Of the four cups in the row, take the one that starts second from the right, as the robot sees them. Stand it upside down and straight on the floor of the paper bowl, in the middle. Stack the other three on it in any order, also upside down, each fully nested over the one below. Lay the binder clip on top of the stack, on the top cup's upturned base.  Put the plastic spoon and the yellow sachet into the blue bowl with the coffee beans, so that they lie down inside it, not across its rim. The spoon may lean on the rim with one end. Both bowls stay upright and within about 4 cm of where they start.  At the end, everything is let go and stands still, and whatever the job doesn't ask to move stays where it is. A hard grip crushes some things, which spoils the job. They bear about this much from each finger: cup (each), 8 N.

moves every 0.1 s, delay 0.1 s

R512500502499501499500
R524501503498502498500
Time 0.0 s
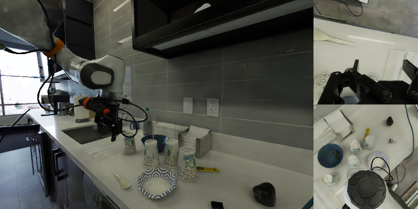C506 R441554394479597514416475549084e395447290

R547501506497504496500
R566502509496505495500
R581503512494506494500
R588504515493507494500
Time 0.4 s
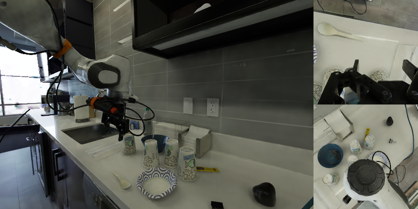C506 R454553394484598513418479553084e399447296

R590505517493507494500
R591505517493507493500
R591505517493507493500
R590505517492507493500
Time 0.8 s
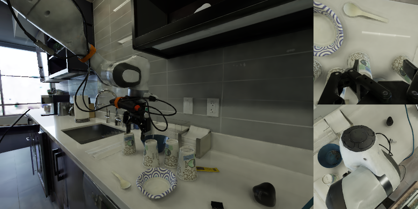C506 R476554397490599509420487558084e408447307

R588504517492507494500
R585504516492508494500
R573506513493507496500
R561508510494505497500
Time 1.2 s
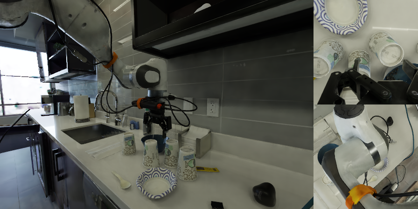C506 R503556402498600504424496564084e420451321

R548511507495504498500
R539512505496502499500
R526508503497501500500
R516504501
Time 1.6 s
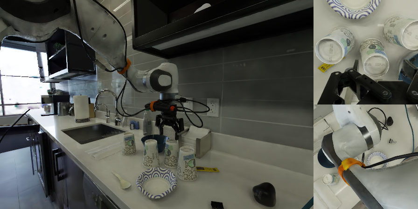C506 R515560404500600502425499567084e427455328

R509499500
R505497499
R504496498
R503496497
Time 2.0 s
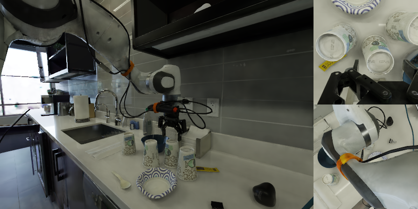C506 R516560405500600501426499567084e429456329

R504498497
R503499497
R502501498
hold
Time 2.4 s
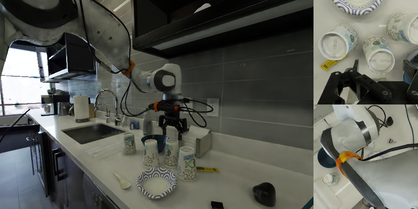C506 R517560404500600500426500567084e430456330

hold
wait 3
R500505505
R500511509
R500517510
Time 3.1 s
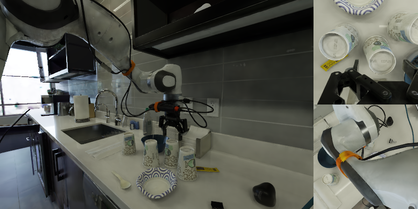C506 R517561404500600500425500566084e430457330

R500522511
R501521510
R501518509
R501511508502501499478
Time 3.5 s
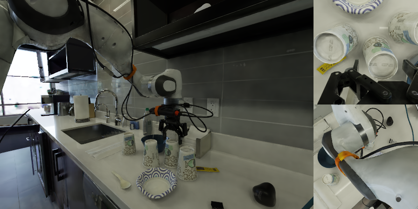C506 R517567405499600498425500566084e432458332

R500506508502501499478
R500503507502501499480
R500501508502501498490
R500502507502501498500
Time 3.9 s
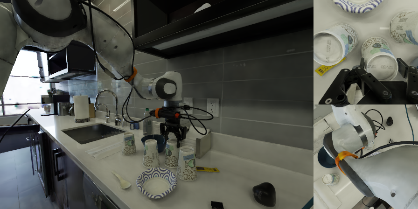C506 R517568405499600498425500566062e433459333

R500503507
R499505505
R498506503
R498509502
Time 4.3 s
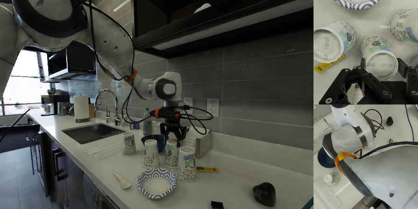C506 R518568406500600499425501566062e433459334

R498511501
R497509501
R497507501
R496507500
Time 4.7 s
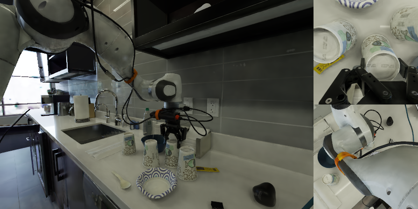C506 R518570407500600499424501566062e433460334

R496506500
R496506500
R496506500
R496506500
R496506500
R496505500
R496505500
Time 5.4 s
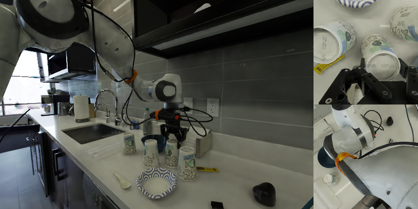C506 R518570407501600499425501566062e433460334

R496505500
R496504500
R496504500
R496504499
R496504499
R496504499
R496504499
R496504499
R496491499
R496478499
R496454499
R496430499
R495414496
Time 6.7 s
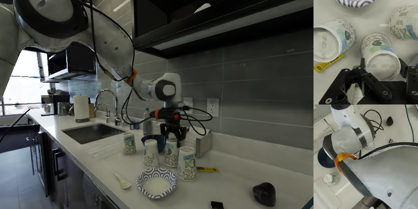C506 R518565408501600500425501566062e432458332

R495408492
R490422480
R487438470
R479460451
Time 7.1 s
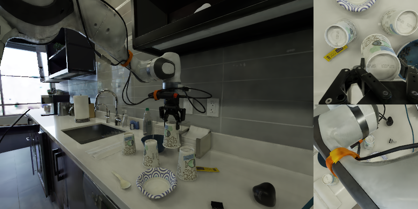C506 R516543406501600502425500566062e426454326

R473475435
R464486420
R458489411
R456490413
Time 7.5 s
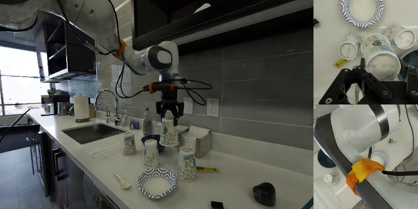C506 R510539390500600499427501568062e418449315

R457491417
R464499434502497499500
R471507448502497499500
R481525466502497499500
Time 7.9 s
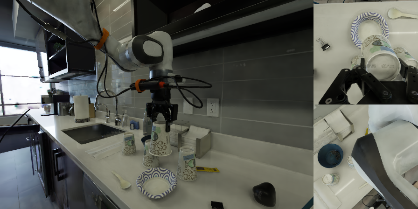C506 R500540370499600499427500569062e408446302

R489539478501497499500
R495541486501497499500
R499537490500497499500
R503520492
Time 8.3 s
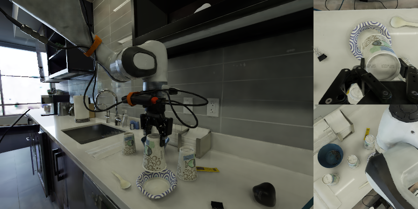C506 R496553366499600500427499568062e405446299

R505506494
R507496494
R507492494
R507492494
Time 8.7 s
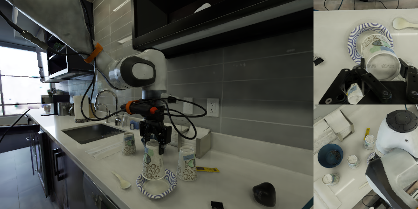C506 R496556366499600500427499568062e406446300

R506492494
R506492495
R504493496
R501494498
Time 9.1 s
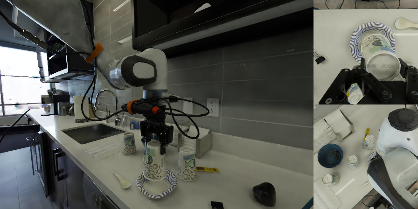C506 R497556365500600500426500567062e406446300

R499496499
R498498499
R497499499
R497500499
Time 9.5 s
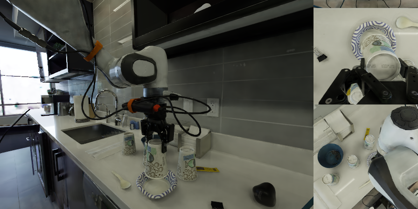C506 R498554365501600500425500567062e405446299

R498500500
hold
hold
hold
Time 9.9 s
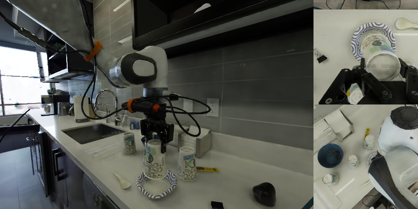C506 R497554364500600500425500567062e405446299

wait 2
R500508499
R501515496
R501526496
R501535496
R503539498
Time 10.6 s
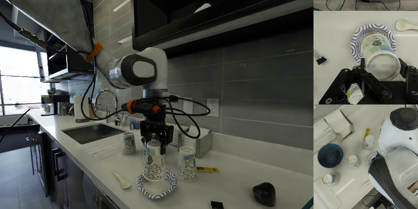C506 R497556364499600499425500567062e406446300

R504539499
R504532500
R504525500
R504517500
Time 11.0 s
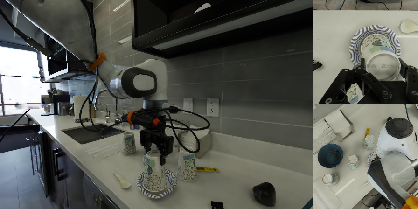C506 R497565363499600498425500566062e409446303

R504511500
R503508500
R503507500
R503507500
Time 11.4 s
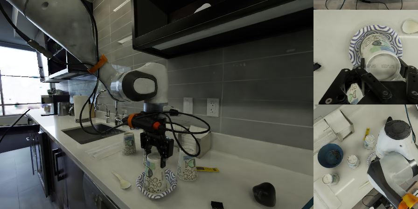C506 R497567363499600498425501566062e410446304

R502507500
R501505501
R500503501
R499501502
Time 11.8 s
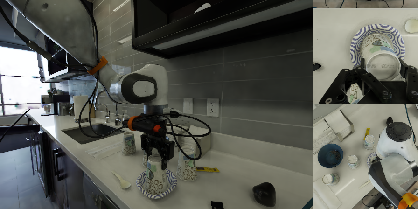C506 R498569363500600499425501566062e410446304

hold
hold
hold
hold
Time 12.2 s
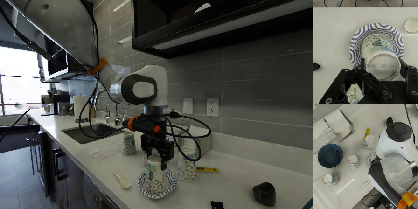C506 R498569363500600500426500567062e410446304

R500499500500500500518
R500499500500500500518
R500499500500500500515
R500499500500500500507
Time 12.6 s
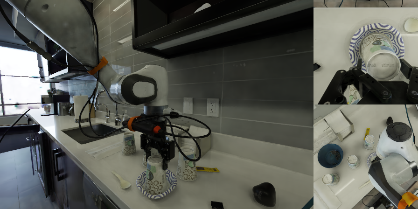C506 R498569363500600500426500567080e410446304

R500485500
R500471500
R504461503
R506456504
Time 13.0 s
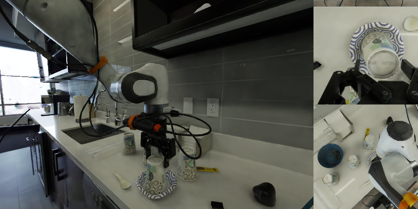C506 R498566364500600500426500567079e410446304

R519466512
R531478519
R549491530
R564502539497500502500
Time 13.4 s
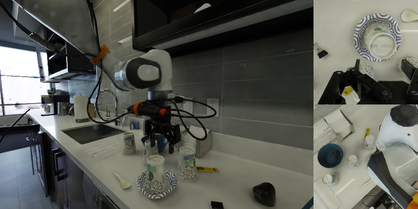C506 R505555368502600503426500567079e412447305

R568511540497500503500
R567516539496500503500
R556520531496500503500
R545520525496500503500
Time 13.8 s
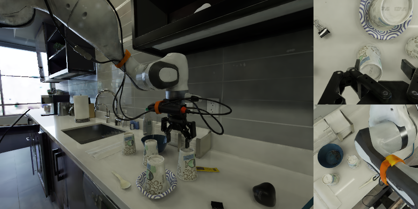C506 R523558379502600503426500567079e424451317

R529514515497500503500
R516507508497500503500
R508501503498500503500
R503497500
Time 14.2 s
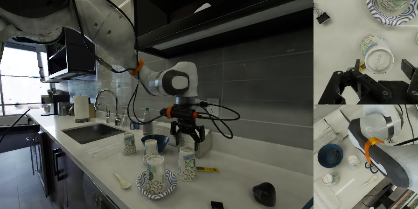C506 R530563383502600501426500567079e431455325

R501496499
R500498499
hold
hold
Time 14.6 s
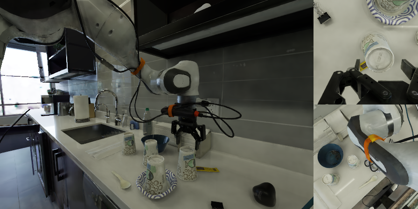C506 R530561383500600501426500567079e432456325

hold
hold
hold
hold
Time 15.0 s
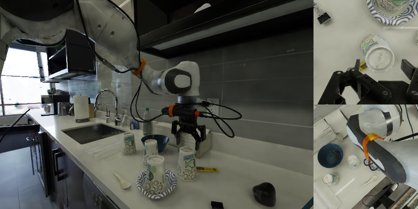C506 R530562383499600500426499567079e433456326

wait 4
R498507499
R498515499
R498519499
R498521499
R499516500500500498482
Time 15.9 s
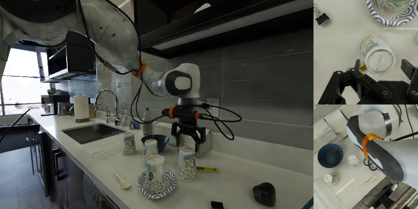C506 R530565383498600499426499567079e433457327

R500511500501500498482
R500507501501500498485
R500505501501500498494
R500505501
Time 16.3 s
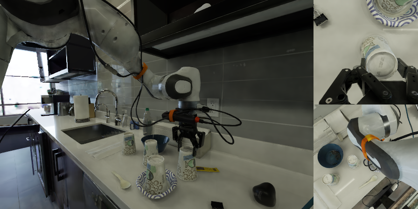C506 R530567383498600499426499567062e434457328

R500505501
R499507501
R499507501
R499510501
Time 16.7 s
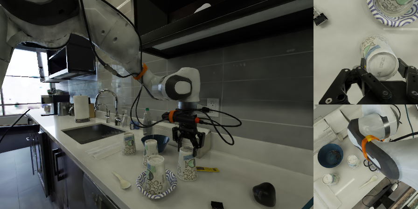C506 R530568383498600499426499567062e434457328

R499512501
R499511501
R499508502
R499505502
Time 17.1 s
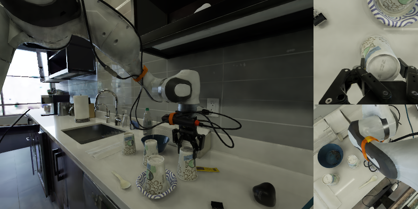C506 R530570382498600499426499567062e435458328

R499504502
R499504502
R499504502
R499504501
R498504501
R498503501
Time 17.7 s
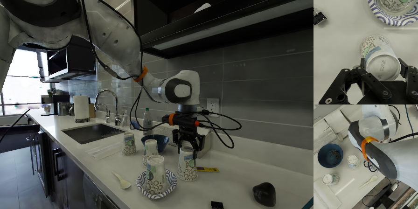C506 R530570383499600499426500567062e435458328

R498503501
R498502501
R498502501
R498502501
R498502501
R498502501
R498502501
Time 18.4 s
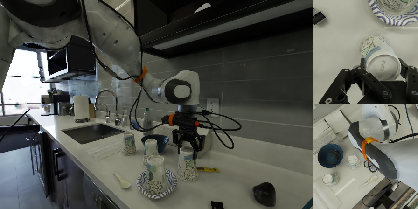C506 R530571383499600500426500567062e434457328

R498501501
R498501501
R498501501
R498490501
R498478500
R497456500
R497434499
R490420494
R484414487
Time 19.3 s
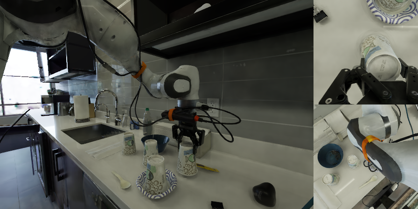C506 R530560384500600502425499567062e431455325

R472425478
R463437470497501500500
R449456462497502500500
R436471454496502500500
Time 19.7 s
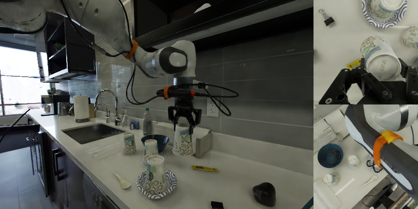C506 R523541380500600503424498565062e422450316

R430483451496503500500
R428489450497503500500
R439491457498503500500
R451492464498502499500
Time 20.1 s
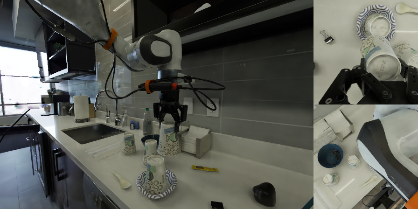C506 R505539370499600502424498565062e410447303

R469492474498503499500
R483492482498503498500
R493492488497503498500
R498492491497503498500
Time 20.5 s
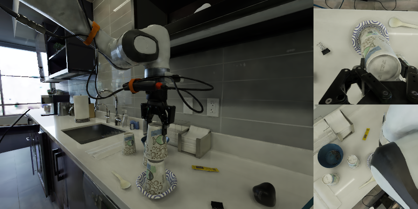C506 R498539365498600502424497565062e402446296

R500492492497503498500
R501492492497503498500
R500492493498503499500
R499493495
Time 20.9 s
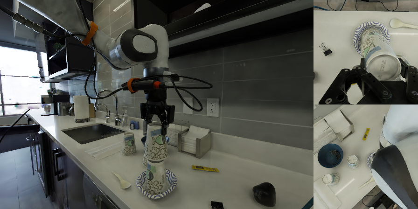C506 R498538364500600501425500566062e402446295

R498495496
R499498498
hold
hold
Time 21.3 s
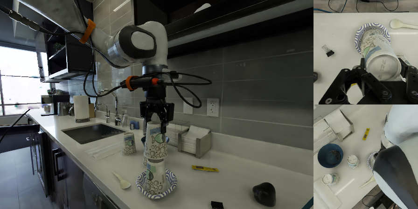C506 R497537363500600500426500567062e401446294

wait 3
R502508501
R502517501
R502529501
R502540501
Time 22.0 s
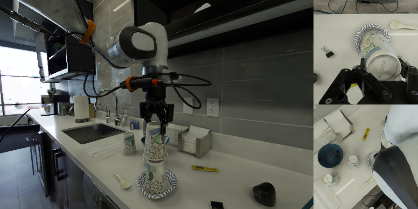C506 R497539363499600499426500567062e402446295

R503549501
R504554500
R504552500
R504548500
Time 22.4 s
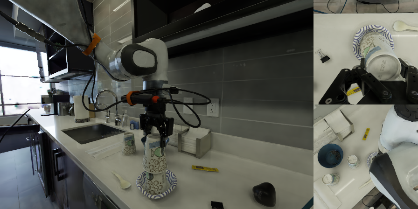C506 R497553363498600498426500567062e405446298

R504540500
R503533501
R503524501503499498500
R503517501503499498500
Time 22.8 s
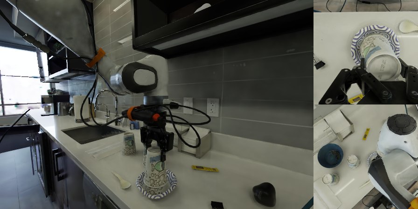C506 R497563363499600498426501567062e408446302

R503511501503499499500
R502507501
R503505501
R503504501
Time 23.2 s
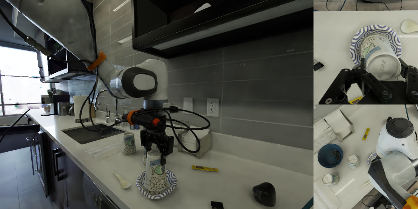C506 R497564363499600498426501567062e409446302

R503504501
R503504501
R501504501
R500504501
R499502501
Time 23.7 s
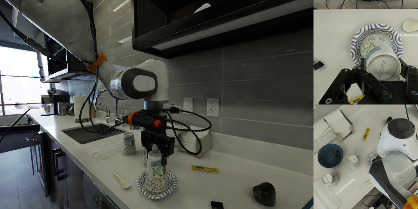C506 R498565363500600499426500567062e409446302

hold
hold
hold
hold
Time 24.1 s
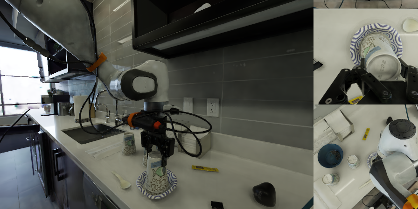C506 R498566363500600500425500567062e409446302

R500499501500500500517
R500499501500500500517
R500499501500500500515
R500499500500500500507
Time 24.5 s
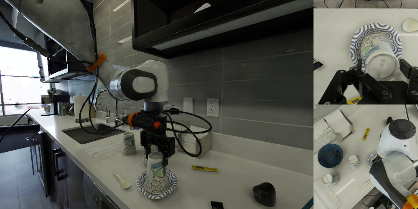C506 R498566363500600500425500567080e409446302

R500487500
R500474500
R499464503
R497458506
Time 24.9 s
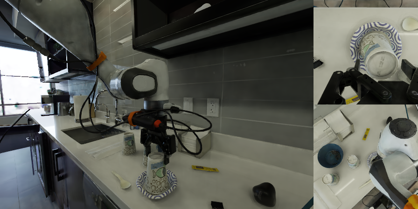C506 R498562364500600501425500566080e408446301

R494466518
R491478528
R488492547498502501500
R486502562497502501500
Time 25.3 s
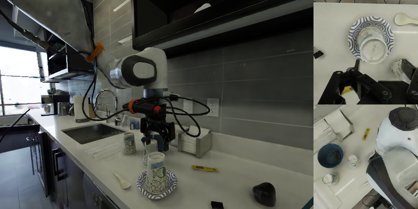C506 R497554371501600503424499565080e407446302

R487508573496502502500
R490512579496503502500
R494515572496503502500
R497517564497503501500
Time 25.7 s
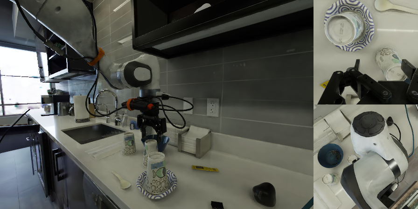C506 R491556392501600502424499565080e412447310

R500518549497503501500
R502518539498503501500
R504512525498503500500
R504507515499503500500
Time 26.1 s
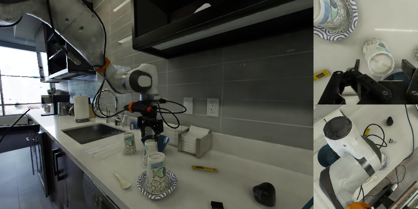C506 R490561405500600501423499564080e417449319

R504502508499503500500
R503500505499503500500
R502499504499503500500
R501500503499503500500
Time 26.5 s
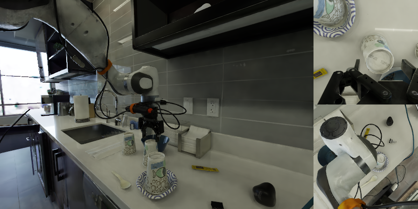C506 R491562406500600501424500565080e418450321

R500501502
hold
hold
R501500498
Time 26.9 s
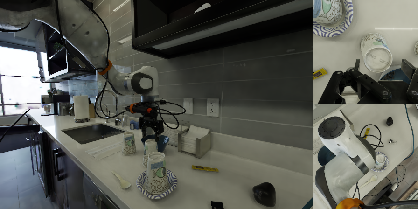C506 R491562407500600501425500566080e418450322

R501499497
R501499497
R500499498
hold
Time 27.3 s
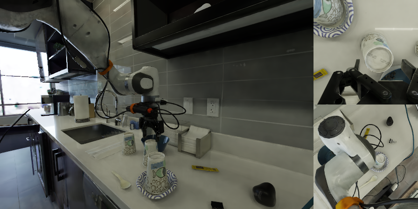C506 R491562407500600500426500567080e419450322

hold
hold
hold
hold
hold
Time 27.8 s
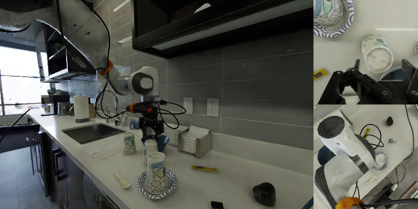C506 R491562407500600500425500566080e419450322

hold
R500508499
R500516499
R500520498
R500521499
R501516500501500499482
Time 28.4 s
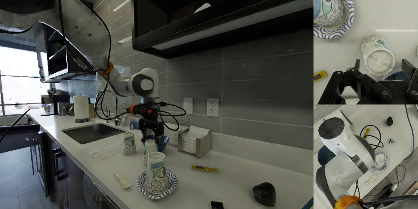C506 R491564406499600498425500566080e419451323

R501511500502500499482
R501507501502500499484
R501505501502500499493
R501505501
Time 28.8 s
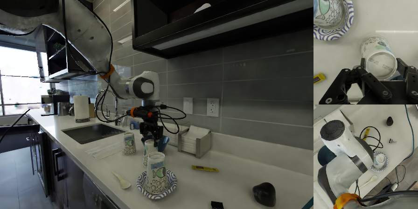C506 R491567406499600498425501566062e420451324

R501506501
R500507500
R500508500
R500509500
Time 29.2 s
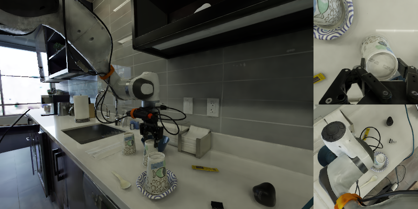C506 R491568406499600499425500566062e420451325

R500511500
R500509500
R500507500
R500506500
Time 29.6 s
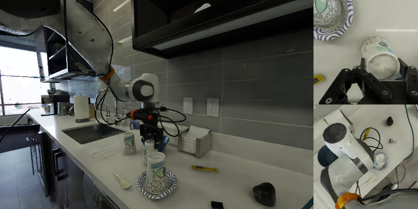C506 R491570406500600499425501566062e421452325

R500506500
R499506500
R499505500
R499505500
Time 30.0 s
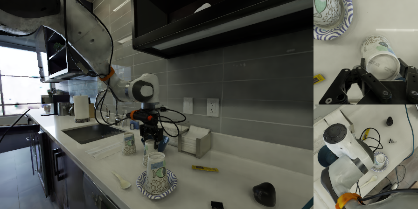C506 R491570406500600499425501566062e421452325

R499505500
R499504500
R499504500
R499504500
R499504500
R499504500
R499504500
R499504500
R499504500
R499491499
R499479499
R500456494
R500433489
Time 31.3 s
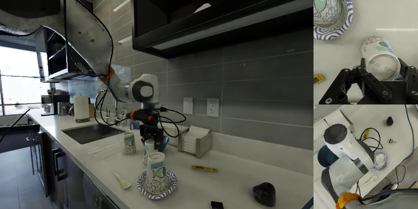C506 R491569406500600500425500567062e420451323

R502416476
R502408465
R503414452
R504424444
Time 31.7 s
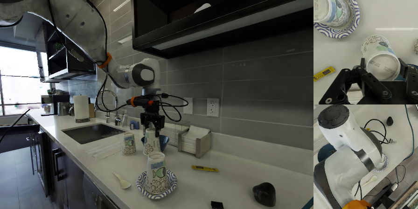C506 R493548400500600500426500568062e415448315

R504444434
R505461427
R504477423
R501487421
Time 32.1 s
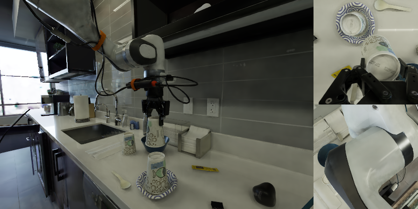C506 R498535382500600500427500568062e408446304

R498491433
R495492446
R492491467
R491490481
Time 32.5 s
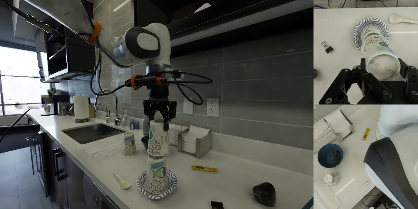C506 R500536366500600500427500568062e404446298

R491490490
R492490493
R493490493
R494490494
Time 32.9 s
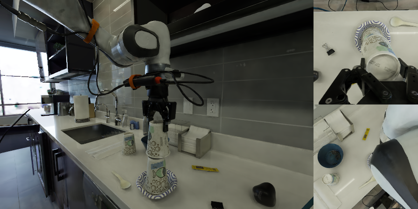C506 R499536364500600500426500568062e402446296

R494490494
R495493496
R497496498
hold
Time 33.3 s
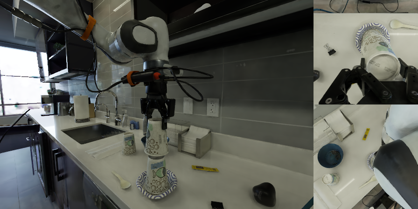C506 R498533363500600500425500566062e401446294

hold
R501502501
R501502501
R502501501
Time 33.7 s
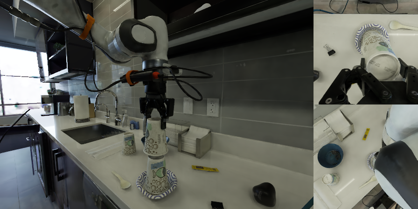C506 R497533363500600500425500566062e401446294

R502501501
R502501501
R502501501
R502501501
R502501501
R502509501
R502517501
R502528501
R502537501
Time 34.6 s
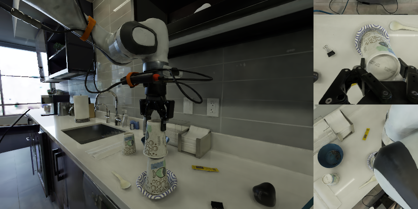C506 R497536362499600499425500566062e402446295

R502545501
R502549501
R501547501
R501544501
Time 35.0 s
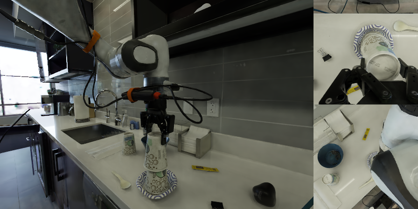C506 R497550362499600498425500566062e404446297

R501535501
R502529501
R502519502
R502513502
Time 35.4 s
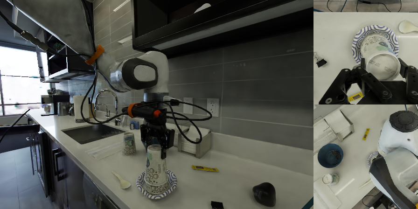C506 R497560362499600498425501566062e407446300

R501507502
R501503502
R501501502
R501501502
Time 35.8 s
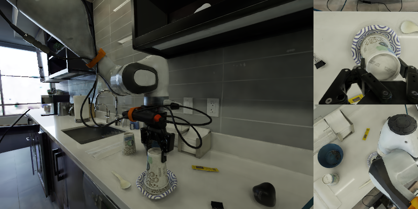C506 R497562362499600498425501566062e408446301

R501501502
R501501502
hold
hold
hold
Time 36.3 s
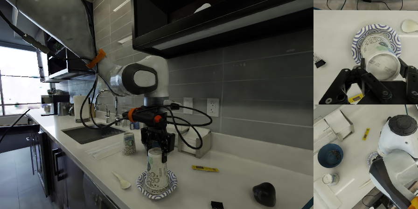C506 R498562362500600498425501566062e408446301

R499499501
hold
hold
hold
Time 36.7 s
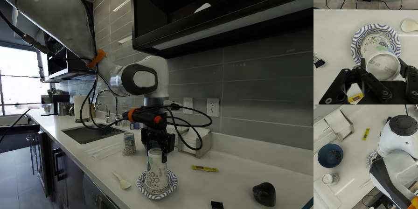C506 R498562363500600499425500566062e408446301

R499499500501500500518
R499498500500500499518
R499498499500500499516
R499499499500500500507
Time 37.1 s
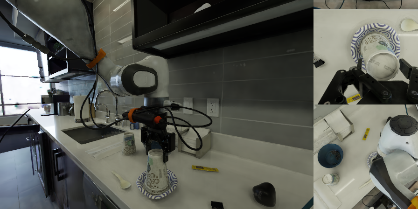C506 R498562363500600500425500566080e408446301

R499486499
R499473499
R496465503
R494460508
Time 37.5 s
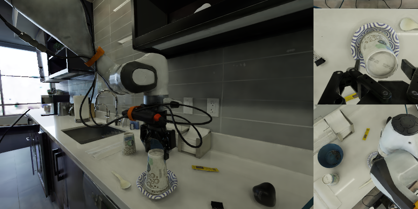C506 R498558363500600501425499566080e406446299

R486471523
R480483537
R470496555497502501500
R464504567497503502500
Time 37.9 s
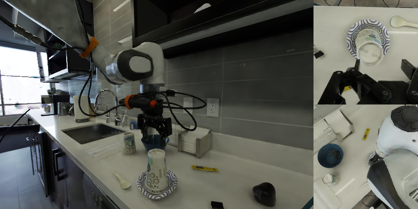C506 R493551371501600503424499565080e404446298

R462508575497503502500
R464511579497503502500
R467512581497503501500
R469513583497503501500
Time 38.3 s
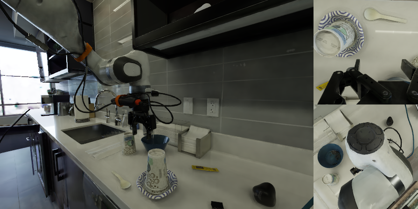C506 R479552392501600502424499565080e405446304

R469514584498503501500
R468514585498503501500
R469515585498503501500
R469515585498503501500
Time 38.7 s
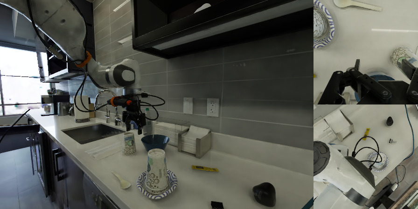C506 R467554415501600502424500564080e410448315

R474516574498504501500
R479518563497504501500
R486521550497503501500
R490522541497503500500
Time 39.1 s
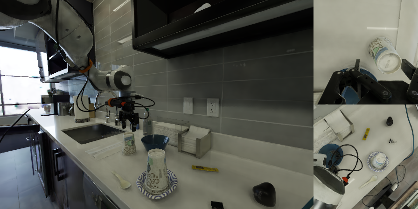C506 R458557433500600502424498565080e413451326

R496518528497503500500
R500513519497502499500
R503508512498502499500
R504506509498502499500
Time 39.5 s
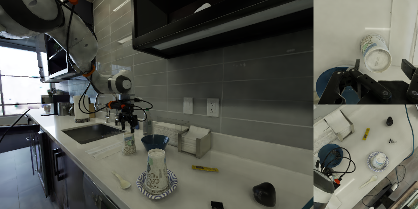C506 R456561438499600502424498565080e415453332

R503505507498502499500
R503505506498502499500
R502506505498502499500
R501505504
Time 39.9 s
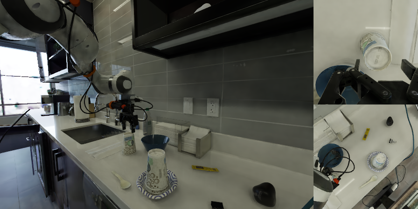C506 R457561440500600501425499566080e416454333

R500503502
hold
R500498498
R500497497
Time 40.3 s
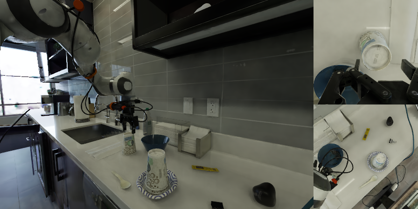C506 R457562441500600501426500567080e416454335

R499498497
R499499497
R499499497
R499499497
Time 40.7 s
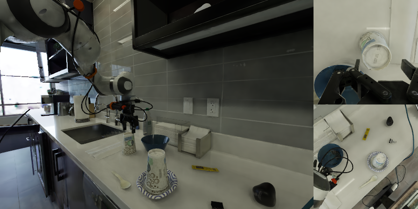C506 R457562441500600500426500567080e417454335

R499499498
R499499498
R500502494
R500506491
R500512491
R499516492
R499516495
R500515499
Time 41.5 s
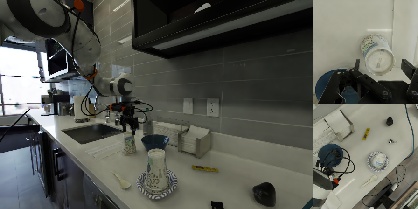C506 R457565438499600498426501567080e417454335

R501511501502499499482
R502509502502499499482
R502507503502499499485
R502507504502499499494
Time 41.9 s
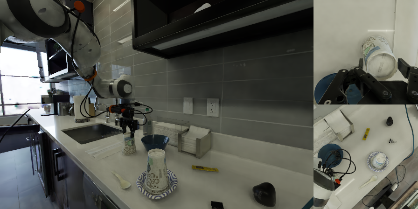C506 R457567437499600498426501567061e417454335

R502507504
R502507504
R502509504
R502511504
R501513503
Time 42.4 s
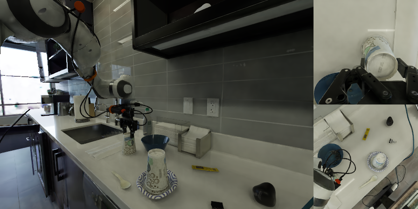C506 R457567437500600498426501567062e417455335

R501515503
R501512503
R502509503
R502506503
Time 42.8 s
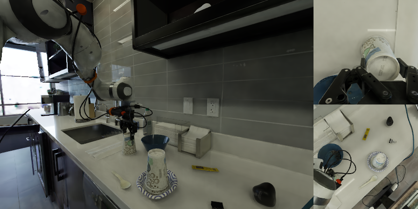C506 R457570437500600498426501567062e417455336

R502505503
R502505503
R502505503
R501505503
R501505502
R501505501
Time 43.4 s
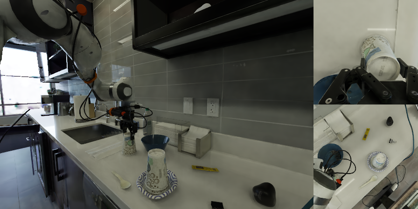C506 R457570438500600499425501567062e417455336

R501504501
R500504501
R500503501
R500503501
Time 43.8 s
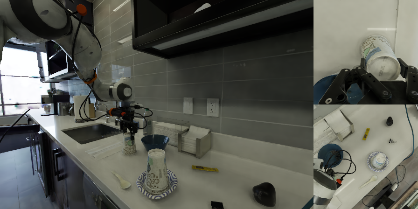C506 R457570438501600500426501567062e417455335

R500503501
R500503501
R500503501
R500503501
R500502501
R500502501
R500502501
R500502501
R500502501
R500490501
R500477501
R503460495
R507444489
R514437470
R519436454
R524440438
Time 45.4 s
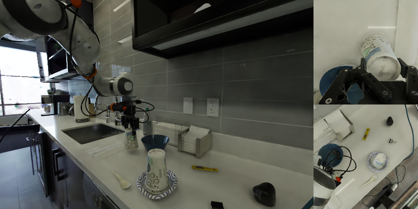C506 R461561436502600501426501567062e416453332

R525446428
R524450422499500503500
R521453421500500503500
R519453422500500504500
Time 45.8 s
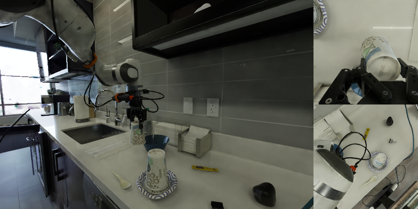C506 R473548419503600499426503567062e412449320

R517453423501499504500
R517456423501499504500
R518459423501499503500
R519468422501499503500
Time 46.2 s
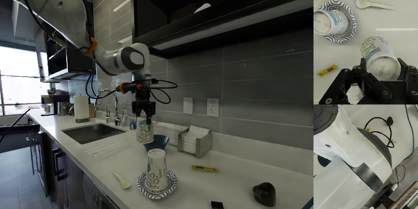C506 R486536396502600499426502568062e407446307

R521476422
R521484424
R520489427
R513491440
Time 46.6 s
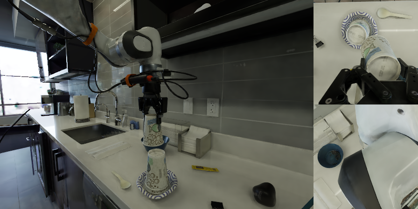C506 R497533375502600500427501568062e404446299

R506490453
R497490471
R492489484
R489489490
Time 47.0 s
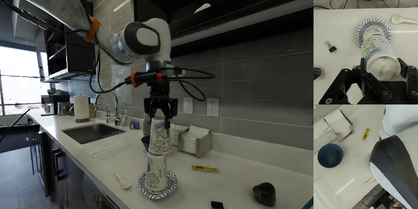C506 R501533365501600500427501568062e403446296

R489489492
R489488492
R489488492
R490489493
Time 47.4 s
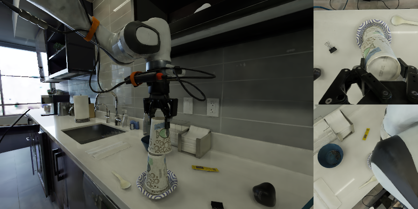C506 R500533364500600500426501567062e402446295

R493492495
R496496498
hold
R500502501
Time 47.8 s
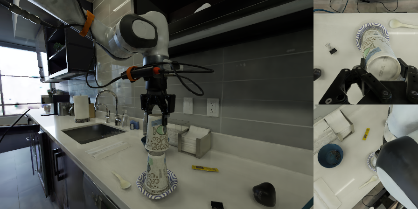C506 R498530362500600500426500567062e400446293

R501503501
R501502502
R502501502
R502501502
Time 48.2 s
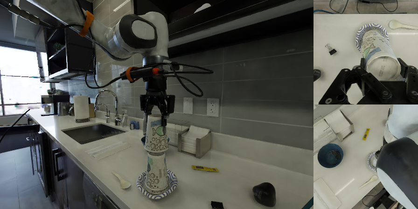C506 R498531362500600500426500567062e400446293

R502501502
R503501502
R503501501
R503500501
R503500501
R503499501
R503498501
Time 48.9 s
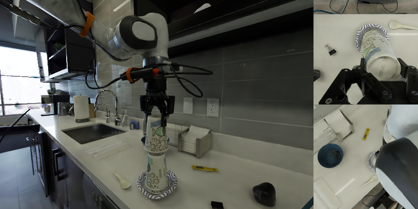C506 R498531362500600500426500567062e401446293

R503498501
R503499501
R502499501
R501508500
R501517500
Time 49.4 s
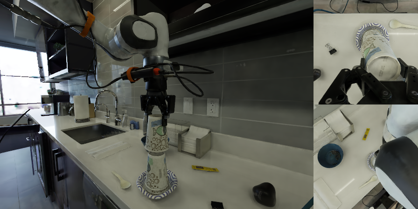C506 R498531363500600500426500567062e401446294

R500529499
R498539498
R497548496
R496551495
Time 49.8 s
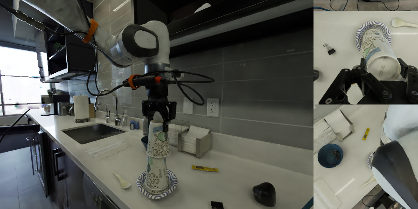C506 R499538364500600499426501567062e403446296

R495549495
R495546495
R495538496
R496531496
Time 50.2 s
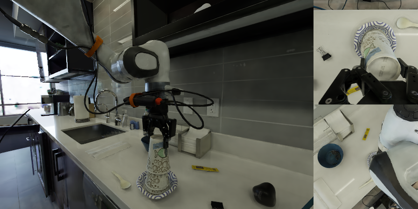C506 R499553363500600499426501567063e406446299

R496522496
R496515496
R496509496
R496505496
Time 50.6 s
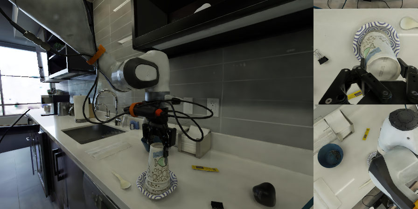C506 R499558363500600498426501567062e408446301

R496503497
R496503497
R495502497
R495501498
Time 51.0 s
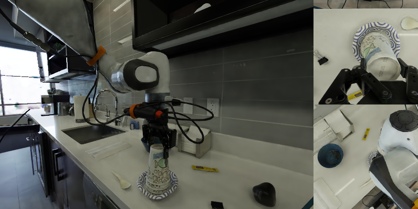C506 R499559362500600499426501567062e408446301

R496499499
R496498500
R497497501
R497497502
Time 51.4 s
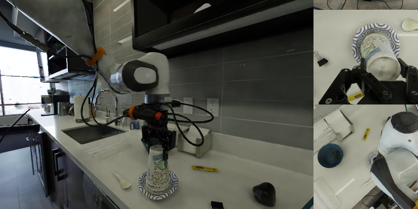C506 R499560362500600499426501567062e407446300

R498498502
hold
hold
hold
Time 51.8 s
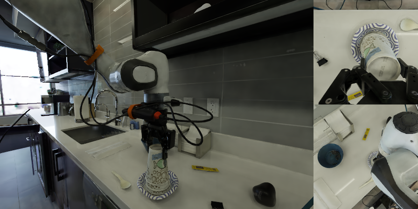C506 R498559362500600500426500567062e407446299

hold
R500501501500500500517
R500501501500500500517
R500501500500500500515
R501500500500500500507
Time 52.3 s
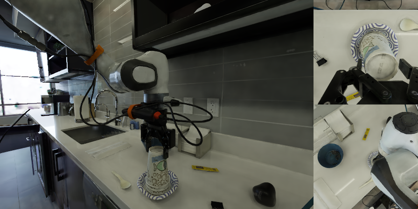C506 R498559362500600500426500567080e407446299

R501488500
R502475500
R508465496499498500470
R514458493499496501470
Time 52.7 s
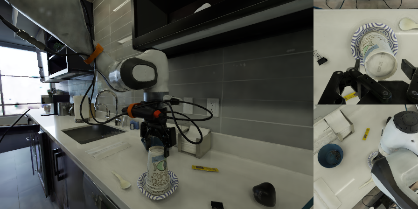C506 R499556363501600501425500567078e406446298

R529465485499490501472
R542475478498485501481
R557489471498480501490
R568500468497477501500
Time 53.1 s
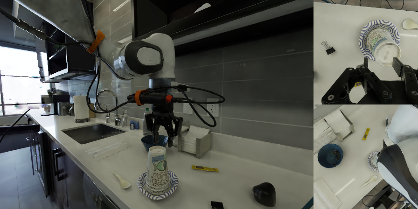C506 R507546358502600503417500556049e407446298

R571517469496478502500
R570530472496479502500
R565547477496481501500
R562560481496483500500
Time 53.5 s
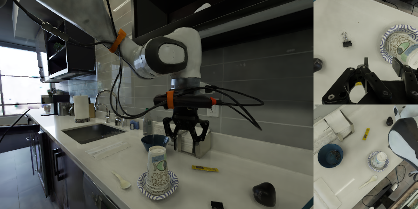C506 R524551348500600503407499536049e417448305

R558566483496484500500
R555568483496485500500
R546561487497488500500
R538554490497491500500
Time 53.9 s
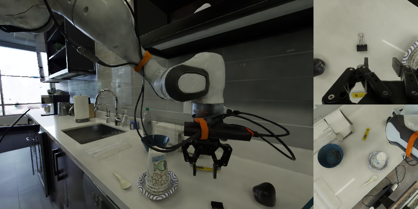C506 R537570343500600502402500522049e430453316

R527543495498494500500
R519534500498497500500
R514521503
R511512503
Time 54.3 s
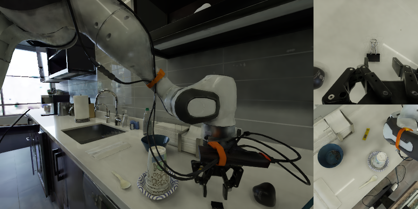C506 R541582341499600500402500518049e438457322

R510505503
R509503502
R508503502
R508503502
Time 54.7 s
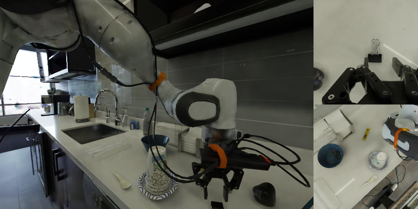C506 R542582341500600500402500518049e439458323

R507504501
R505504501
R503503500
hold
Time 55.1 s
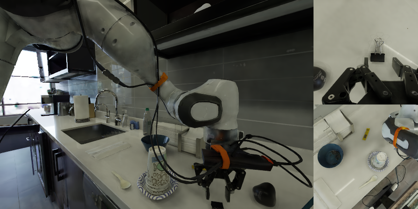C506 R544583341500600499402500517049e441459323

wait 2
R498498500
R498499500
R498499500
R498499500
R498499500
R498499500
R498499500
R499505500501502500500
R500510501501504500500
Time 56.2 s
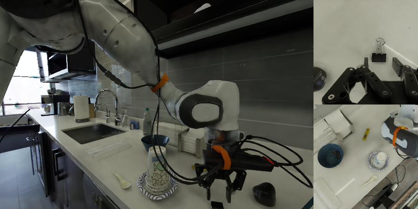C506 R544583342500600500402500518049e441460323

R500516500500503500500
R500521499
R500521499
R501519499
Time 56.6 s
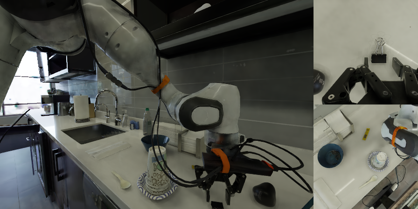C506 R544586342499600500402499519049e442460324

R501513499
R501509499
R501504499500501499460
R501502499500501499460
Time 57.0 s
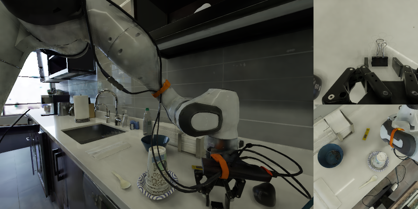C506 R544589342499600500402499520047e443462325

R501502499500501499460
R501502499500501499462
R501501499500501499468
R501501499500501499468
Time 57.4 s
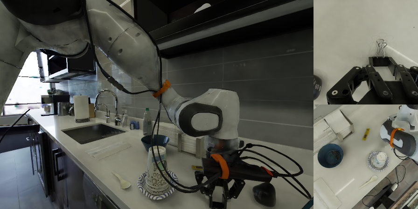C506 R544589342499600500402499520032e443462325

R500489499500501499468
R499476500
R491454504500495500490
R483434506500490500490
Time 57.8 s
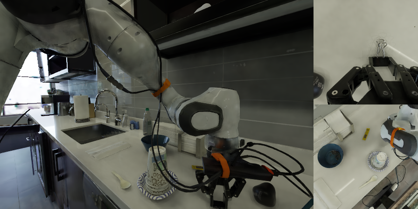C506 R545586342501600501402501519032e441460323

R468422511499483501490
R457417514499477501490
R448420516499473501490
R442426515499472501490
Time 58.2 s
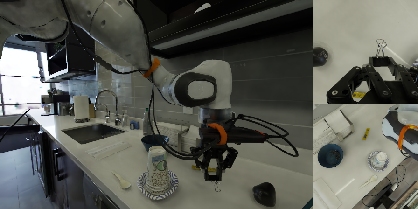C506 R538563348501600501400501500032e430453316

R438441515498469501490
R436455515498466501490
R433472516498463501490
R432484517498462501490
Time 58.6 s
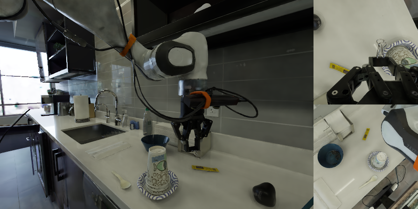C506 R522547356501600502405502468032e417448307

R436492515498463501490
R440495513498465500490
R450499507498470500490
R459501503498473500490
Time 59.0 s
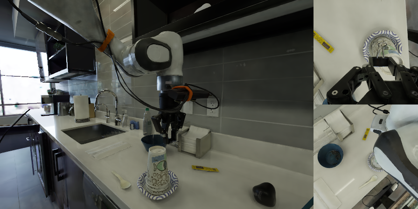C506 R506545363500600502422501437032e409446300

R470507499498482500490
R479512497498489500490
R488514495498494499490
R494515495498496499490
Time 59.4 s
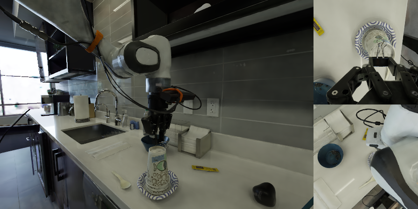C506 R498548365499600501432500427032e405446297

R497510495499497499490
R499505496
R500501497
R501500497
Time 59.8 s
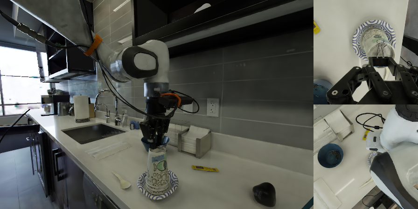C506 R497550364499600501433500426032e405446297

R501500497
R501500497
R501500497
R500500497
R500500498
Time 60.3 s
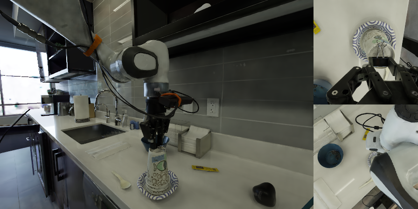C506 R498550364500600500434500425032e405446297

R499499498
hold
hold
hold
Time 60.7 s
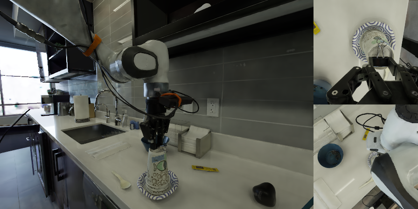C506 R498550363500600500434500425032e405446296

hold
hold
hold
hold
R501500500499501500516
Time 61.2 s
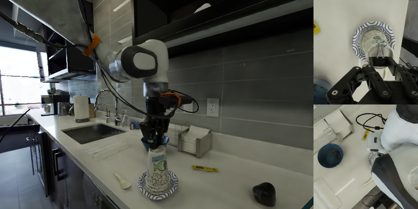C506 R497550363500600500434500425032e405446296

R501500500499501500516
R500500500499501500516
R500500501500501500510
hold
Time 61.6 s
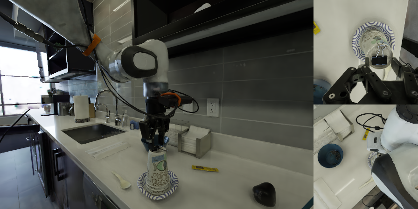C506 R497550363500600500434500425047e405446296

hold
R501488501
R502477501
R509472505500498500500
R516470509499496500500
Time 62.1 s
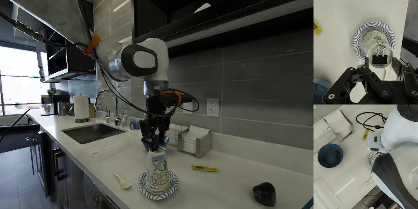C506 R498547364501600501433501425047e405446296

R532478517499491501500
R547487524498487502500
R563501532498483503500
R574512538497481504500
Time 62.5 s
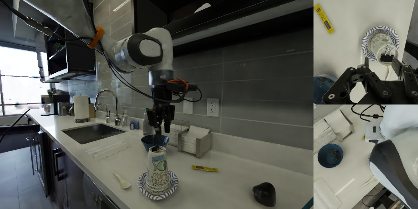C506 R508540368504600502441504420047e410447301

R576529541497481504500
R574543541497482504500
R569555540498483503500
R567561537498483503500
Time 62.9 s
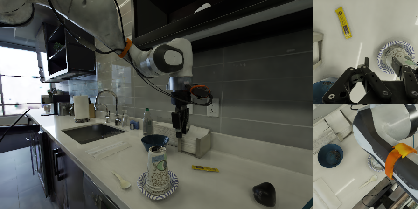C506 R527548378502600500455501411047e425452319

R567564535499484502500
R566565534500484502500
R560561533501485502500
R553557531502486502500
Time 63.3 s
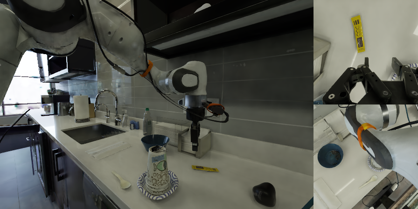C506 R543566385501600498468498405047e439463334

R540553525502490502500
R528549520503493501500
R517543515503496501500
R510537512503497502500
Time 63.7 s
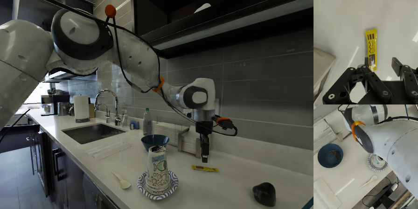C506 R552580390502600497474497403047e448473341

R506525509503498502500
R505515508504498502500
R505509508504498502500
R504506507504498502500
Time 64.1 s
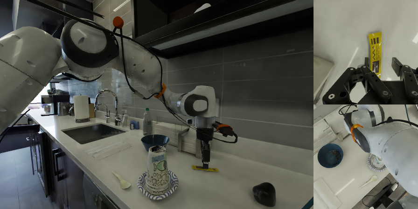C506 R552584390502600496474497403047e450476342

R503507507504498502500
R502508507504498502500
R502508505503498502500
R503506503
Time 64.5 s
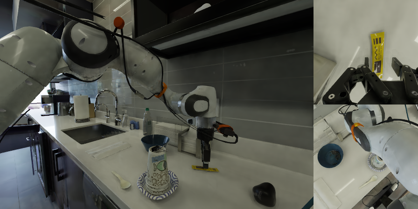C506 R553585391501600499476499403047e451477342

R502504502
R501501502
hold
R499498501
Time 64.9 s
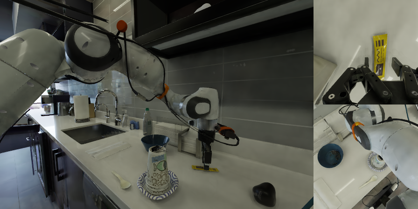C506 R553586392500600500476500403047e452478342

R499498499
R498499498
R498499498
R498499498
R498499498
R498499498
R498499498
R496503498
R494507497499499500500
R494511497
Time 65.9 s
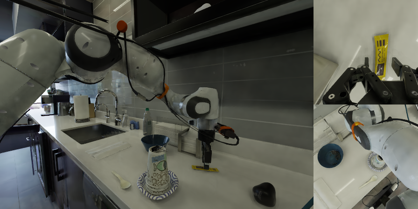C506 R553586392500600500477500403047e453478342

R495514498
R497512499
R499509501
R500505501500499499460
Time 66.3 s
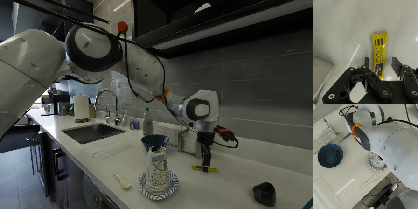C506 R552589391499600499477499403047e453479342

R500502502500499499460
R501501502500499499460
R501501502500499499464
R501501502500499499473
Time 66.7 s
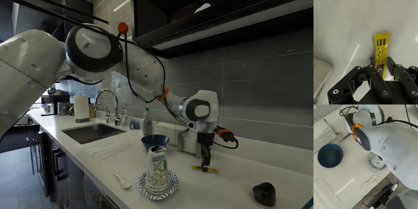C506 R552589391499600499477499403026e453479343

R500501502500499499474
R500487502500499499476
R500474502500499499476
R495462506500502499476
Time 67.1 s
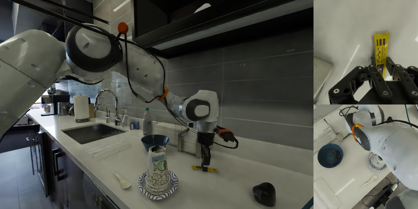C506 R552588392499600500477500403024e452478342

R488453509500505500490
R477457516499517500490
R469464522498528500490
R460474528497536501490
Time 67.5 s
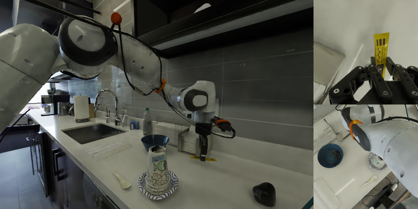C506 R550578397500600502470502405024e449475342

R453482531497540501490
R450486531497543501490
R450486530497544501490
R451486529497544501490
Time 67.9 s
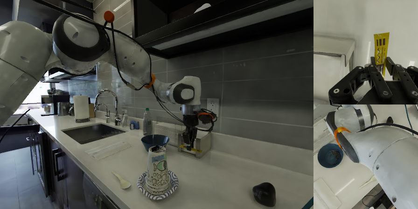C506 R538572410500600502436502423024e442471345

R451486529498544501490
R452489529498545501490
R452491529498545501490
R453493530498545501490
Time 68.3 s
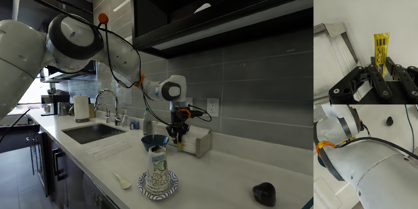C506 R523569424500600501408501461024e435469349

R453495530498545501490
R453495531499545501490
R454495532499545501490
R457496530499544500490
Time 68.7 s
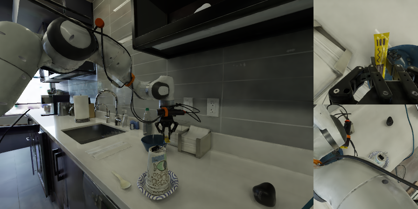C506 R509569437500600501400500504024e429469352

R460497529498543500490
R470503522498535500490
R479508516498528500490
R491521508498519500490
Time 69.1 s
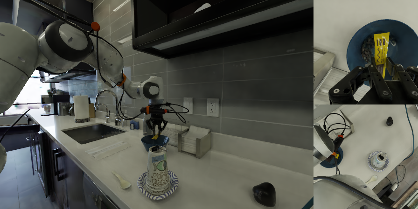C506 R498568445500600501406500535024e424469354

R498532504498512500490
R503537502499507499490
R505538502499505499490
R504531501500504499490
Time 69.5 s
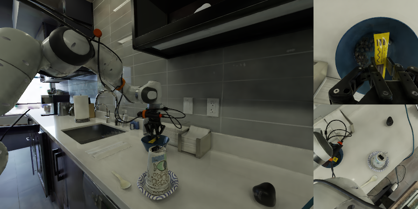C506 R495578446499600500410499545024e424472358

R504523501500504499490
R503513501500503499490
R502505500501503499490
R502501501501503499490
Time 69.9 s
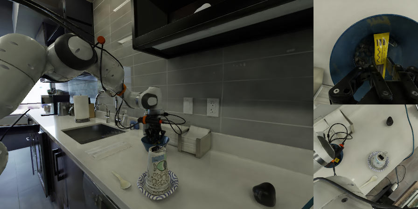C506 R496583446499600499411500545024e424475360

R501500501501503499490
R501501500
hold
hold
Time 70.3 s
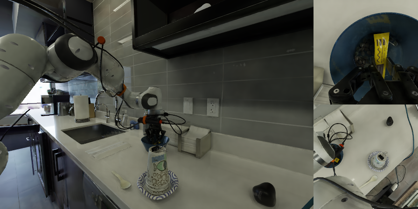C506 R496583447500600500411500546024e424475360

hold
hold
hold
R499499499500500500521
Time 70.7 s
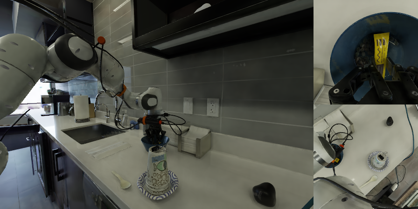C506 R496584447500600500412500548024e424475360

R499498500500500500521
R499498500500500500521
R499498500500500500514
R499498500500499500506
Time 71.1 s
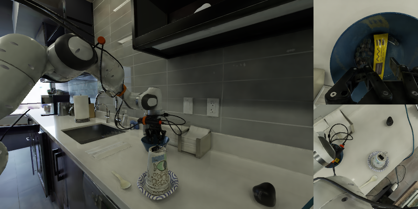C506 R496584447500600500412500548045e424475360

R499498500
R499484499
R499470499
R496459491499497500489
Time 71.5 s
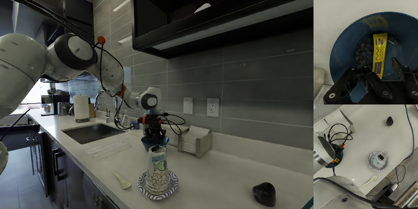C506 R496582447500600501412500548045e424473359

R492453482498495501489
R483463463498486500491
R475475447497477500500
R465488428497468501500
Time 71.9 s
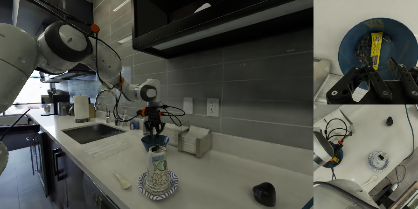C506 R494570443501600501408500539033e422466351

R459495417498462500500
R455499410499459500500
R451500408500458501500
R449503408501458501500
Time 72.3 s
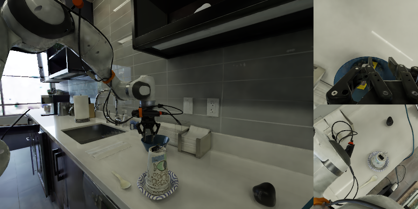C506 R483569420500600498400500503033e417455334

R450505410502458501500
R452508412503458501500
R454511413503458501500
R461511422503462500500
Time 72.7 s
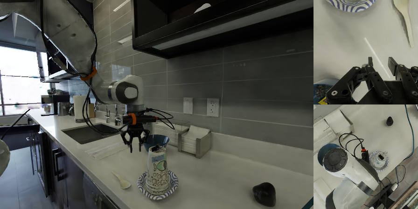C506 R469573395500600497407498463033e413448311

R467510431503466500500
R478514451504476500500
R488519468504484500500
R498524483503491500500
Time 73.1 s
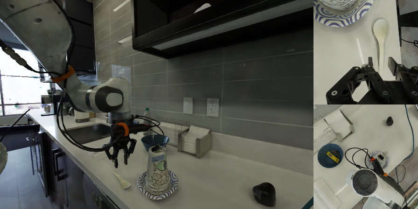C506 R459578379499600498420498441033e409447296

R505527491501495499500
R509519496500497499500
R512512499
R514506500
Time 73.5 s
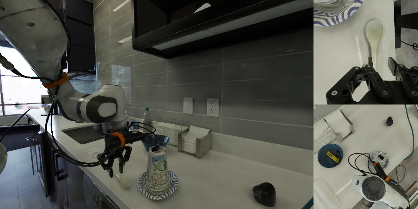C506 R456585376499600500422499437033e410447295

R514502501
R514501501
R513500501
R512500501
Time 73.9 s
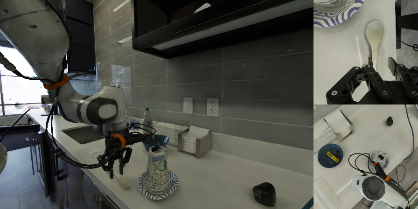C506 R457585375499600500423500436033e410447296

R510500502
R506500502
R503500501
hold
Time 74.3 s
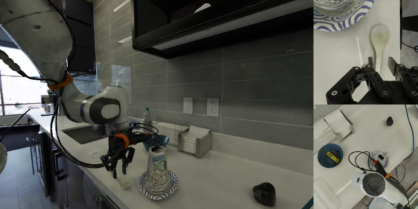C506 R460585376500600500423500436033e411447297

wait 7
R498499499
R498499499
R497504501
R496508502500502500500
R497512502
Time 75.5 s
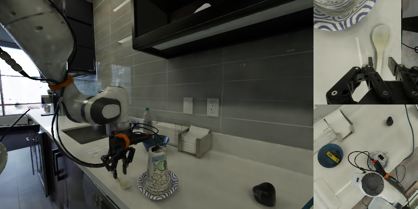C506 R460586376500600500424500435033e411447298

R497516501
R498515502
R498513502
R499508502501503500466
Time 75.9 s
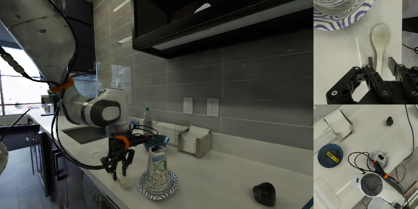C506 R460588376500600499424499435033e412447300

R499504503501503500466
R499503503502503500469
R499503503502502500478
R498502503502502500487
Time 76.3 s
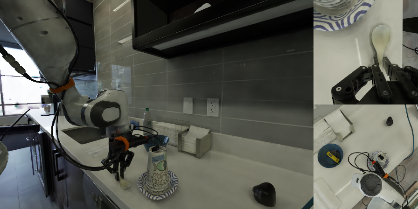C506 R460588376500600498424499435010e412447301

R498502503502502501490
R498489503502502501490
R498476503501502501490
R502462510502503501490
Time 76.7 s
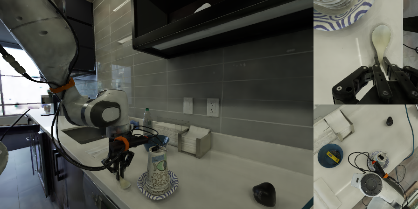C506 R460588376500600499423500436010e411447299

R506452516502504501490
R514454532505507502490
R519461546507510504490
R526471560508512506490
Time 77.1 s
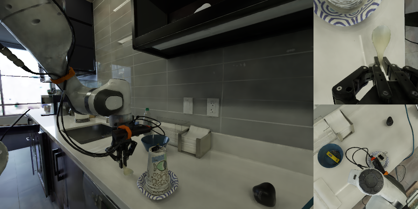C506 R464575384500600506419503441010e411447297

R532479569507512506490
R538487575506512506490
R542491578506511506490
R543494581506511506490
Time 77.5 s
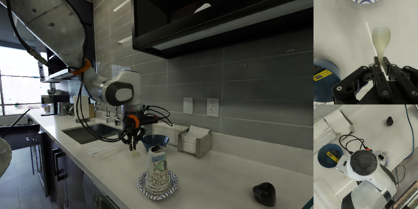C506 R472567405495598519411504455010e413447307

R544495582507511506490
R544495583507511506490
R543495583507511506490
R540496579507510505490
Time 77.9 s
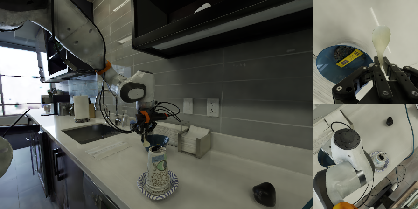C506 R484563427494595530405503470010e416451326

R538498574507509505490
R529507560505506505490
R521516547504504505490
R512530531502502504490
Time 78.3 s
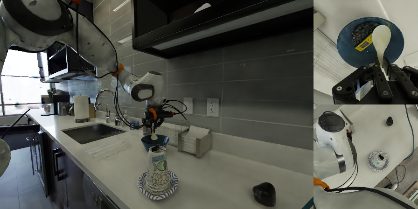C506 R494561445494592538402502480010e420458340

R506540520500500503490
R502543512
R502542510
R502533509
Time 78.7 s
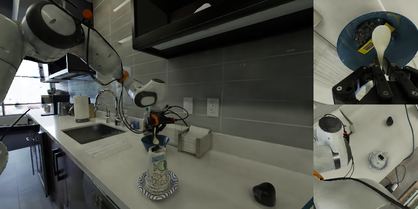C506 R495572448493593537402500481010e422463347

R502526508
R502516508502498500490
R501509508502498500490
R500505508502498501490
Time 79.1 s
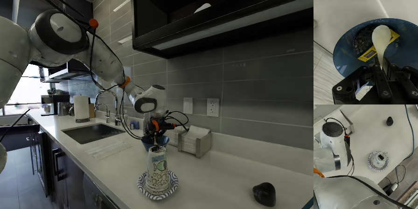C506 R495577448493593536402500481010e423465350

R500504508502498501490
R500505507502498501490
R499506506502498501490
R500506505
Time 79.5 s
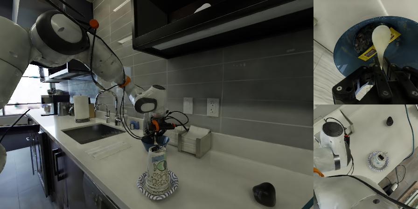C506 R495577449493593537402500481010e423465350

R500505504
R501503503
R500500502
R500499500
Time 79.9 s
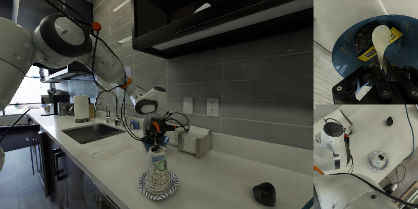C506 R495579450492592538402500480010e424466351

hold
hold
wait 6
R499499499500500500522
R499499499500500500522
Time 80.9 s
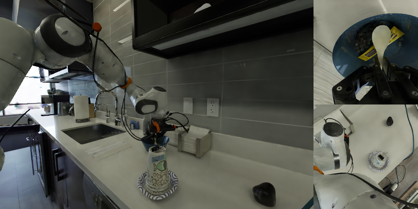C506 R495578450492592538402500480010e425466351

R499499499500500500522
R499499499500500500513
R499499499500500500505
R499499499
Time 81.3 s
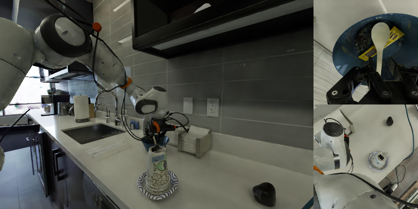C506 R495578450492592538402500480031e424466351

R499486499
R499473499
R496453495500500500540
R492438490499500500540
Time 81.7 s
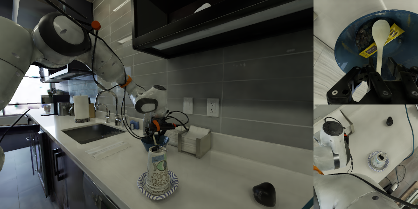C506 R496573451493591540402501479034e424464348

R482432480498500501540
R473433471497501502540
R471449468497501503532
R472463468496501503524
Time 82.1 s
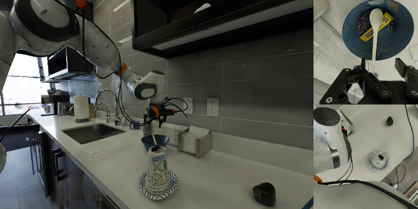C506 R494555449494591541402503479064e421458340

R480482474496501503516
R487495481496502502508
R492503487496502501500
R495506491496502501500
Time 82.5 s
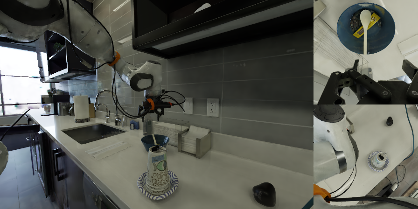C506 R488547443492591541402501478084e418453331

R497505493496502501500
R499503495496502500500
R499501496497501500500
R499500497
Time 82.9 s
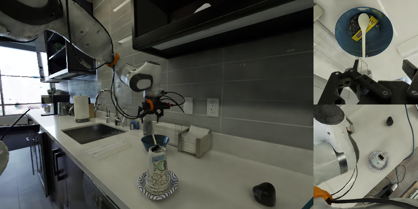C506 R488548442493592539402501479084e418453331

R499500498
hold
hold
hold
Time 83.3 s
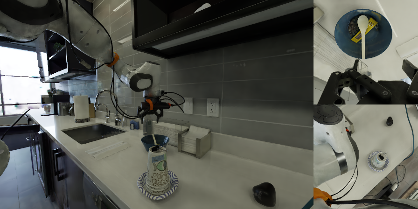C506 R488548441492592538402500480084e417453331

hold
hold
hold
hold
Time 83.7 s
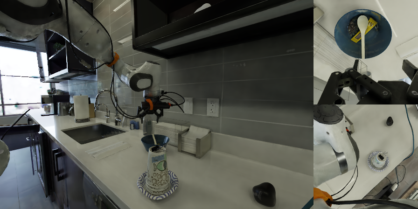C506 R488548441492592538402500480084e417453331

hold
hold
hold
hold
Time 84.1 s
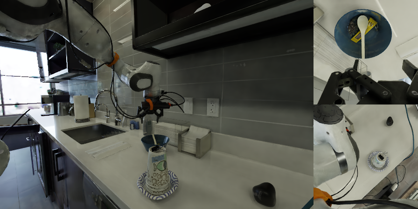C506 R488548441492592538402500480084e417453330

hold
hold
hold
hold
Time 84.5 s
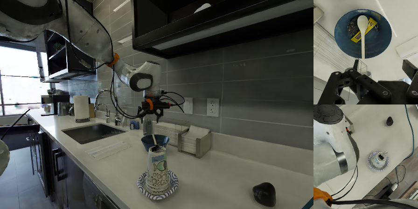C506 R488548441492592538402500480084e417453330

done
